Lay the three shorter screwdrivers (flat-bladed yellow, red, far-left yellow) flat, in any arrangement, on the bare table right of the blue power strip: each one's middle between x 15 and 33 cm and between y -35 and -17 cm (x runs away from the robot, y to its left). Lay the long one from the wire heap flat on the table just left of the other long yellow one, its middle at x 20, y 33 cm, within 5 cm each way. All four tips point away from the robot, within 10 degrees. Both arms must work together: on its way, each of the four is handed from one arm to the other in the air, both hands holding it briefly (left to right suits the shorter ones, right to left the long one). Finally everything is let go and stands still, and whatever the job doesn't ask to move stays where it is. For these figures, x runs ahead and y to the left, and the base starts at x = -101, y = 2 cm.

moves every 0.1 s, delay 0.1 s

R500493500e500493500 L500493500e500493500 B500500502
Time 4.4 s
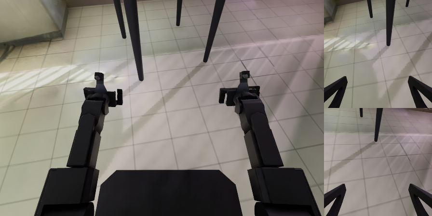C560 R577633348513552584599484494100e579610229 L438634349493553585599511501099e431611231

R502487499e500486499 L500484501e499486500
R502480499e500480499 L500478501e499479500
R501474499e500474499 L500473501e499474500
R501470499e500470499 L501468501e500469500
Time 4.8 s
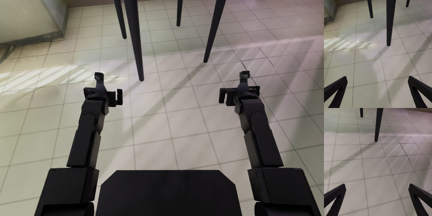C560 R577633348514552584599484494100e579610230 L438634349493553585599511501099e431611231

R501466499e500466499 L501464501e500466500
R500463500e499462499 L501461501e500462500
R500459500e499458499 L501458501e500458500
R501459500e499454499 L501458501e501454500
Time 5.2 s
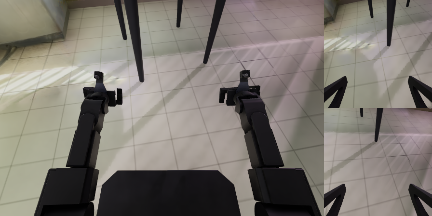C560 R577632347513553583599484494100e579610230 L438632349493554584599511502099e431611231

R502458501e499450499 L501458501e501450500
R503459501e498447499 L500458502e502446500
R502458501e496443499 L500458502e502443500
R502457502e495439499 L500457502e504439500
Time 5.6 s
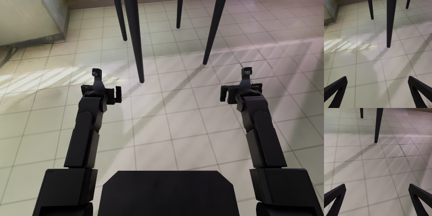C560 R577628347513554583599484494100e580610230 L438629348493554584599511502099e430611231

R502457502e494436499 L501456503e505435499
R502463503e493439499 L501463503e506438499
R502470503e491443499 L501470504e507442499
R502468502e491439498 L500468503e507438499
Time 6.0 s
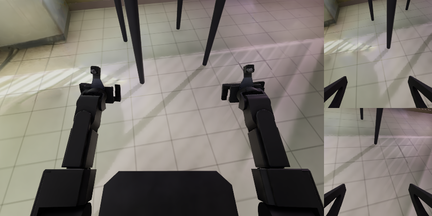C560 R577625347513553584599484494100e581610230 L438626348493553585599511502099e430611231

R502471502e491442498 L500470503e507441499
R502467502e491438498 L500466503e507437499
R502470502e491441498 L500469503e507440499
R501466502e491437498 L500465503e507436499
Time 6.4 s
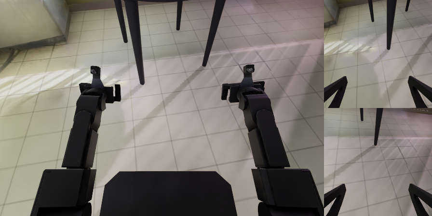C560 R577626347513553584599484494100e581610230 L438627348493554584599511502099e430611231

R502470502e491440498 L500469503e507439499
R501472503e491443498 L500472504e507442499
R502468502e491439498 L500468503e507438499
R502470502e491442498 L500470503e507441499
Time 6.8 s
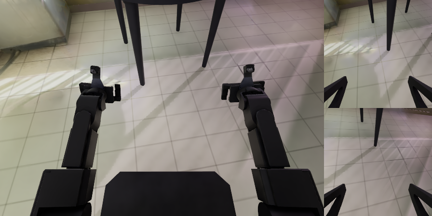C560 R577625347513553584599484494100e581610230 L438626348493553584599511502099e430611231

R502466502e491438498 L500466503e507437499
R502470502e491441498 L500469503e507440499
R502467502e491437498 L501465503e507436499
R502470502e491440498 L500469503e507439499
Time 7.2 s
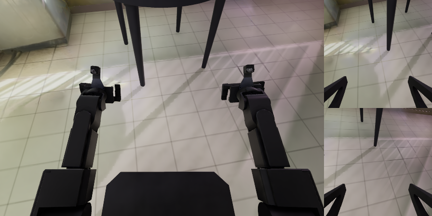C560 R577626347513553584599484494100e581610230 L438627348493554584599511502099e430611231

R502472503e491443498 L500472504e507442499
R502469502e491439498 L500468503e507438499
R502471502e491442498 L500470503e507441499
R502466502e491438498 L500466503e507437499
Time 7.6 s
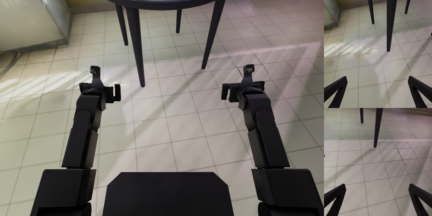C560 R577625347513553584599484494100e581610230 L438626348493553584599511502099e430611231

R502470502e491441498 L500470503e507440499
R502466502e491437498 L500465503e507436499
R502469502e491440498 L500469503e508439499
R502473503e491443498 L500472504e508442499
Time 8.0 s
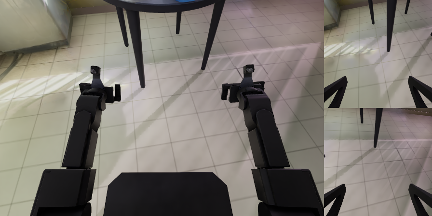C560 R577626347513553583599484494100e581610230 L438627348493554584599511502099e429611231

R502469502e491439498 L500468503e508438499
R502471502e491442498 L501471503e508441499
R502466502e491438498 L500466503e508437499
R502470502e491441498 L500469503e508440499
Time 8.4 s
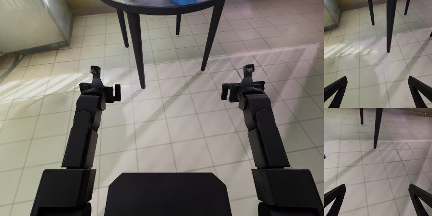C560 R577625347513553584599484494100e581610230 L438626348493553584599511502099e429611231

R502466502e491437498 L500465503e508436499
R502470502e491440498 L500469503e508439499
R502473503e491443498 L500472504e508442499
R502469502e491439498 L500468503e508438499
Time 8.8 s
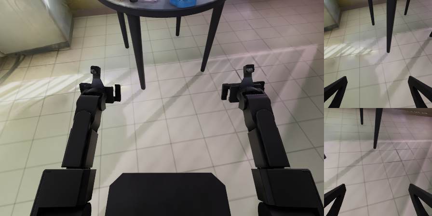C560 R577625347513552584599484494100e581610230 L438626348493553585599511502099e429611231

R502471502e491442498 L500471503e508441499
R502466502e491438498 L500466503e508437499
R503470502e491441498 L500469503e508440499
R502466502e491437498 L500465503e508436499
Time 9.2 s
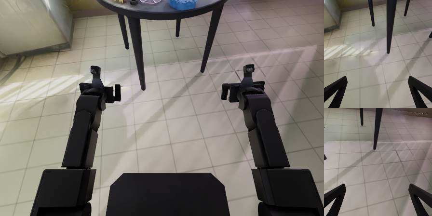C560 R577625347513553584599484494100e581610230 L438627348493553584599511502099e429611231

R503470502e491440498 L500469503e508439499
R502473502e491443498 L500472504e508442499
R502469502e491439498 L500468503e508438499
R502471502e491442498 L500471503e508441499
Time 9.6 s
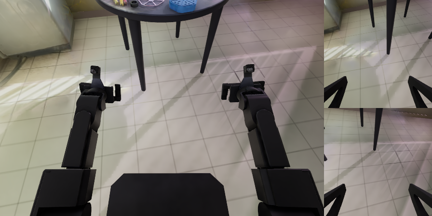C560 R577625347513553584599484494100e581610230 L438626348493553584599511502099e429611231

R502467502e491438498 L500466503e508437499
R502470502e491441498 L500469503e508440499
R502466502e491437498 L500465503e508436499
R503470502e491440498 L500469503e508439499
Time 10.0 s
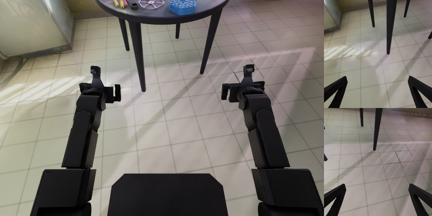C560 R577626347513553584599484494100e581610230 L438627348493554584599511502099e429611231

R502473502e491443498 L500472504e508442499
R503469502e491439498 L500468503e508438499
R502471502e491442498 L500471503e508441499
R502467502e491438498 L500467503e508437499
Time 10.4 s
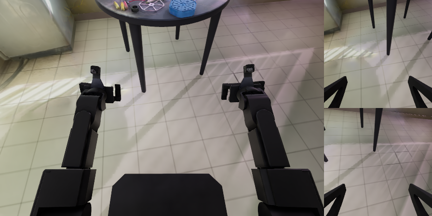C560 R577625347513553584599484494100e581610230 L438626348493553584599511502099e429611231

R502470502e491441498 L500469503e508440499
R502466502e491437498 L500465503e508436499
R503470502e491440498 L500469503e508439499
R502473503e491443498 L500472504e508442499
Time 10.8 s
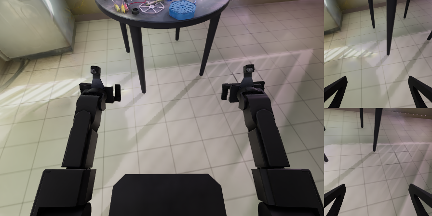C560 R577626347513553584599484494100e581610230 L438627348493554584599511502099e429611231

R503469502e491439498 L500468503e508438499
R503471502e491442498 L500471503e508441499
R502466502e491438498 L500466503e508437499
R503470502e491441498 L500470503e508440499
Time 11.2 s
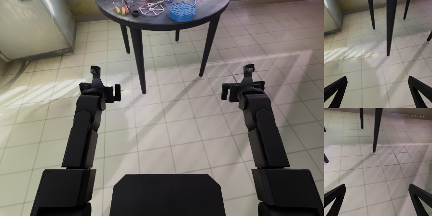C560 R577625347513553584599484494100e581610230 L438626348493553584599511502099e429611231

R502466502e491437498 L500465503e508436499
R503470502e491440498 L500469503e508439499
R502473502e491443498 L500472504e508442499
R503469502e491439498 L500468503e508438499
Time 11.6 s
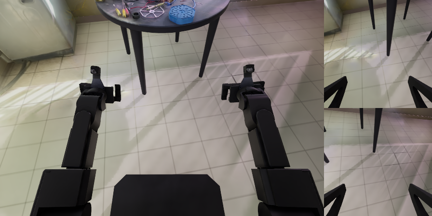C560 R577625347513553584599484494100e581610230 L438626348493553585599511502099e429611231

R502471502e491442498 L500470503e507441499
R502467502e491438498 L500466503e508437499
R502470502e491441498 L500470503e508440499
R502466502e491437498 L500466503e508436499
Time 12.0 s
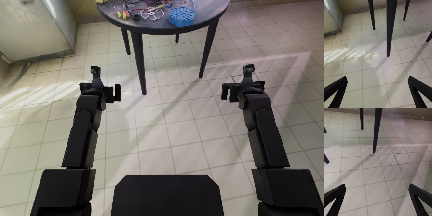C560 R577625347513553584599484494100e581610230 L438626348493553584599511502099e429611231

R502470502e491440498 L500469503e508439499
R502473502e491443498 L500472503e508442499
R502469502e491439498 L500468503e508438499
R502471502e491442498 L500470503e507441499
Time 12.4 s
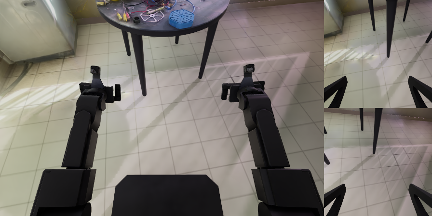C560 R577625347513553584599484494100e581610230 L438626348493553584599511502099e429611231

R502467502e491438498 L500467503e508437499
R502471502e491441498 L500470503e508440499
R502466502e491437498 L500465503e508436499
R502470502e491440498 L500469503e508439499
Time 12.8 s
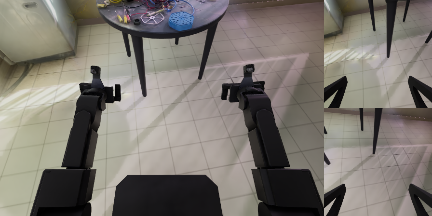C560 R577625347513553584599484494100e581610230 L438627348493554584599511502099e429611231

R502473502e491443498 L500472504e508442499
R502469502e491439498 L500468503e508438499
R502471502e491442498 L500470503e508441499
R502467502e491438498 L500466503e508437499
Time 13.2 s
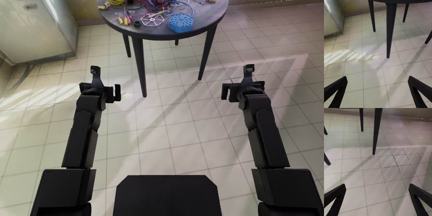C560 R577625347513553584599484494100e581610230 L438626348493553584599511502099e429611231

R502471502e491441498 L500470503e508440499
R502467502e491437498 L500466503e507436499
R502470502e491440498 L500469503e508439499
R502473502e491443498 L500472503e508442499
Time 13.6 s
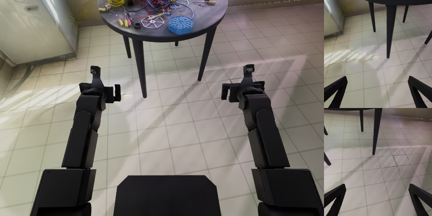C560 R577625347513553584599484494100e581610230 L438627348493553584599511502099e429611231

R502469502e491439498 L500468503e508438499
R502471502e491442498 L500471503e508441499
R502467502e491438498 L500467503e508437499
R502471502e491441498 L500470503e508440499
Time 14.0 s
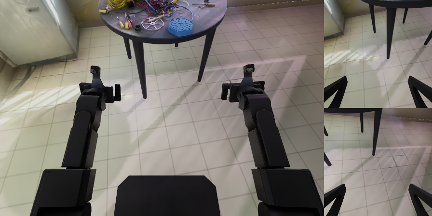C560 R577625347513553584599484494100e581610230 L438626348493553584599511502099e429611231

R502471502e491442498 L500470503e508441499
R502475502e491445498 L500474503e508444499
R502477502e491448498 L501476503e508447499
R502480501e491451498 L500480502e507450499
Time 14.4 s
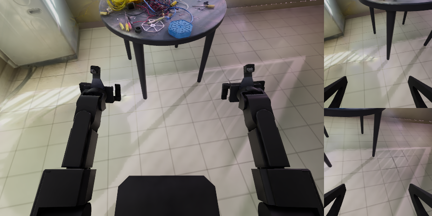C560 R577625347513552585599484494100e581610230 L438627349493552585599511501099e429611231

R502482501e492454498 L500481502e507453499
R502482500e492456499 L499481501e506456499
R501483500e492459498 L499481501e506459499
R501483500e492462498 L500481501e506461499
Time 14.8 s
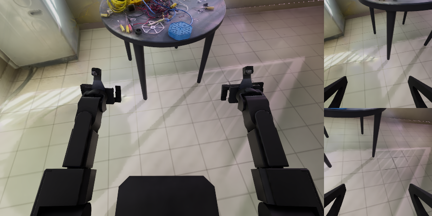C560 R578628348514552585598484494100e580610230 L437629349493552585599512501099e430611231

R500484500e493465498 L501483501e506464499
R500483500e495468499 L502483501e506467499
R500483499e496470499 L501483500e504470499
R500483499e496473499 L500482500e503473500
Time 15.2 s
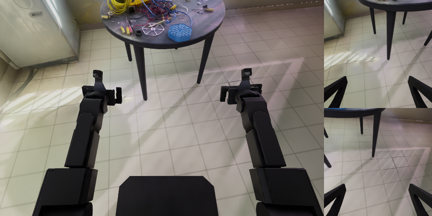C560 R577630348514552585599484494100e579610230 L438632349493552585599512501099e430611231

R500484499e497476499 L500483500e502475500
R500484500e498478499 L500484500e502478500
R500485500e499481500 L501484500e501481500
R500487499e499484499 L500486500e501484500
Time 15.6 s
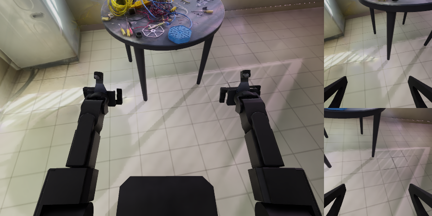C560 R578632348514552584599484494100e579610230 L437634349493553585599512501099e431611231

R500489499e500487499 L501488500e501487500
R500491500e500490500 L501492500e500490500
R499494500 L501495500
R499497500 L501497500
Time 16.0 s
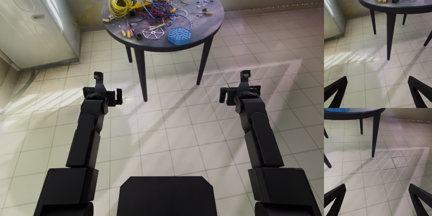C560 R578632348514552584599484494100e579610230 L437634349493553585599512501099e431611231

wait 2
L501498498500500501500e497499499
L503494492498500503500e492498496
L509489482496500505500e485496492
L513484470495499506500e477493487
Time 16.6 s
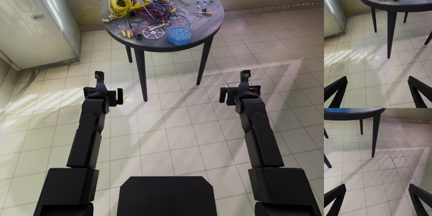C560 R578632348514552584599484494100e579610230 L439632347489556582599513504099e428610230

L519485456493500505500e472491482
L529485446491501502500e470489481
L535485437490502499500e470488482
L538486430489504496500e470487482
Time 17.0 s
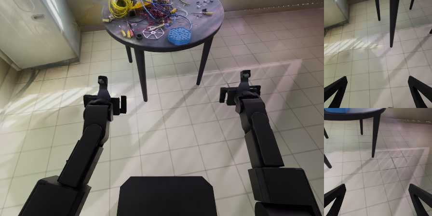C560 R578632348514552584599484494100e579610230 L447627326484568571598516507099e419607225

L537490424487504492500e472486482
L533491424486504491500e475486484
L528492431487505491500e479488486
L521493444489504491500e484490489
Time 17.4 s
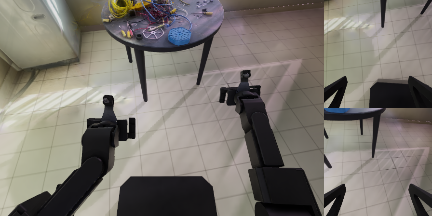C560 R578632348514552584599484494100e579610230 L459625297495583555600505503099e410603221

L511496463493503495500e489492492
L504497484498502498500e494496496
L500500494
L499501496
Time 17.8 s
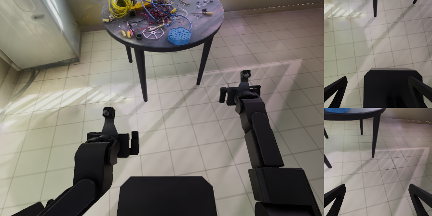C560 R578632348514552584599484494100e579610230 L462624289500586551600499501099e407601219

L499501496
L499501496
L499501496
L499501497
L499501498
hold
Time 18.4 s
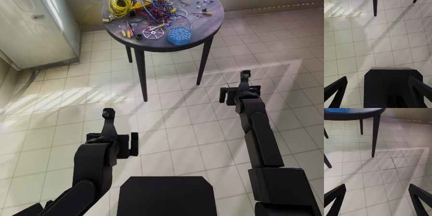C560 R578632348514552584599484494100e579610229 L462624288500586550600500500099e407601218

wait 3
R499497499e502499500
R497490496499501498500e508497500
R492481491498501497500e517494499
R486469485498500497500e526491498
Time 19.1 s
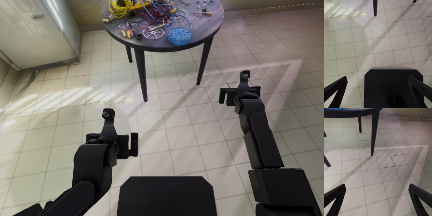C560 R577631345517555582598482491100e582609229 L462624288500587550600500500099e406601218

R479465477498499498500e531488497
R469467467497498501500e533486497
R462474456493496504500e534484497
R459480448491495507500e533483497
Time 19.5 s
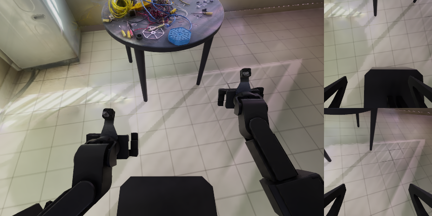C560 R568622331518563575598483490100e593605228 L462624288500587550600500500099e406601218

R461484442489494509500e531482497
R464490439487493510500e527483497
R471492443488494509500e523485498
R477494453489495507500e517488500
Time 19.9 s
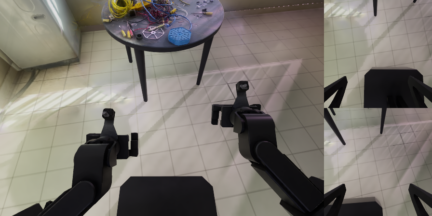C560 R555620308506578562600495496100e603599227 L462624288500587550600500500099e406601218

R485495471493496505500e510492500
R494495489498497502500e505496500
R499497497
hold
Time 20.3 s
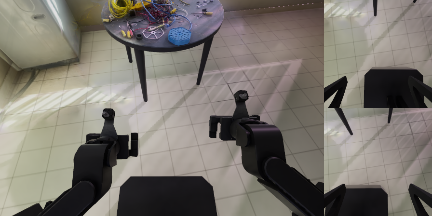C560 R552619301501582557600500499100e606597226 L462624288500587550600500500099e406601218

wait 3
B505501500
B510501500
B515502500
B519503500
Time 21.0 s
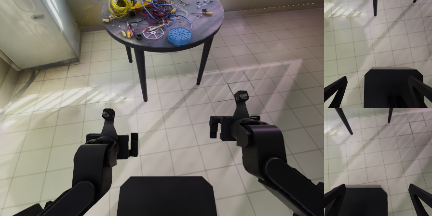C560 R552619300501582557600499500100e606597227 L462624288500587550600500500099e406601218

B520503500
B520504500
B520504500
B520504500
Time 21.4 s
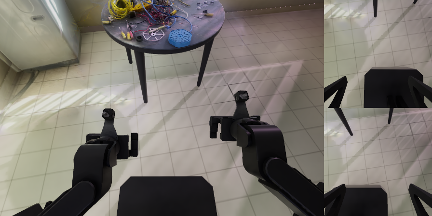C560 R552619300501582557600499500100e606597226 L462624288500587550600500500099e406601218

B520504500
B520504500
B520504500
B521504500
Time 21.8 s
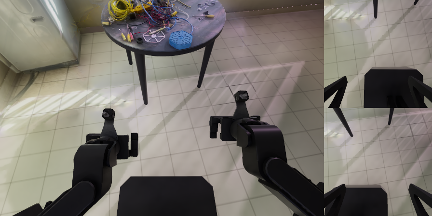C560 R552619300501582557600499500100e607597226 L462624288500587550600500500099e406601218

B521503500
B521503500
B521503500
B520504500
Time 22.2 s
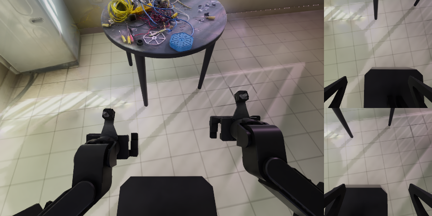C560 R552619300501582557600499500100e606597226 L462624288500587550600500500099e406601218

B520504500
B520504500
B520504500
B520504500
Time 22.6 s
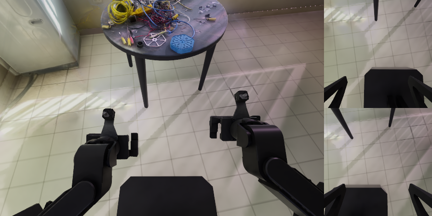C560 R552619300501582557600499500100e607597226 L462624288500587550600500500099e406601218

B520504500
B520504500
B520503500
B521503500
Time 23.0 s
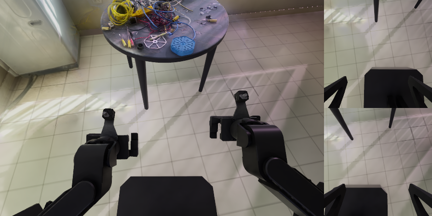C560 R552619300501582557600499500100e607597226 L462624288500587550600500500099e406601218

B521503500
B521504500
B520504500
B520504500
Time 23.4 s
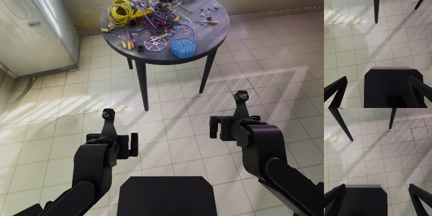C560 R552619300501582557600499500100e607597226 L462624288500587550600500500099e406601218

B520504500
B520504500
B520504500
B520504500
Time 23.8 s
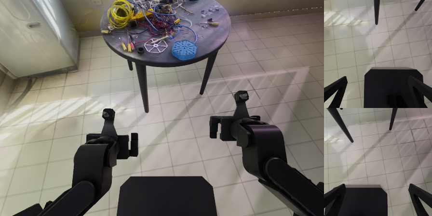C560 R552619300501582557600499500100e607597226 L462624288500587550600500500099e406601218

B520504500
B521503500
B521503500
B521503500
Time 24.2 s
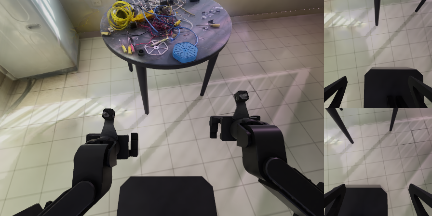C560 R552619300501582557600499500100e606597226 L462624288500587550600500500099e406601218

B521504500
B520504500
B520504500
B520504500
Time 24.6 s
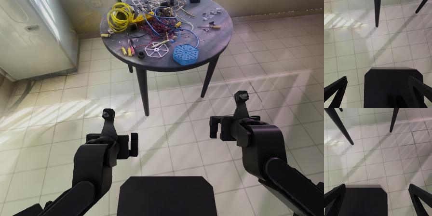C560 R552619300501582557600499500100e607597226 L462624288500587550600500500099e406601218

B520504500
B520504500
B520504500
B520503500
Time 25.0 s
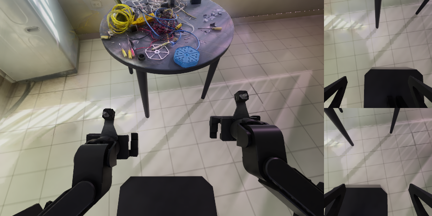C560 R552619300501582557600499500100e607597226 L462624288500587550600500500099e406601218

B520503500
B521503500
B521504500
B521504500
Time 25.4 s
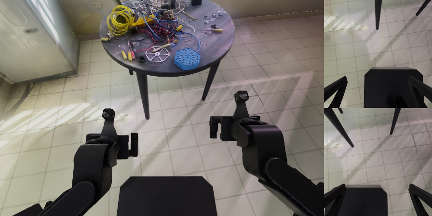C560 R552619300501582557600499500100e606597226 L462624288500587550600500500099e406601218

B521504500
B520504500
B520504499
B520504500
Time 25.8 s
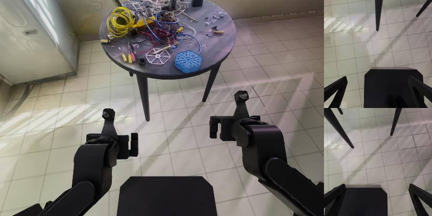C560 R552619300501582557600499500100e607597226 L462624288500587550600500500099e406601218

B520504500
B520503500
B520503500
B520503500
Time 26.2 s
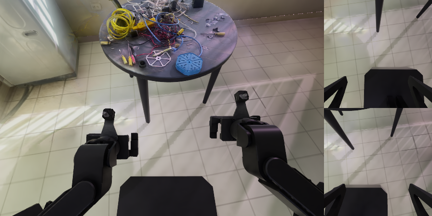C560 R552619300501582557600499500100e606597226 L462624288500587550600500500099e406601218

B520504500
B521504500
B521504500
B521504500
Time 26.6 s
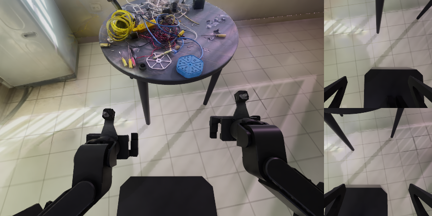C560 R552619300501582557600499500100e607597226 L462624288500587550600500500099e406601218

B521504500
B520504500
B520504500
B520504499
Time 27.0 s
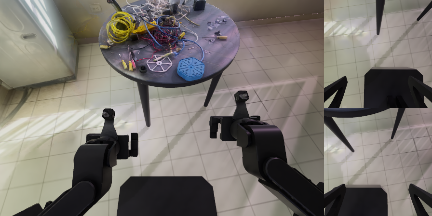C560 R552619300501582557600499500100e607597226 L462624288500587550600500500099e406601218

B520503499
B520503500
B520503500
B520504500
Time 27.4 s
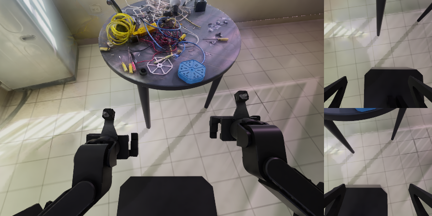C560 R552619300501582557600499500100e606597226 L462624288500587550600500500099e406601218

B520504500
B521504500
B521504500
B521504500
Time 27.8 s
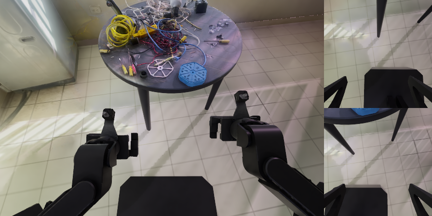C560 R552619300501582557600499500099e607597226 L462624288500587550600500500099e406601218

B520504500
B520504500
B520503500
B520503500
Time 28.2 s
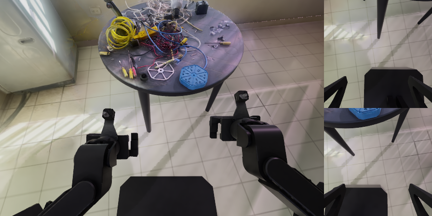C560 R552619300501582557600499500100e607597226 L462624288500587550600500500099e406601218

B520503500
B520504500
B520504500
B521504499
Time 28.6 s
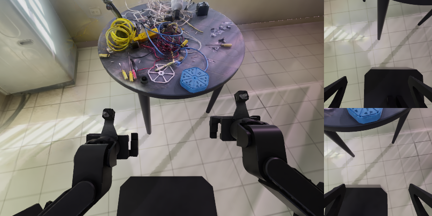C560 R552619300501582557600499500100e607597226 L462624288500587550600500500099e406601218

B521504499
B521504500
B521504500
B520504500
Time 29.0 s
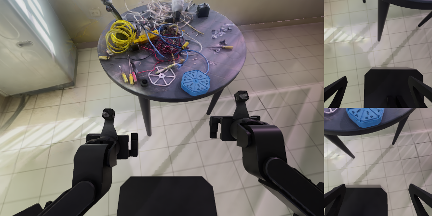C560 R552619300501582557600499500100e607597226 L462624288500587550600500500099e406601218

B520504500
B520503500
B520503500
B520503500
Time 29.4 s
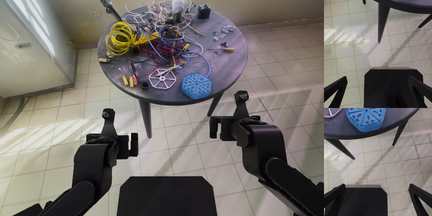C560 R552619300501582557600499500100e606597226 L462624288500587550600500500099e406601218

B520504500
B520504500
B520504500
B521504500
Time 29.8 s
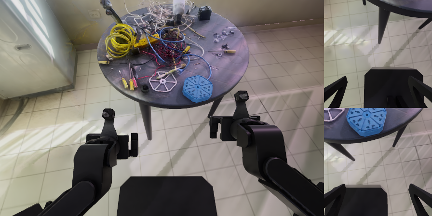C560 R552619300501582557600499500100e607597226 L462624288500587550600500500099e406601218

B521504500
B521504499
B521504500
B520503500
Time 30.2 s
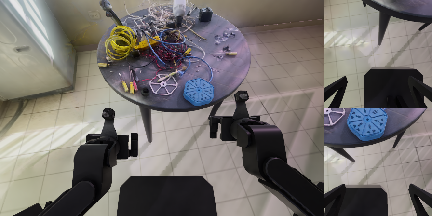C560 R552619300501582557600499500100e607597226 L462624288500587550600500500099e406601218

B520503500
B520503500
B520504500
B520504500
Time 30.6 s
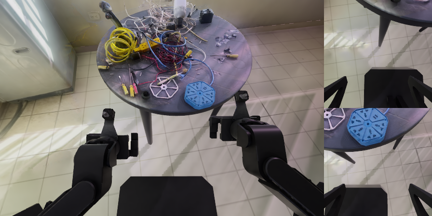C560 R552619300501582557600499500100e606597226 L462624288500587550600500500099e406601218

B520504500
B520504500
B520504500
B521504500
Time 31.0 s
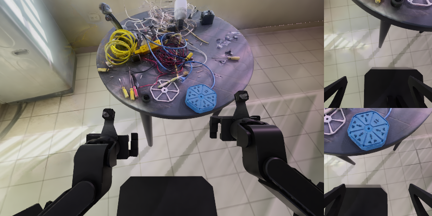C560 R552619300501582557600499500100e607597226 L462624288500587550600500500099e406601218

B521504500
B521504500
B520503500
B520503500
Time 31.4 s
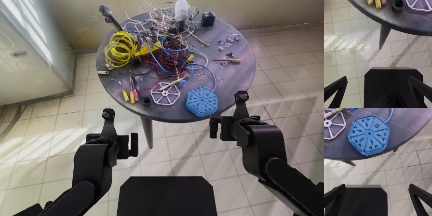C560 R552619300501582557600499500100e607597226 L462624288500587550600500500099e406601218

B520503499
B520504499
B520504500
B520504500
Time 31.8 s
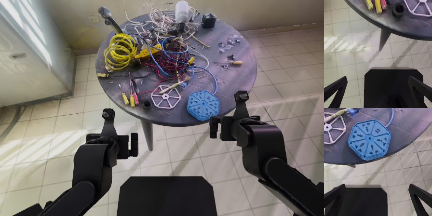C560 R552619300501582557600499500100e607597226 L462624288500587550600500500099e406601218

B520504500
B521504500
B521504500
B521504500
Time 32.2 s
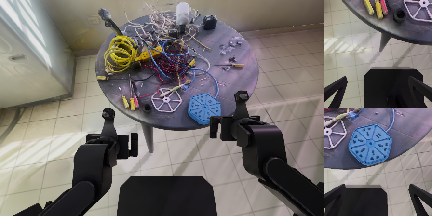C560 R552619300501582557600499500100e607597226 L462624288500587550600500500099e406601218

B521504500
B520503500
B520503500
B520503500
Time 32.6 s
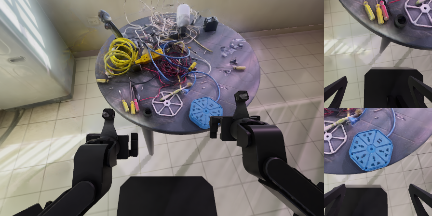C560 R552619300501582557600499500100e606597226 L462624288500587550600500500099e406601218

B520504500
B520504500
B520504500
B520504500
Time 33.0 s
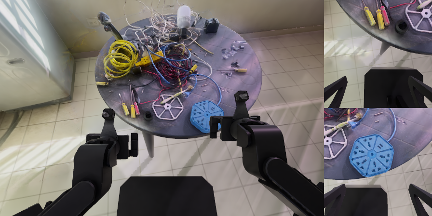C560 R552619300501582557600499500100e607597226 L462624288500587550600500500099e406601218

B520504500
B521504500
B521504500
B521504500
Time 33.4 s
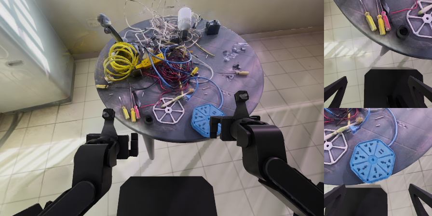C560 R552619300501582557600499500100e607597226 L462624288500587550600500500099e406601218

B520503500
B520503500
B520503500
B520504499
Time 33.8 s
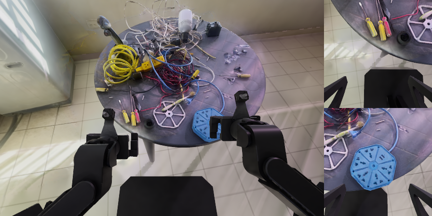C560 R552619300501582557600499500100e606597226 L462624288500587550600500500099e406601218

B520504499
B520504500
B521504500
B521504500
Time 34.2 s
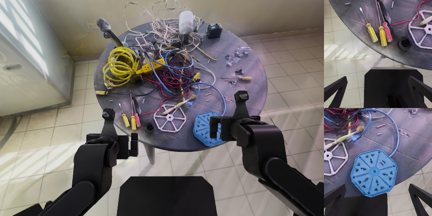C560 R552619300501582557600499500100e607597226 L462624288500587550600500500099e406601218

B521504500
B520504500
B520503500
B520503500
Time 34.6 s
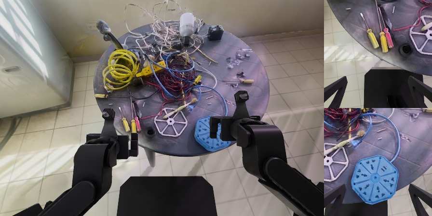C560 R552619300501582557600499500100e607597226 L462624288500587550600500500099e406601218

B520503500
B520504500
B520504500
B520504500
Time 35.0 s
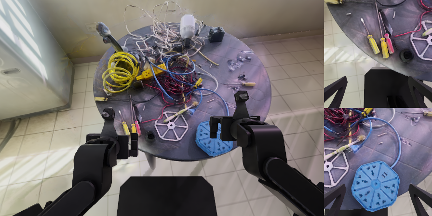C560 R552619300501582557600499500100e607597226 L462624288500587550600500500099e406601218

B521504500
B516503500
B511502500
B506501500
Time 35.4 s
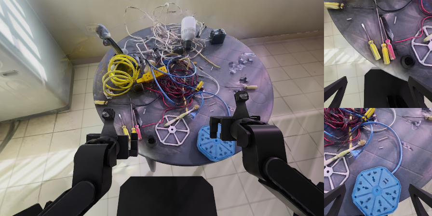C560 R552619300501582557600499500100e607597226 L462624288500587550600500500099e406601218

hold
hold
hold
L498505507499496500460
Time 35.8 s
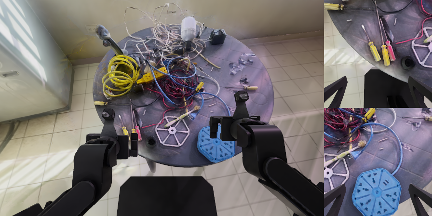C560 R552619300501582557600499500099e607597226 L462624288500587550600500500099e407602219

L497511514498491500460
L495522528496483500460
L495528539496477499468
L495531535496478499484
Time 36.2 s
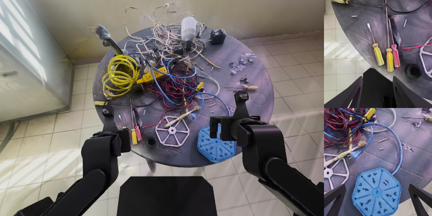C560 R552619300501582557600499500100e607597226 L460631296491589545598499521037e414605222

L495531525496482500495
L498524514497487500500
L500516511498491500500
L501507507499496500500
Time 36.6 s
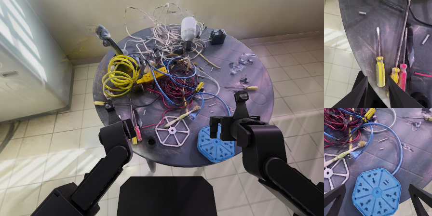C560 R552619300501582557600499500100e607597226 L458641302483591539592500539032e423609226

L501501505
L502498504
L502498504
L502498504
L502498504
L502498504
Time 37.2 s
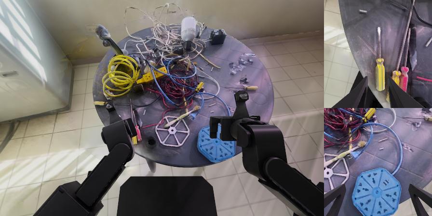C560 R552619300501582557600499500100e607597226 L458642303483591538592501540032e424609227

L501498502
hold
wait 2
L500509500500499499500
L499518500
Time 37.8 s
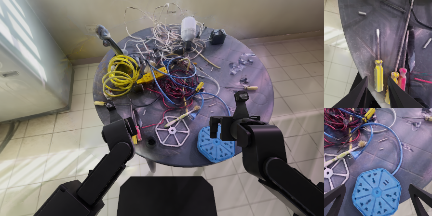C560 R552619300501582557600499500100e607597226 L458642304483590540591499541032e425610227

L499526496
L499528494
L500525491497499500500
L500521489497499500500
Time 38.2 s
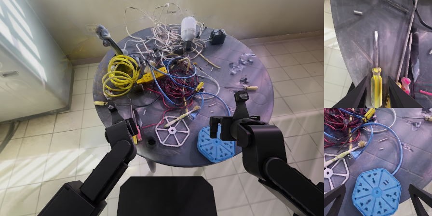C560 R552619300501582557600499500099e607597226 L458650306482590541591499542032e427610226

L500513491
L500508491
L500505492
L501505492
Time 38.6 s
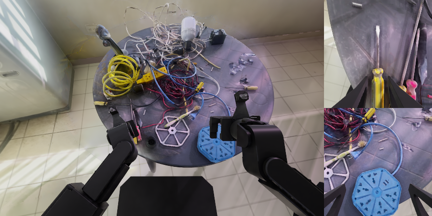C560 R552619300501582557600499500100e607597226 L458652305482590540591499542032e428610225

L500504494
L500503495
L500503495
L500503495
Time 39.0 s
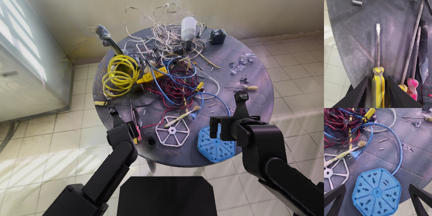C560 R552619300501582557600499500099e607597226 L458652305482590540591499542032e428610225

L500503495
L500503496
L500503496
L500503496
L500503496
L500503496
L500503496
L500503497
L500503496
L500503496498500500468
L500503496498500500468
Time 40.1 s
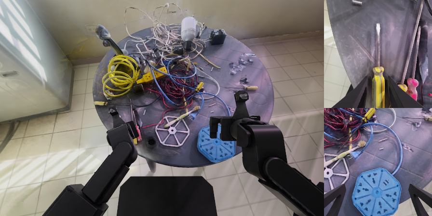C560 R552619300501582557600499500099e607597226 L456652304482590539590499544019e428610224

L503501498499502500481
L504501498499502501484
L504501498499502501484
L504501499500502500484
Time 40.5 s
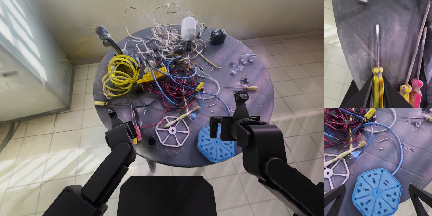C560 R552619300501582557600499500099e607597226 L456652304482590539590500544017e428610224

R495501504499500505460 L503494500
R490501507498499510460 L503487499
R483500517496498517460 L502475502
R474499525495498523468 L500465506503501501490
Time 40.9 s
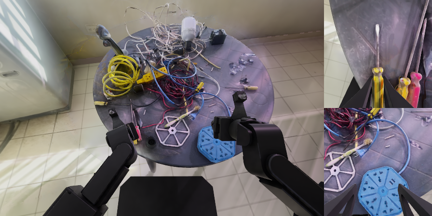C560 R546621300484585550599516504048e605598227 L458651301483593534590501543017e427610224

R472497534496499525484 L506455514507503496490
R470502532493498528500 L516451519508505491490
R473504533492499527500 L531457525511507482490
R473504534492499527500 L542465529514509476490
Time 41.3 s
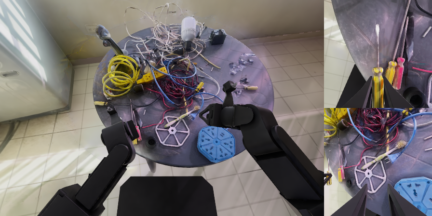C560 R531620310448575540584554507031e599601231 L467641301501593536592485537017e427610224

R473505533492499527500 L542472525513508475490
R476508531491500525500 L547475523511509471490
R481508526492500520500 L546479519510508472490
R484507522494500516500 L542482519510507473490
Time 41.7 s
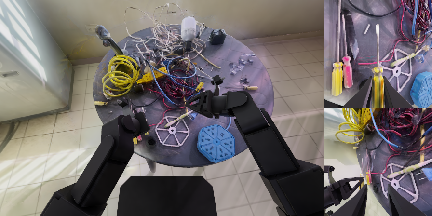C560 R520621320422555531558581503031e590605235 L487633307543579544581445519017e431611223

R489505515496500511500 L540486518509507475490
R493504511496501507500 L535492517507507478490
R496501507498500504500 L529494515505506482490
R498498506 L523495515504504486490
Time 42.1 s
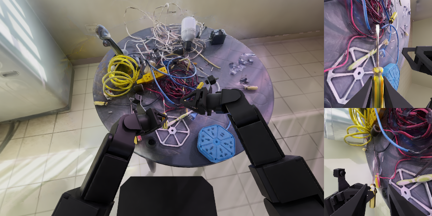C560 R517622324416547528549587500031e586607238 L504630310573554542558419504017e437613220

R499498505 L516492515504502490490
R499497504 L510491516504501494490
R499497504 L504488516504500497490
R499497504 L500488516504499500490
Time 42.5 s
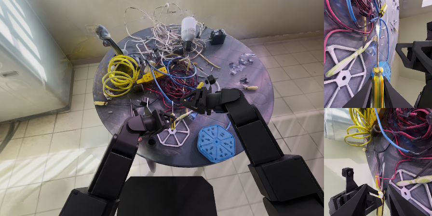C560 R517622324416547528549587500031e585607238 L510631310580546539548413502017e439613221

R499498503 L499487514505499500490
R499499501 L500487514505499500490
L499488514504499500490
L500490511503499500490
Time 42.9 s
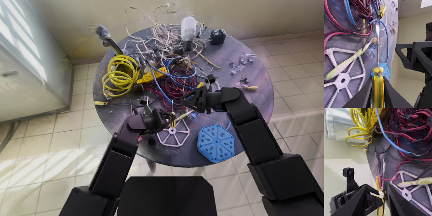C560 R517622325416547528549587500031e585607239 L510629313580544540548412501017e440613222

L500494506
L500497501
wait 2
R493506500498502500500
R486512499496504500500
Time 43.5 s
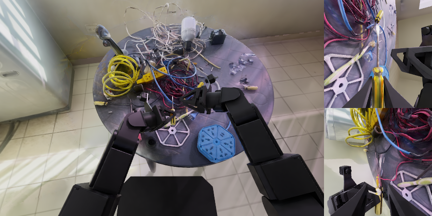C560 R516622325416546529548588499031e583607239 L510628314580544541548412500017e440613223

R478515500497502500500
R476517501
R481516502
R486510504
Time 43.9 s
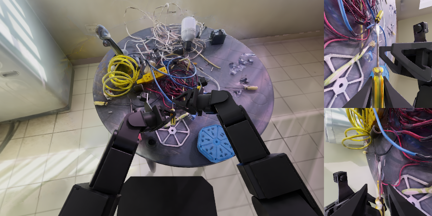C560 R508627326416546529547588495031e579609240 L510628314580544541548412500017e440613223

R493505502
R497504500
R499502499
R499502499
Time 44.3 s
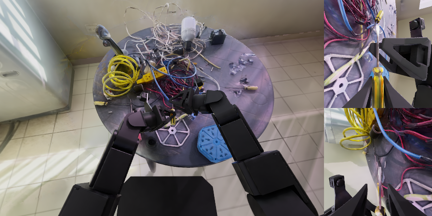C560 R507628327416546529547588495031e577609241 L510628314580544541548412500017e440613223

hold
hold
hold
hold
hold
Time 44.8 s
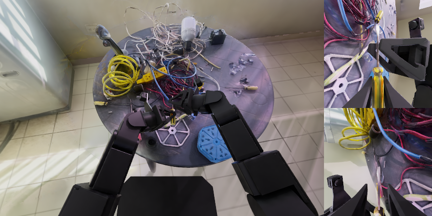C560 R506629327417547529548588495031e577609241 L510628314580544541548412500017e440613223

hold
R501500500500500500469
R501500500500500500469
R501500500500501500483
hold
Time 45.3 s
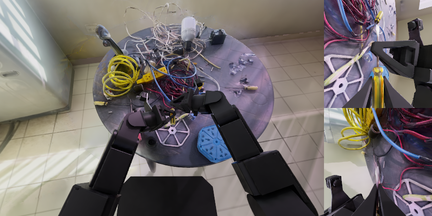C560 R506629327417547529548588495003e577609241 L509628314580544542548412500017e440613223

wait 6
L500500500500500500518
L500500500500500500518
L500500500500500500515
hold
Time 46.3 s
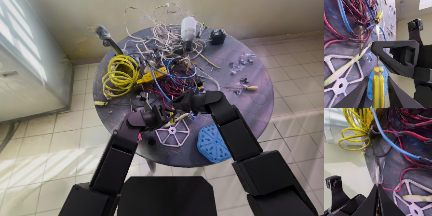C560 R506629327417547530548588495003e577609241 L509628314579544542548412500033e440613223

hold
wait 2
L492495496
L485491492
L469488489499499504476
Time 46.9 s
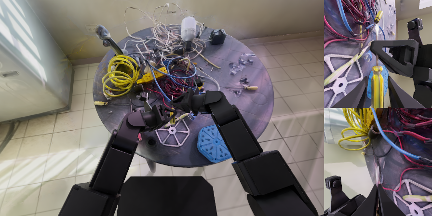C560 R506629327417547530548588495003e577609241 L508626314580543542548412499032e438613222

L457493484497498509476
R510500501500499497498 L454501492495497518487
R520501503500499494498 L458508500493497524500
R542501509501500488498 L464509507493498525500
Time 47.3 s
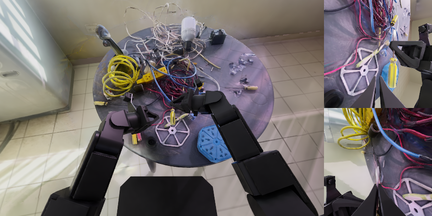C560 R508630326417549528550587494003e580608242 L490629310564566539568427511006e429611224

R561499514502500483498 L465507512493499527500
R572493521504501480498 L467513510492499527500
R574490524505501480498 L471519508492498527500
R574491521504500480498 L477529504490498526500
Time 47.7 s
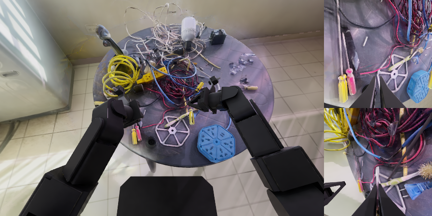C560 R532632330432568527569572494003e592602244 L475634315530589533590461522006e422607238

R576494520503500479498 L484533502490499525500e491486542
R576494520502500480498 L488531502491499521500e495487538
R575495520502500480498 L489527502493500519500
R576498518501501479498 L492521500495498512500
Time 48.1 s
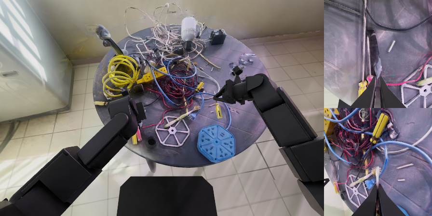C560 R559631335452583528586551497003e606593247 L469644316501597524596492527006e420604250

R576498517501501479498 L497517497495500507500
R577497518501500479498e533463512 L501508499497500503500e497493515
R578496517501501479498e530463513 L502502501e494491516
R579496516501501479498 L500498503
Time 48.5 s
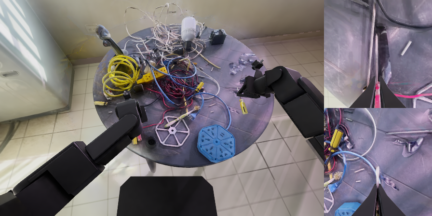C560 R587632340477593528597525499003e617582251 L471648315496598519596498527006e421602255

R576498515500501480498 L494500501
R564508513500502484498 L497501499
R554516511501502487498 L498500499e493492510
R534529504499502492498 Le491490512
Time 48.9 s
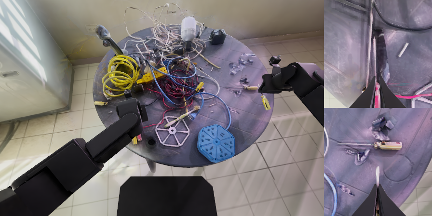C560 R609636345497595530600503500003e621575254 L470649314496598518596498528006e420601257

R519535501498502497498 L496497504502501502500
R508529503 L500498502
R502522504 L502500499
R504511506 L502500498e496493509
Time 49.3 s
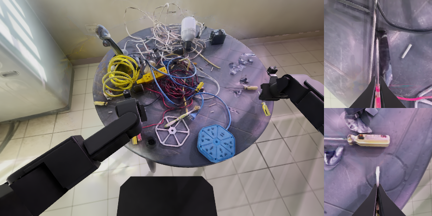C560 R613650344499596528600501499003e619576256 L468648316494598520596500527006e418599260

R506506506 L502500498e495492510
R504500506 L499497502
R502497506 L497499502
R502495507
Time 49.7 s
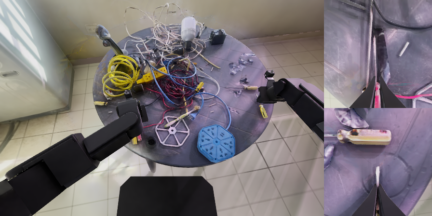C560 R614653344500596527600501498003e618577258 L470648315495598520596500527006e418598261

R502494507
R502494506
R501494506
R501495505
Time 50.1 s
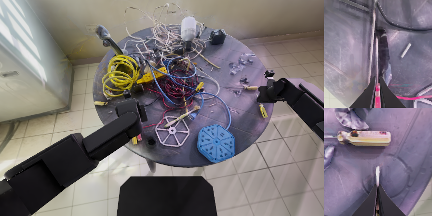C560 R614652345500596528600500498003e618577258 L469648315495598520596499528006e417598261

R501497503
R501499501
hold
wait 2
L500499500500500500515
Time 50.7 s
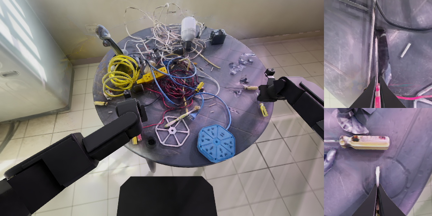C560 R614651345500596529600500498003e618577258 L469649315495598520596500528006e417598262

L500499500500500500515
L500499500500500500509
hold
hold
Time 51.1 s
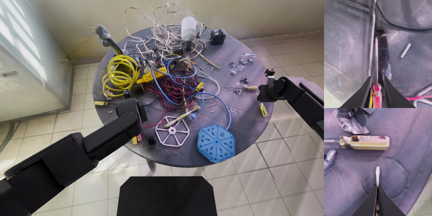C560 R614651345500596529600500498003e618577258 L469648315495598520596500528020e417597262

hold
L500500500500500500490
L500500500500500500490
L500500500500500500494
hold
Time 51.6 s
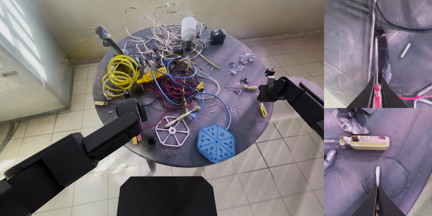C560 R614651345500596529600500498003e618577258 L469648315495598520596500528010e417597262

hold
hold
L501502498500498500500
L501505497499496500500
L502505497
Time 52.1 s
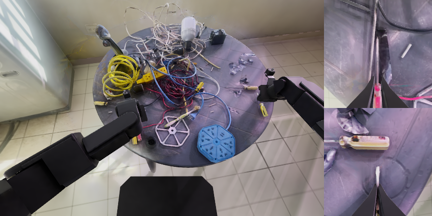C560 R614651345500596529600500498003e618577258 L468648315494598520595500530010e417597262

L502504497
L503503497
L503503497
L503503497
L503503497
L503503497
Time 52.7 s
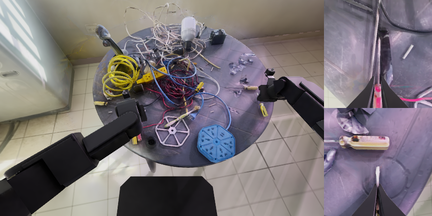C560 R614651345500596529600500498003e618577258 L468649315494598520595500530010e418598262

L502503497
L501502498
hold
hold
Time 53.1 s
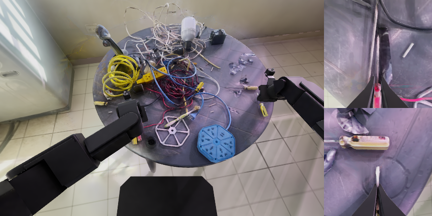C560 R614651345500596529600500498003e618577258 L469649315494598519595500531010e418598261

hold
L500502500
L499504500
L499506498500500501500
L500506498
L501503499
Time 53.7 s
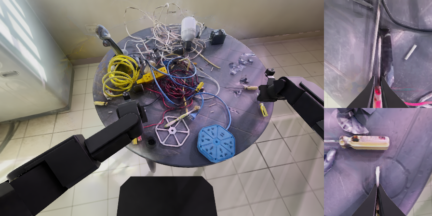C560 R614651345500596529600500498003e618577258 L468651315493598520595501531010e419599261

hold
hold
hold
R500499500500500500526 L500500500500500500490
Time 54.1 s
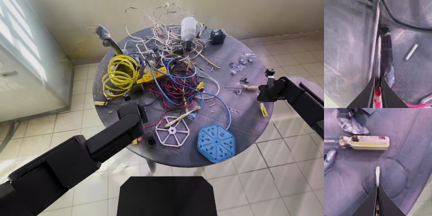C560 R614651345500596529600500498003e618577258 L468651315493598520595501531010e419599260

R500499500500500500526 L500500500500500500490
R500499500501500500520
hold
hold
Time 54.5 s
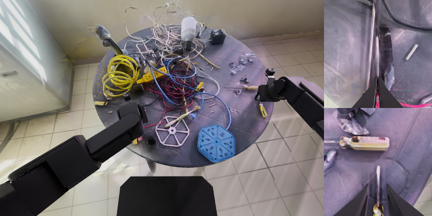C560 R614651345500596529600500498028e618577258 L468651315493598520595501531002e419599260

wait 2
L502493500
L503486501
R501493499 L504475504
R503486499 L504465509504502500498
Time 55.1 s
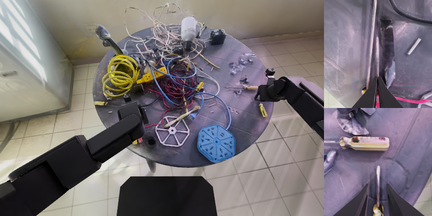C560 R614651345501596529600500498028e618576258 L470650312493599516595501533002e419598262

R503473500500500502507 L507459514505503495498
R504466499500501505507 L510458513505504492498
R497458499502500509500 L522467512506505483498e492497498
R489455497502499512500 L530474516507507475498e497508482
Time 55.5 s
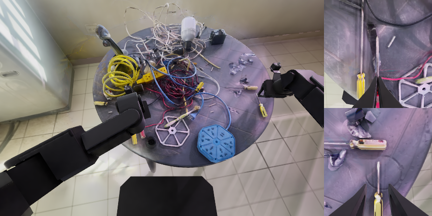C560 R614639345493596528600508498034e621574255 L478638315509598519596487526002e417596264

R471466489501499514500 L530480515508506472498
R455478482501499515500 L534490506504506470498
R439490475501497516500 L538492505504506470498
R433494473501497517500 L534491512505505472498
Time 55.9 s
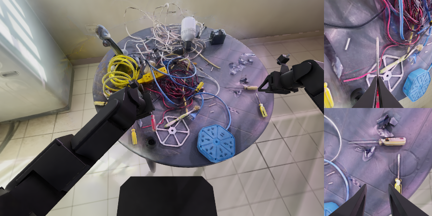C560 R600629339474592528596528497034e623576249 L493631319551583524583445511002e420602254

R428494475501498518500 L528495513503505474498
R426493475501497518500 L526499510502505476498
R428492474501497518500 L519502508501503482498
R430492473501498518500 L516503506500503486498
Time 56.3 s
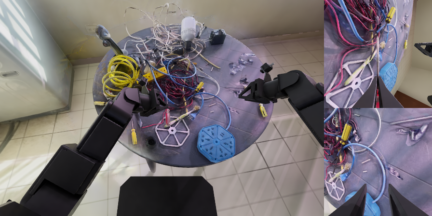C560 R574628330453583528587550498034e618584241 L505628323579557521559419501002e425606248

R431492473501498518500 L511502505500502490498
R430492472500498519500 L507503505500501494498
R431491473500499519500 L503501503500500497498
R432491473501499518500 L500501502
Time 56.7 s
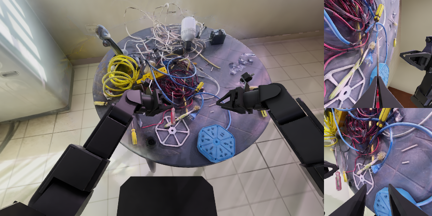C560 R547625320434569528572569498034e608594234 L509628324586548519549413499002e428607247

R437492473500499517500 L499498502
R441493474499498516500 L500498501
R451494479500498513500
R458496481500499511500
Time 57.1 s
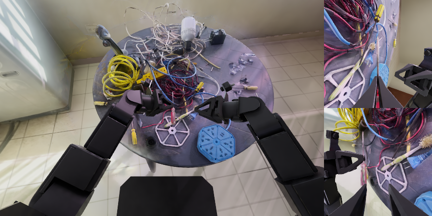C560 R526623313421554528557582499034e597603229 L509628324586548520549413499002e429607247

R471497486499499508500
R479497488499499506500
R489497494500499504500
R493498495
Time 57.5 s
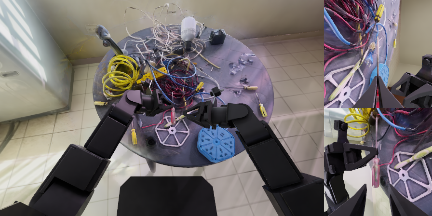C560 R518622310417548528550586500034e592605226 L509628324586548520549413499002e429607247

R496500496
R497501496
R496501496
R497500497
R498500498
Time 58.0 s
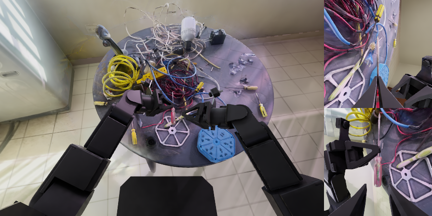C560 R517622309417548528549587500034e592606226 L509628324586548520549413499002e429607247

hold
hold
hold
hold
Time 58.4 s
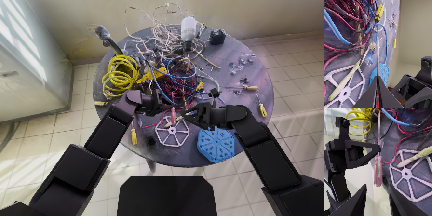C560 R517622309416547528549587500034e590606226 L509628324586548520549413499002e429607247

hold
R492505501499502500500
R485510502498503500500
R478513503
R479516506
R484513508
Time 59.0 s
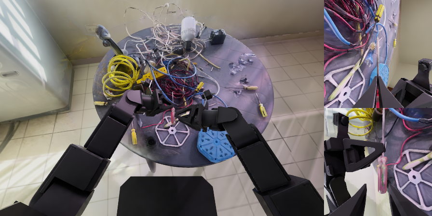C560 R509626308416547528548588497034e586608226 L509628324586548520549413499002e429607247

R488508510
R495501511
R500499510
R503498508
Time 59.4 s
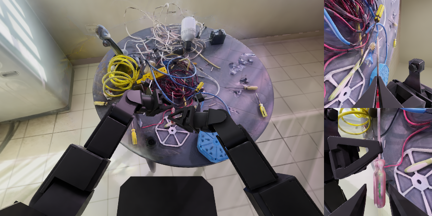C560 R505629309416547528548588496034e583609228 L509628324586548520549413499002e429607247

R503498508
R502497508
R502497508
R502497506
R502499503
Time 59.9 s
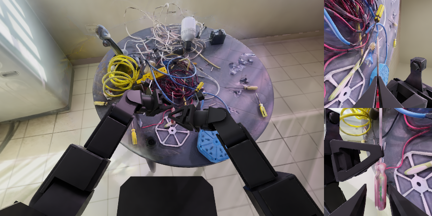C560 R506628311416547528548588497034e583609229 L509628324586548520549413499002e429607247

R502500501
hold
R501500501500500500466
R501500501500500500466
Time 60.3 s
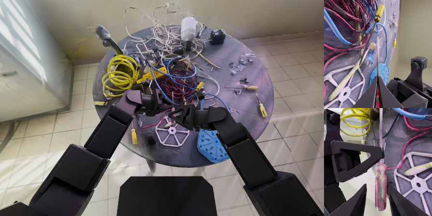C560 R506628311417547528549587497020e583609229 L509628324586548520549413499002e429607247

R501498501500500500481
R500497500500500501485
R500498500501500501485
R500499500500500500485
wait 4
L500500500500500500532
L500500500500500500532
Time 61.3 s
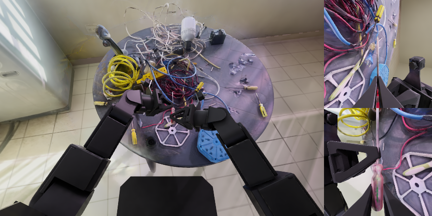C560 R506629311417548528549587497016e583609229 L509628324585548520549413499010e429607247

L500500500500500500524
L500499500500500500505
hold
hold
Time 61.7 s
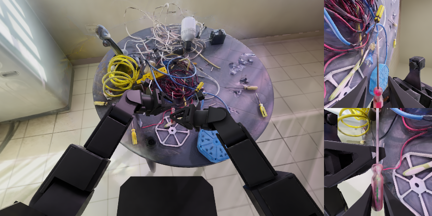C560 R506629311417548528549587497016e583609229 L509628324585548520549413499033e428607247

hold
L491495498
L482490496
L467486492504504502500
L452489489508507506500
R511500501500500497490 L451498487513513510500
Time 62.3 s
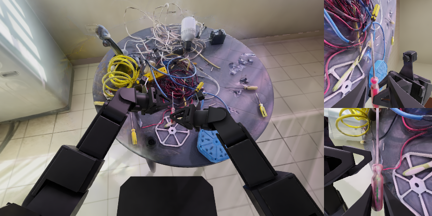C560 R506629311417548528549587497016e584609229 L500623322586549517551414492033e421605246

R521501501500500494490 L458503487517518512500
R543501503501499487490 L462510487518520514500
R560502505501500481490 L463511489518520514500
R571499507502500479490 L460511493518519515500
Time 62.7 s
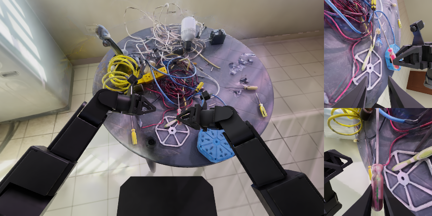C560 R520631311425560526562579496016e592605230 L487624315581558507554430453033e406597245

R571498506502499479490 L460510493519519515500
R573500506501500478490 L460510492519520515500
R573500506501500477490 L461509492518519514500
R573500506501500477490 L461508494518519514500
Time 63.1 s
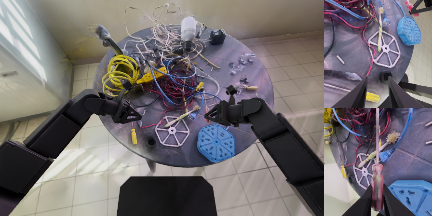C560 R548631312446580526583556497016e609594231 L473628311571571503545459421033e395589246

R572500505501500478490 L460507493519519514500
R573502504500500478490 L461506493519519514500
R574503503499500478490 L461505492518520514500
R576505504499500477490 L462503494518520513500
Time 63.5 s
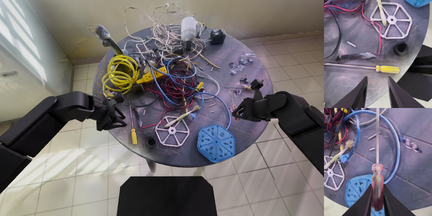C560 R575630314472592528596529499016e622582231 L459633306556582505522491403033e387582245

R575507502498500477490 L463502497519519512500e488489488
R562516500498501482490 L462502507517516510500e491492491
R551524500498501485490 L464505510513514508500
R531538497497501491490 L463509530508508506500
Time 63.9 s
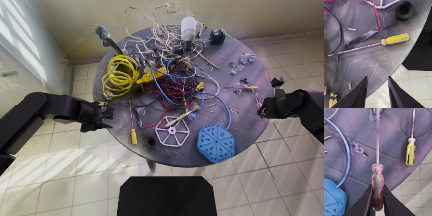C560 R599635316496596528600504500016e628574232 L445637308546588513494518402033e384577246

R517544497498502496490 L463508550504502502500
R509538497498502499490 L462509563502499502500
R500532495497501501490 L464512556499497502500e506476551
R501522497 L472514543498497502500
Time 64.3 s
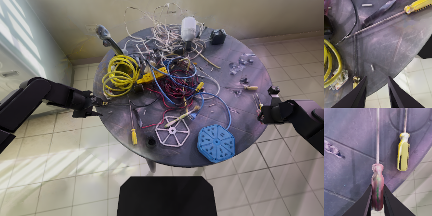C560 R603647316499596527600501499016e627576233 L433640329546587516490523403033e385572258

R502517498 L474513535498498503500
R501511499 L483509524
R501507498 L488506517
R501504499 L492503508
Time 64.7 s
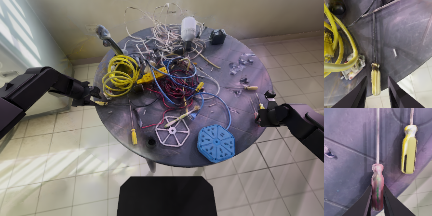C560 R603651315499596526600501498016e626577233 L427644339545588515491521403033e388567269

R500503499 L494500504
R500503499 L497499502
R500503499 L498498503
R500503499 L497498502
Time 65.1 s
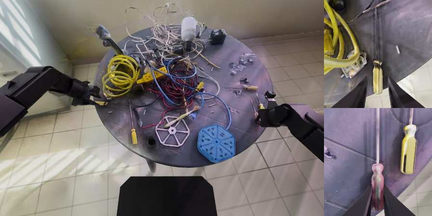C560 R603651315500597526600501498016e626577233 L426644339544589515491521403033e388567270

L498498502
L498498502
L498498502
L498499501
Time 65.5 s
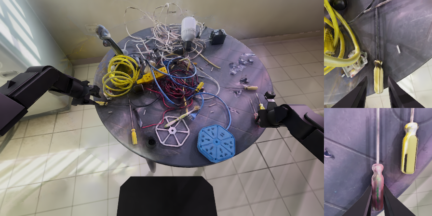C560 R603652315500597526600501498016e625578233 L426644340544589515491521403033e388566271

hold
hold
hold
R500500500500500500525 L498504499500499500500
R500500500500500500525 L497509499500497500500
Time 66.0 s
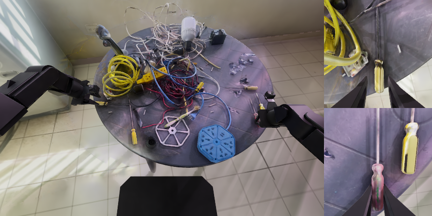C560 R603652315500597526600501498018e625578233 L425644341544589516492522403033e389566271

R500500500500500500521 L498515499
L502519498
R501492500 L504520497
R503485500 L504518497
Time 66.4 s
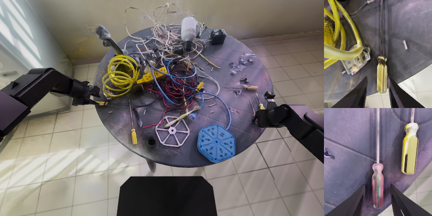C560 R603652315500597525600501498039e626577233 L425649342543588518494522403033e390567272

R503480501 L502511497
R505478501 L502506497
R506481501 L502502498
R504485499 L503502498
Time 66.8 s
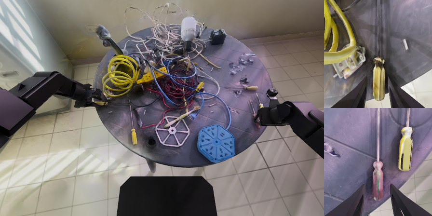C560 R604647315500597525600501499039e627576233 L424651342543589517494521402033e391568273

R503488499 L503502498
R503488498 L503502498
R504488498 L503502498
R504488498 L502502498
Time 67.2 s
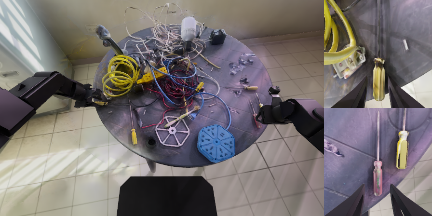C560 R603644316500597526600501499039e628575233 L425651342543589517494521402033e391568273

R504490498
R503493498
R504495498
R504496497
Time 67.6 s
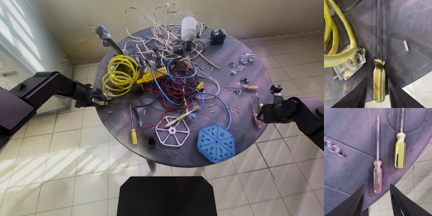C560 R603642316500597526600501499039e628574232 L425651342543589517494521403033e392568273

R504496498
R504496498
R504496497
R503497498
R501499498
R500501497
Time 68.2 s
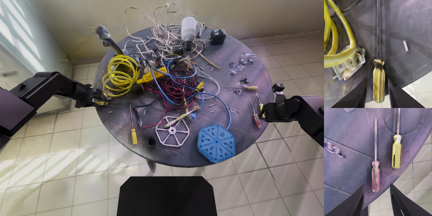C560 R604641316500596526600500499039e629573232 L425651341543589517494521402033e392569273

R500501498
R500501498
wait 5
L500500500500500500467
L500500500500500500467
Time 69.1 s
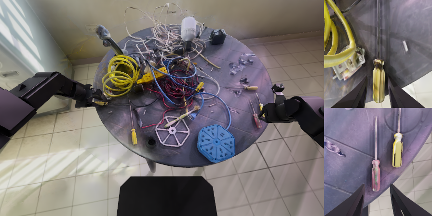C560 R604641315500597526600501499039e629573232 L425652341543589517494521402019e392569273

L500499500500500500481
L500499501500500500484
L500499501500500500484
L500499501500500500484
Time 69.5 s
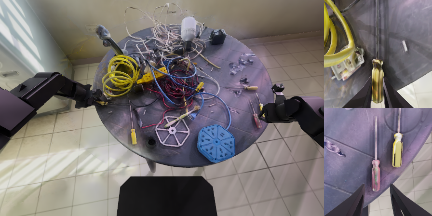C560 R604641315500597526600501499039e629573232 L425652341544589517494521402016e391569273

R500490499500500503500 L498492500
R500480499500500506500 L496485498
R491472503501500510500 L496473497
R478471506502500514500 L494464497
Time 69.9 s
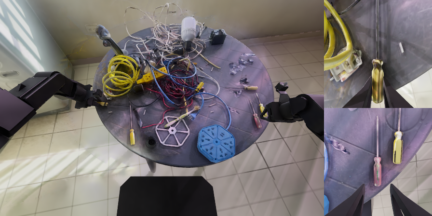C560 R603635315491597524599510497039e630572231 L426649339543589514494519402016e390568271

R453479507502499517500 L504459495500496496490
R437487507502499520500 L516458490496492493490
R421491509502499524500 L535471488492486488490
R420490510502499524500 L546483488489480485490
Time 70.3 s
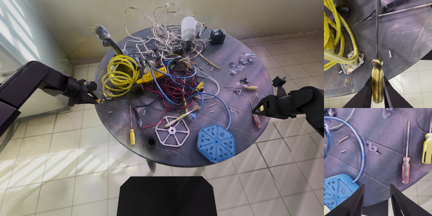C560 R582631315466591524593536497039e626577231 L429635334547587512509509401016e388572264

R425485513504500523500 L557494486486477482490e515532480
R426484514504500522500 L552499482484477483490e505517480
R425485513503500523500 L541499476484482489490
R424485514503500523500 L547492479485480485490
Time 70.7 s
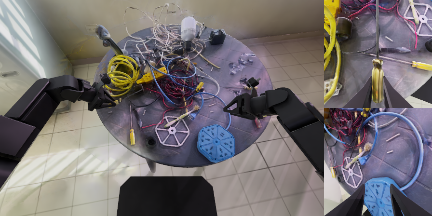C560 R554627317440576525578563497039e613590233 L451634328564576513543479412016e394585254

R428486513502500522500 L554491479486481484490
R433487511501500521500 L561487480487481483490
R446490510501500516500 L559485480486480482490
R455493509501500513500 L557483481487480482490
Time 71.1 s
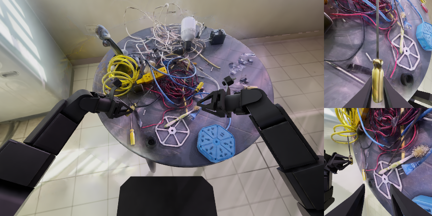C560 R529623320421556526557582499039e599601236 L472634320574565518560448439016e403596242

R469494509501500510500 L556483482487479482490
R476495508501500507500 L556482482487479481490
R487497507501501503500 L554483483488480482490
R492496506 L550483484488480483490
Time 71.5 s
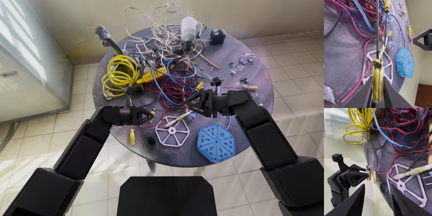C560 R521622321417548527550587499039e593604236 L494632312580553529560424474016e420607229

R495496505 L540484488490483486490
R495496505 L532486490493486488490
R495496505 L518489496496490493490
R495497505 L511491497497494495490
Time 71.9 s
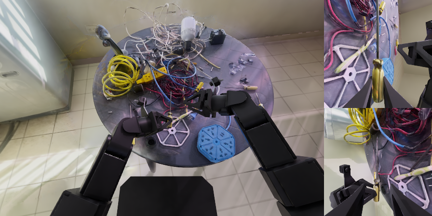C560 R520621321416548527549587499039e592604237 L508630307580546538550414498016e435612219

R497498503 L503492502500497498490
L499493503
L497494503
L497494503
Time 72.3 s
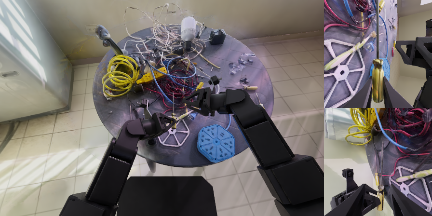C560 R519621322416547528549587499039e591604238 L509629307580545539549413500016e439613217

L497494503
L497495503
L497496503
L498498501
L499498501
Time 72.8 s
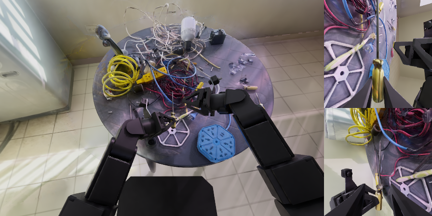C560 R519621322416547528549587499039e591605238 L509628307580544540549413499016e439613217

hold
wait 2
R493504498
R487508497499501500500
R480513495498501501500
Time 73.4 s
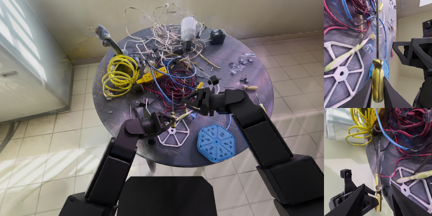C560 R517622322416547528549587500039e589605238 L509628307580544540549413499016e439613217

R477515495498502501500
R479517498
R479517499
R486515501
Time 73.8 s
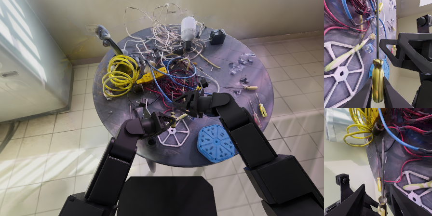C560 R508626323416546530548588498039e584607239 L509628307580544540549413499016e439613217

R490510502
R497503503
hold
hold
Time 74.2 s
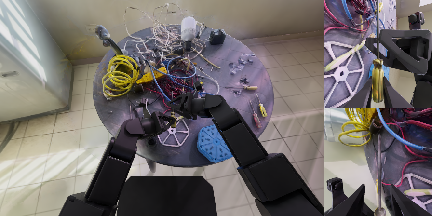C560 R505629323416546529547588497039e581608240 L509628307580544540549413499016e439613217

hold
R501501500500500499461
R501501500500500499461
R500500499500500500476
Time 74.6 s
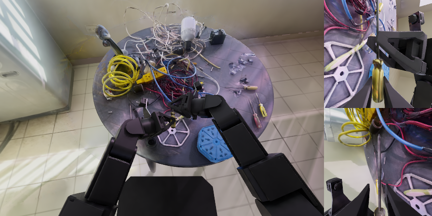C560 R505629323417547529548587496004e581608240 L509628308580544540549413499016e439613217

hold
hold
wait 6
L500500500500500500518
L500500500500500500518
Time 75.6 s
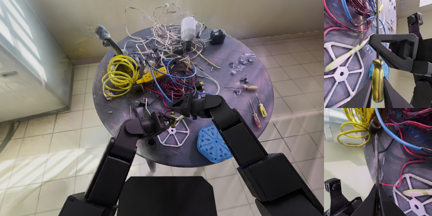C560 R505629323417547529548587496003e581608240 L509628308580544540549413499017e439613217

L500500500500500500516
hold
hold
hold
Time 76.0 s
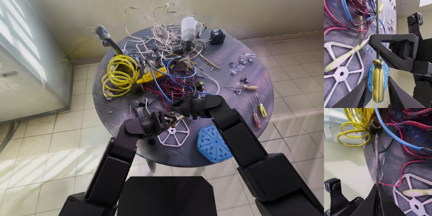C560 R505629323417547529548587496003e581608240 L509628308580544540549413499033e438613217

hold
L491495495
L483490491
L474486490504500503500
L470487490507501507500
R512500502500500496498 L473487496514504513500
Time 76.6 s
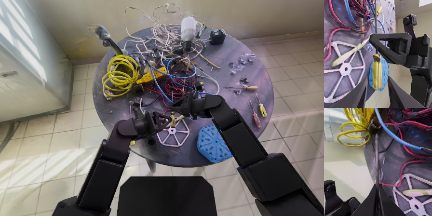C560 R505629323417547529548587496003e582608240 L501624305579546541552415495033e433611215

R523500502500500492498 L477488502520505518500
R546500505501499484498 L482490505522506520500
R561497508502499479498 L488489507522508520500
R571493512504499476498 L489489509522508520500
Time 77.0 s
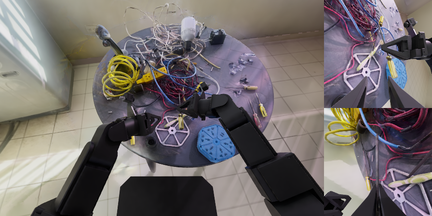C560 R521633323427563527564576494003e591604241 L492622307567554551573439468033e422608216

R571492511504499476498 L488487513524508520500
R571494509503499475498 L488488511524509520500
R571495508502499475498 L488490510524509520500
R572494509502499475498 L490490509524510518500
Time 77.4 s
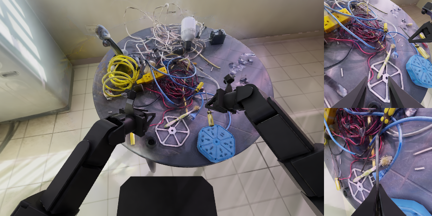C560 R550633325453584528587549496003e608593243 L487618312557552563580480444033e412604220

R573495509502499475498 L492491508524511517500
R573496509501499475498 L492493507525512516500
R574498509501499475498 L493495506524514514500
R565508508501500479498 L493500504523515513500
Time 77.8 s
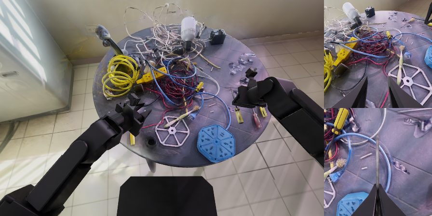C560 R578631328484594529599516500003e619582245 L485614314559538571569521431033e403599224

R557517505500501482498 L493502504523516512500
R533532502499501489498 L495503502522517511500
R518539502499501495498 L496503502522518510500
R508535500 L497504501521520508500e480480524
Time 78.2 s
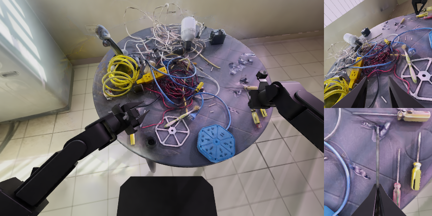C560 R594641330501595531600499500003e622578246 L485612314573521565545556431033e395592230

R500531498 L498505501520521508500e483481526
R499522498 L497507500520522508500
R501518498 L499505500518522505500
R500511498 L500507499518522506500
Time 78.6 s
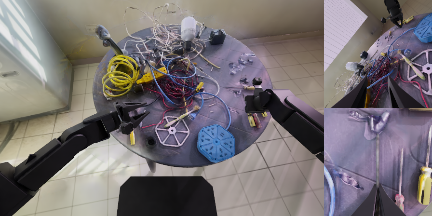C560 R594649330501595530600499499003e620580246 L486613311591510541517579442033e390587239

R498507498 L499506501519522505500
R497503498 L499506501518523505500
R498503498 L499508501518522506500
R498503498 L501505502518521504500
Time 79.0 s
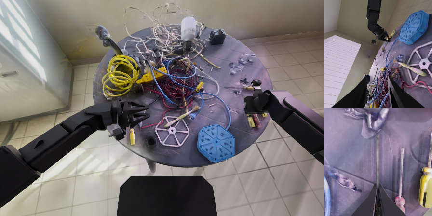C560 R594650330501595530600499499003e620581247 L487614309599509509495594467033e391584249

R498503499 L502505501516520504500
R498503498 L505504501513517503500
R499502498 L505502502511514502500
L503502502507509502500
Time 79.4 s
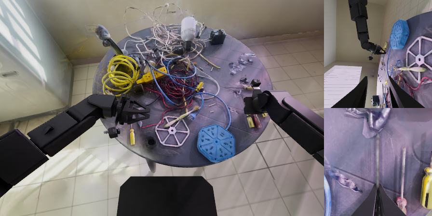C560 R594651330501596530600499499003e619581247 L488615307598514485485598491033e393583257

L503501503504505501500
L502500502503503500500
L502499502
L502499502
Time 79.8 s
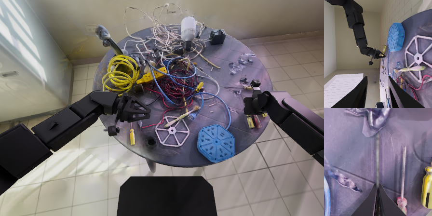C560 R594651330501596529600499499003e619581247 L488616307597515481484599495033e394583259

L502499502
L502499502
L502499502
L502499501
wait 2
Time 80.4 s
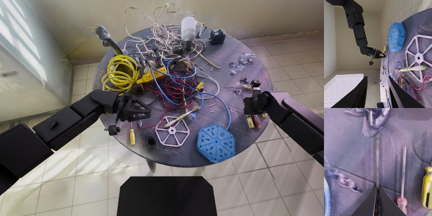C560 R594651330501596529600499499003e619581247 L488615308597515480484599495033e395583260

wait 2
R500499501500500500525
R500499500500500500525
R500499500500500500519
hold
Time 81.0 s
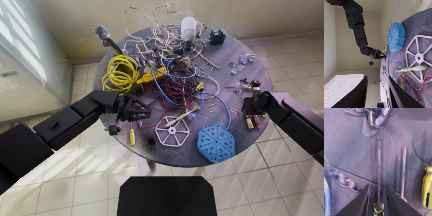C560 R594651330501596529600499499027e619581247 L488615308597515480484599495033e395583260

hold
hold
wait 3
R502492501
R503484500
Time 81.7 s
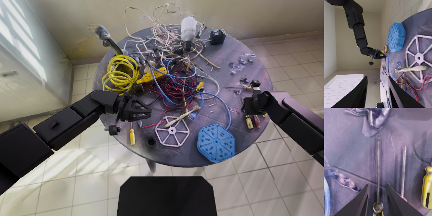C560 R594651329501596528600499499027e620581246 L488615308597515480484599495033e395583260

R502473502
R503463503
R496457508502502500507
R488454513502503501507
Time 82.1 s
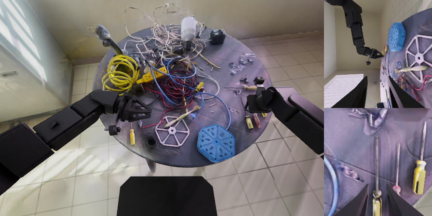C560 R594642327502597525600498496030e620579248 L488615308597515480484599495033e395583260

R467463530504507501505
R454473542505512500500
R431488545502512504500
R431497542500513503500
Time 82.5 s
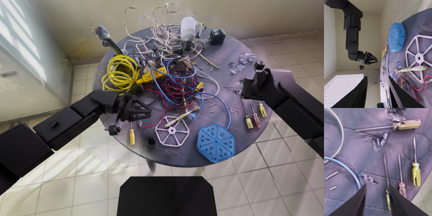C560 R579632339507596527598499480034e611581259 L488615308597515480484599495033e395583260

R442497543500516501500e446501560
R444496543499516501500e444493559
R450498541499514500500
R453502538499515500500
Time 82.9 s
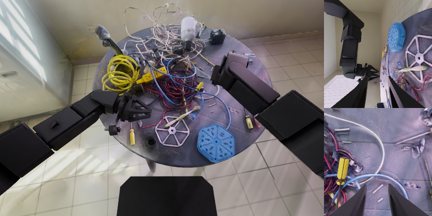C560 R556631355511596525591501458034e589584279 L488615308597515480484599495033e395583260

R468514525498512500500
R480520518499510500500
R493520509498509500500
R498514505497507501500e484495508
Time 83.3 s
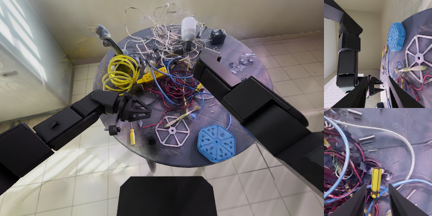C560 R546639362516596522584499446034e572584288 L488615308597515480484599495033e395583260

R498502506499504501500
R500494508
R499492507
R497493506
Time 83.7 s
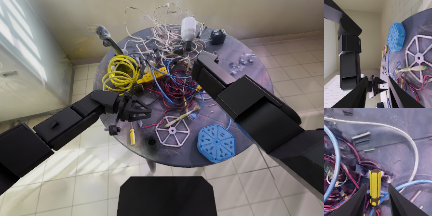C560 R546642362516597520582499443034e570584289 L488615308597515480484599495033e395583260

R497493506
R497493506
R498494505
R499497502
hold
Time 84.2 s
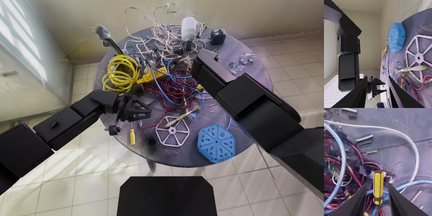C560 R546640363515597521582499443034e569583289 L488615308597515480484599495033e395583260

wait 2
R499504497501501501500
R498507494501502501500
R497513493
R497520491
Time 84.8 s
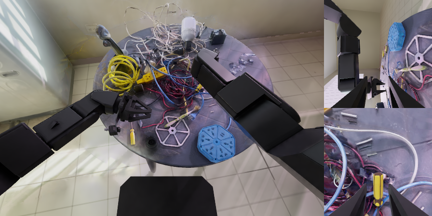C560 R546640364516596524581501441034e569584289 L488615308597515480484599495033e395583260

R498516491
R501515492
R501514493
R500516492
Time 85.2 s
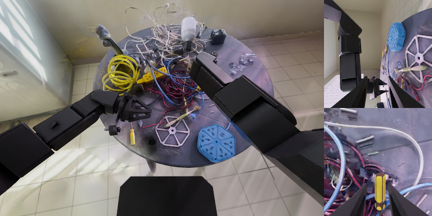C560 R546643364516596524581501442034e567585288 L488615308597515480484599495033e395583260

R499514492
R500515492
R500515493
R500515492
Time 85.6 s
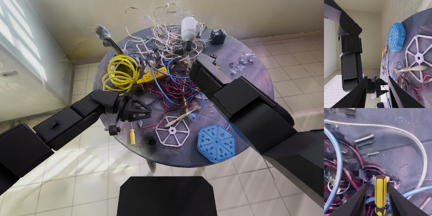C560 R546646364516596524581501442034e566585288 L488615308597515480484599495033e395583260

R500512492
R500510492
R500508492
R500508492
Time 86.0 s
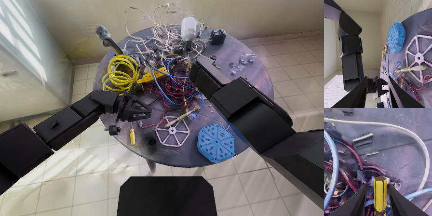C560 R546647364516596523581501441034e566586288 L488615308597515480484599495033e395583260

R500507493
R500507493
R500505495
R500502498
hold
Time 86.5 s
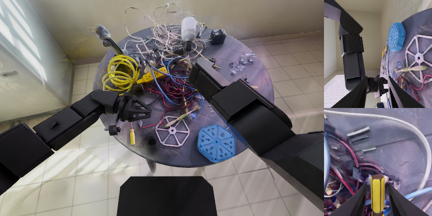C560 R546649362515596522581500441034e566587287 L488615308597515480484599495033e395583260

hold
hold
R500499500500500500466
R501499500500501500466
R501500500500500500481
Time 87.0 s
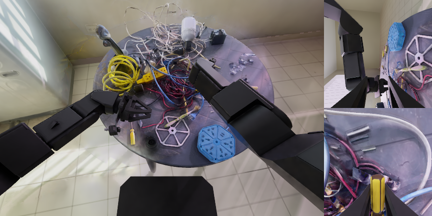C560 R546649362515596522581500441017e566587287 L488615308597515480484599495033e395583260

R500500500500500500484
R501500500500500500484
R500499500500500500484
R501493500
R501487500
R501478502
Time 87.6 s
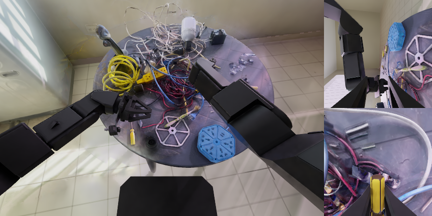C560 R544648360513597519580501441018e567586287 L488615308597515480484599495033e395583260

R505471505502499498490
R501462503504498501490
R495453502505496503490
R478457493509490511490
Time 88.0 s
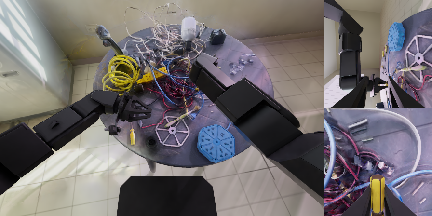C560 R543638357510598518581502441018e571587285 L488615308597515480484599495033e395583260

R464467482510485518490
R453480466508483524490
R454488459507483524490
R455484462508484524490
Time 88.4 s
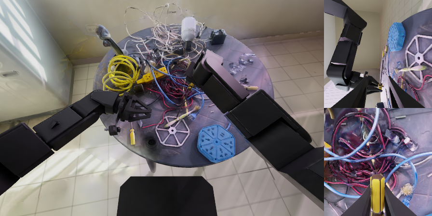C560 R525630347476593526587533463018e577593276 L488615308597515480484599495033e395583260

R457480465509485524490e505523461
R460481467508487522490e501519464
R464484468507487520490
R470488475505490517490
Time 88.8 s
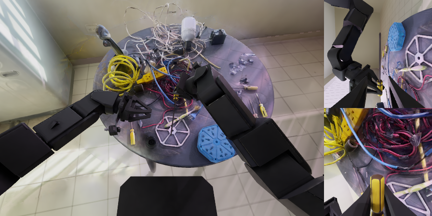C560 R508624333442577526577563486018e577602261 L488615308597515480484599495033e395583260

R475491480504493513490
R480491486503494510490
R487493490503497506490
R493495496502499503490
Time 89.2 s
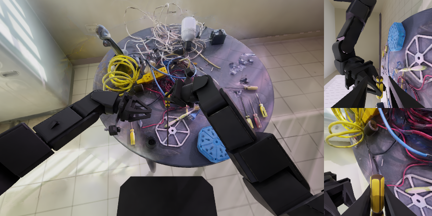C560 R501622327430568524569573495018e575606254 L488615308597515480484599495033e395583260

R495496497
R497496500
R497496500
R498496500
R497496500
R498497500
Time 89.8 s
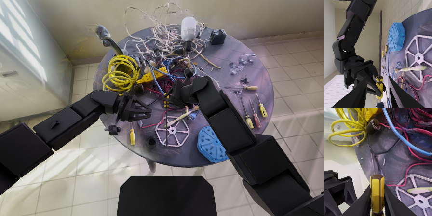C560 R500622327429567524568573495018e575606253 L488615308597515480484599495033e395583260

R498498500
hold
hold
L507502502
L514504505501501501500
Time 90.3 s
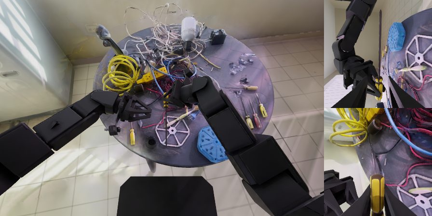C560 R499621327429566524567574495018e575606253 L489616308597515480484599496033e396583261

L524506505
L527506505
L526507499
L524506496
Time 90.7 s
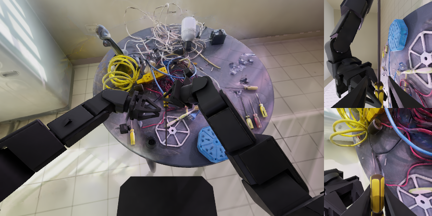C560 R499621327429566524567574496018e575606253 L499618309597516480483599497033e401586264

L517504495
L513502496
L506502497
L503501498
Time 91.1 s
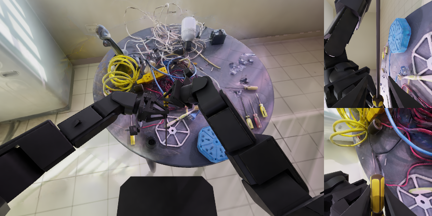C560 R499621327429566524567574496018e575606253 L504619308597516480483599497033e405588265

hold
hold
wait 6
L500500499500501500467
L500500499500501500467
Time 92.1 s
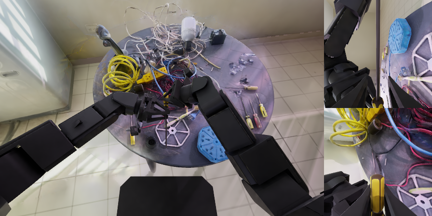C560 R499621327429566524567574496018e575606253 L504619308597516479483599497019e405588265

L500500500500500500481
hold
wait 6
R500499500500500500518
R500499500500500500518
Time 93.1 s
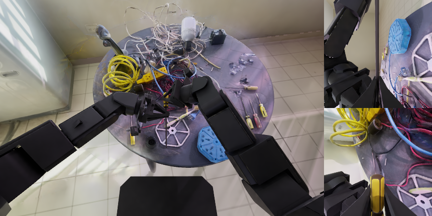C560 R499621327429566524567574496018e575606253 L504619308597516479483599497004e405588265

R500499500500500500515
hold
hold
hold
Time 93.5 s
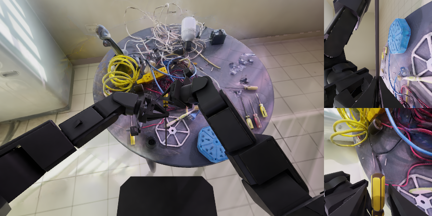C560 R499621327429566524567574496034e575606253 L504619308597516479483598497004e405588265

hold
R507493497
R515487495
R532480490503501496500
R548480485504502491500
R558489479509503481500 L498499501497496499497
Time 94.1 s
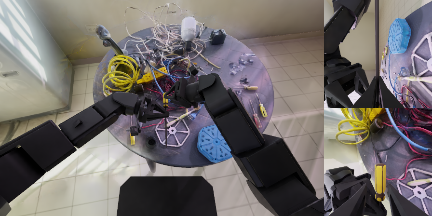C560 R508614323432569525570571496034e582604251 L504619308597516479483598497004e405589264

R558499475513504474500 L496498502494492499497
R554504466512501472500 L490496501489486498497
R552505464511501472500 L486496499484481497497
R550504468511502473500 L480497499482478497496
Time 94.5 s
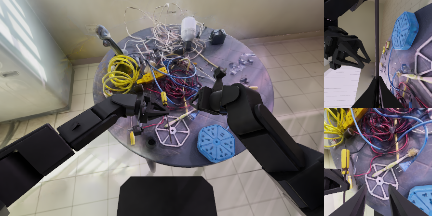C560 R533615314466583545592539499034e599598246 L503618311599512497488597478004e403590259

R545505469509501476500e539474490 L481495500482477496496
R536506473506500480500e531477492 L483492500482477496497
R534505479505500482500 L483492500482477496497
R522505485503501489500 L483491499483477496497
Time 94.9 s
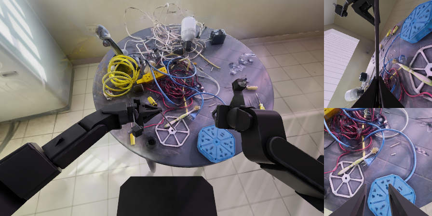C560 R548615306492582556599511499034e611591242 L496618314595511530506586450004e398591247

R516506487501500492500 L483492499482477496496
R509503493500500495500 L483492499482477496497
R506502496 L483492500483477496497e497502473
R504501498 L485493500483478495497e501504475
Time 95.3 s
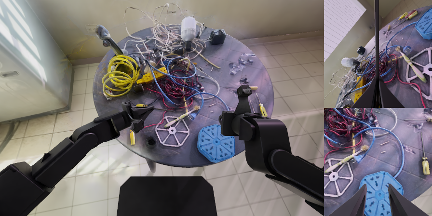C560 R551616303497582557600505498034e614589240 L489617316579520558532568434004e397594235

R504501499 L485495499482478496496
R504501499e506493504 L484496500481477496497
R504501499e506493505 L487495498482478495496
R503499501 L485496500482477495496
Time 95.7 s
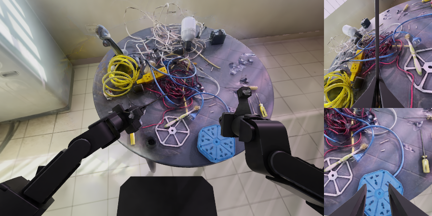C560 R552618301498583556600503498034e614589240 L481618317557538573557547432004e401597226

R502496504 L483499500481477496496
R501498502 L484501499481478496496
R501499501 L482502499482477496497
L481505499481477496497
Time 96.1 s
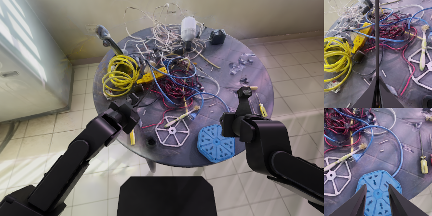C560 R552617302498582557600503498034e615588241 L472620318531559575580527446004e409602222

L481509498480478495496e521510501
L479511500480478496496e519509506
L477512502480479497497
Re503496505 L478512506480479496496
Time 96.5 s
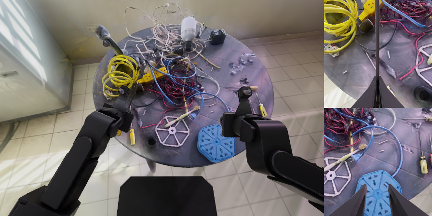C560 R552617302498582557600503498034e615587241 L463626316512580559595509469004e418607223

Re503495505 L476518505479479497496
L478524505480481498496
L481528504481483499496
L487536503484489500496
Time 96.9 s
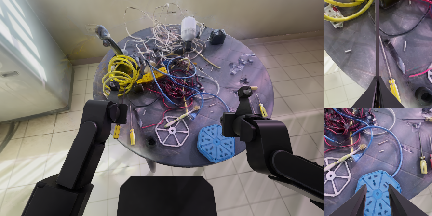C560 R552617302498582557600503498034e615587242 L455635316501594534600500495004e424609229

L494542503487495500496e497497517
L497537500490498500496e493496514
L497528501493501502496
L493518501497500501496
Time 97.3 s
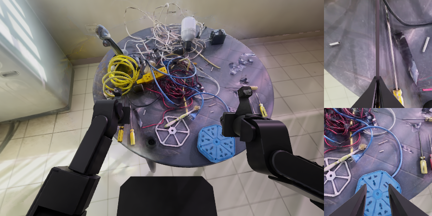C560 R552617302498582557600503498034e615587242 L455649316501598521600499500004e426609233

L494513503
L495507501
L495503500e493497504
L496500501e493497504
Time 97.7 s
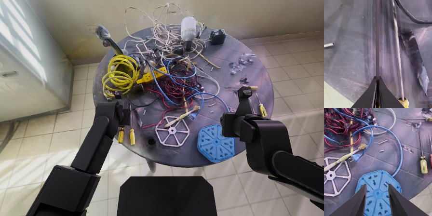C560 R552617302498582557600503498034e615587242 L455652316502598520600498500004e426609233

L495499502
L495498503
L495498503
L496499502
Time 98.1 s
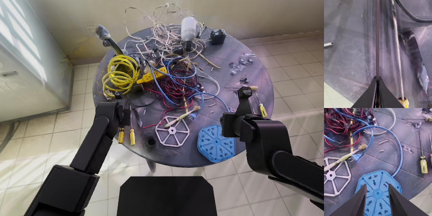C560 R552617302498582557600503498034e615587242 L454652316501598520600499499004e425609234

L498500501
hold
hold
hold
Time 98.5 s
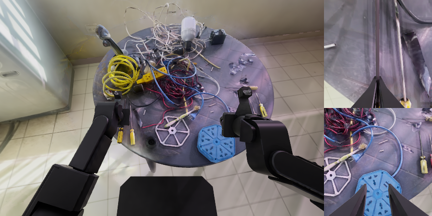C560 R552617302498582557600503498034e615587242 L454652317501598520600500499004e424609234

hold
L500499500500500500524
L500499500500500500524
L500499500500500500519
hold
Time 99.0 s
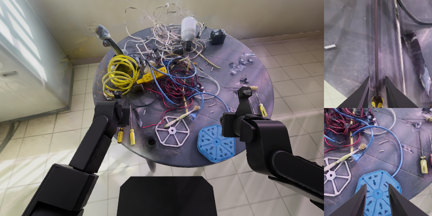C560 R552617302498582557600503498034e615587242 L454652317500598520600500499026e424609234

hold
hold
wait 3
L499493499
L497486499
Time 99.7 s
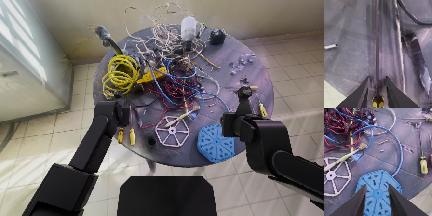C560 R552617302498582557600503498034e615587242 L454652316500598519600500500026e424609234

L497477502503500500500
L498471503506500500500
L500464495511501500500e483494489
L498460485515501500500e479493478
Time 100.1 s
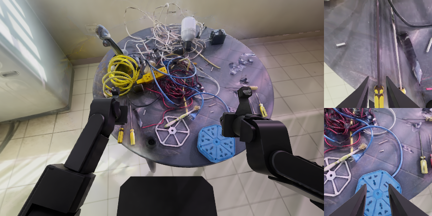C560 R552617302498582557600503498034e615587242 L453641318500596527600499501026e421608232

L500468474512503501500
L504478469509502499500
L504484479507502499500
L500489484504501500500
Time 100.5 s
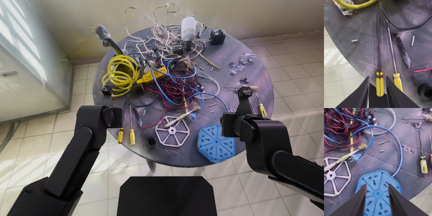C560 R552617302498582557600503498034e615587242 L453631309502591540600499497026e415606225

L499495492e493496494
L499499494e494497497
L500502495
L502501496
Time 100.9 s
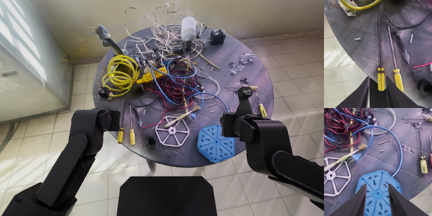C560 R552617302498582557600503498034e615587242 L452629308500591543600500498026e413605223

L502501496
L501501496
L501502497
L501501498
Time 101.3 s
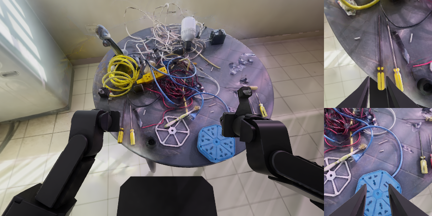C560 R552617302498582557600503498034e615587242 L452630308501591542600500498026e413605222

hold
hold
hold
hold
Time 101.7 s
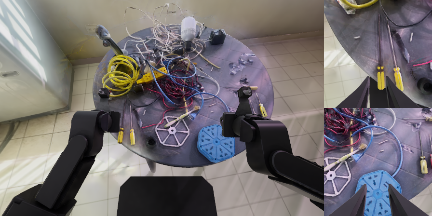C560 R552617302498582557600503498034e615587242 L452630307501591542600500498026e413605222

hold
hold
hold
hold
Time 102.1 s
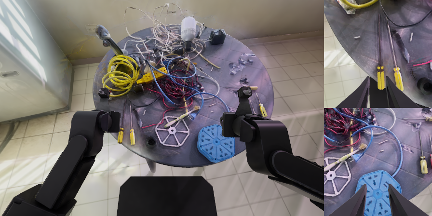C560 R552617302498582557600503498034e615587242 L452630307501591542600500498026e413605222

hold
hold
hold
hold
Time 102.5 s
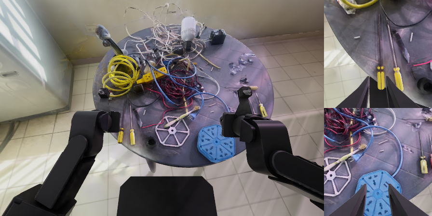C560 R552617302498582557600503498034e615587242 L452630307501591542600500498026e413605222

done
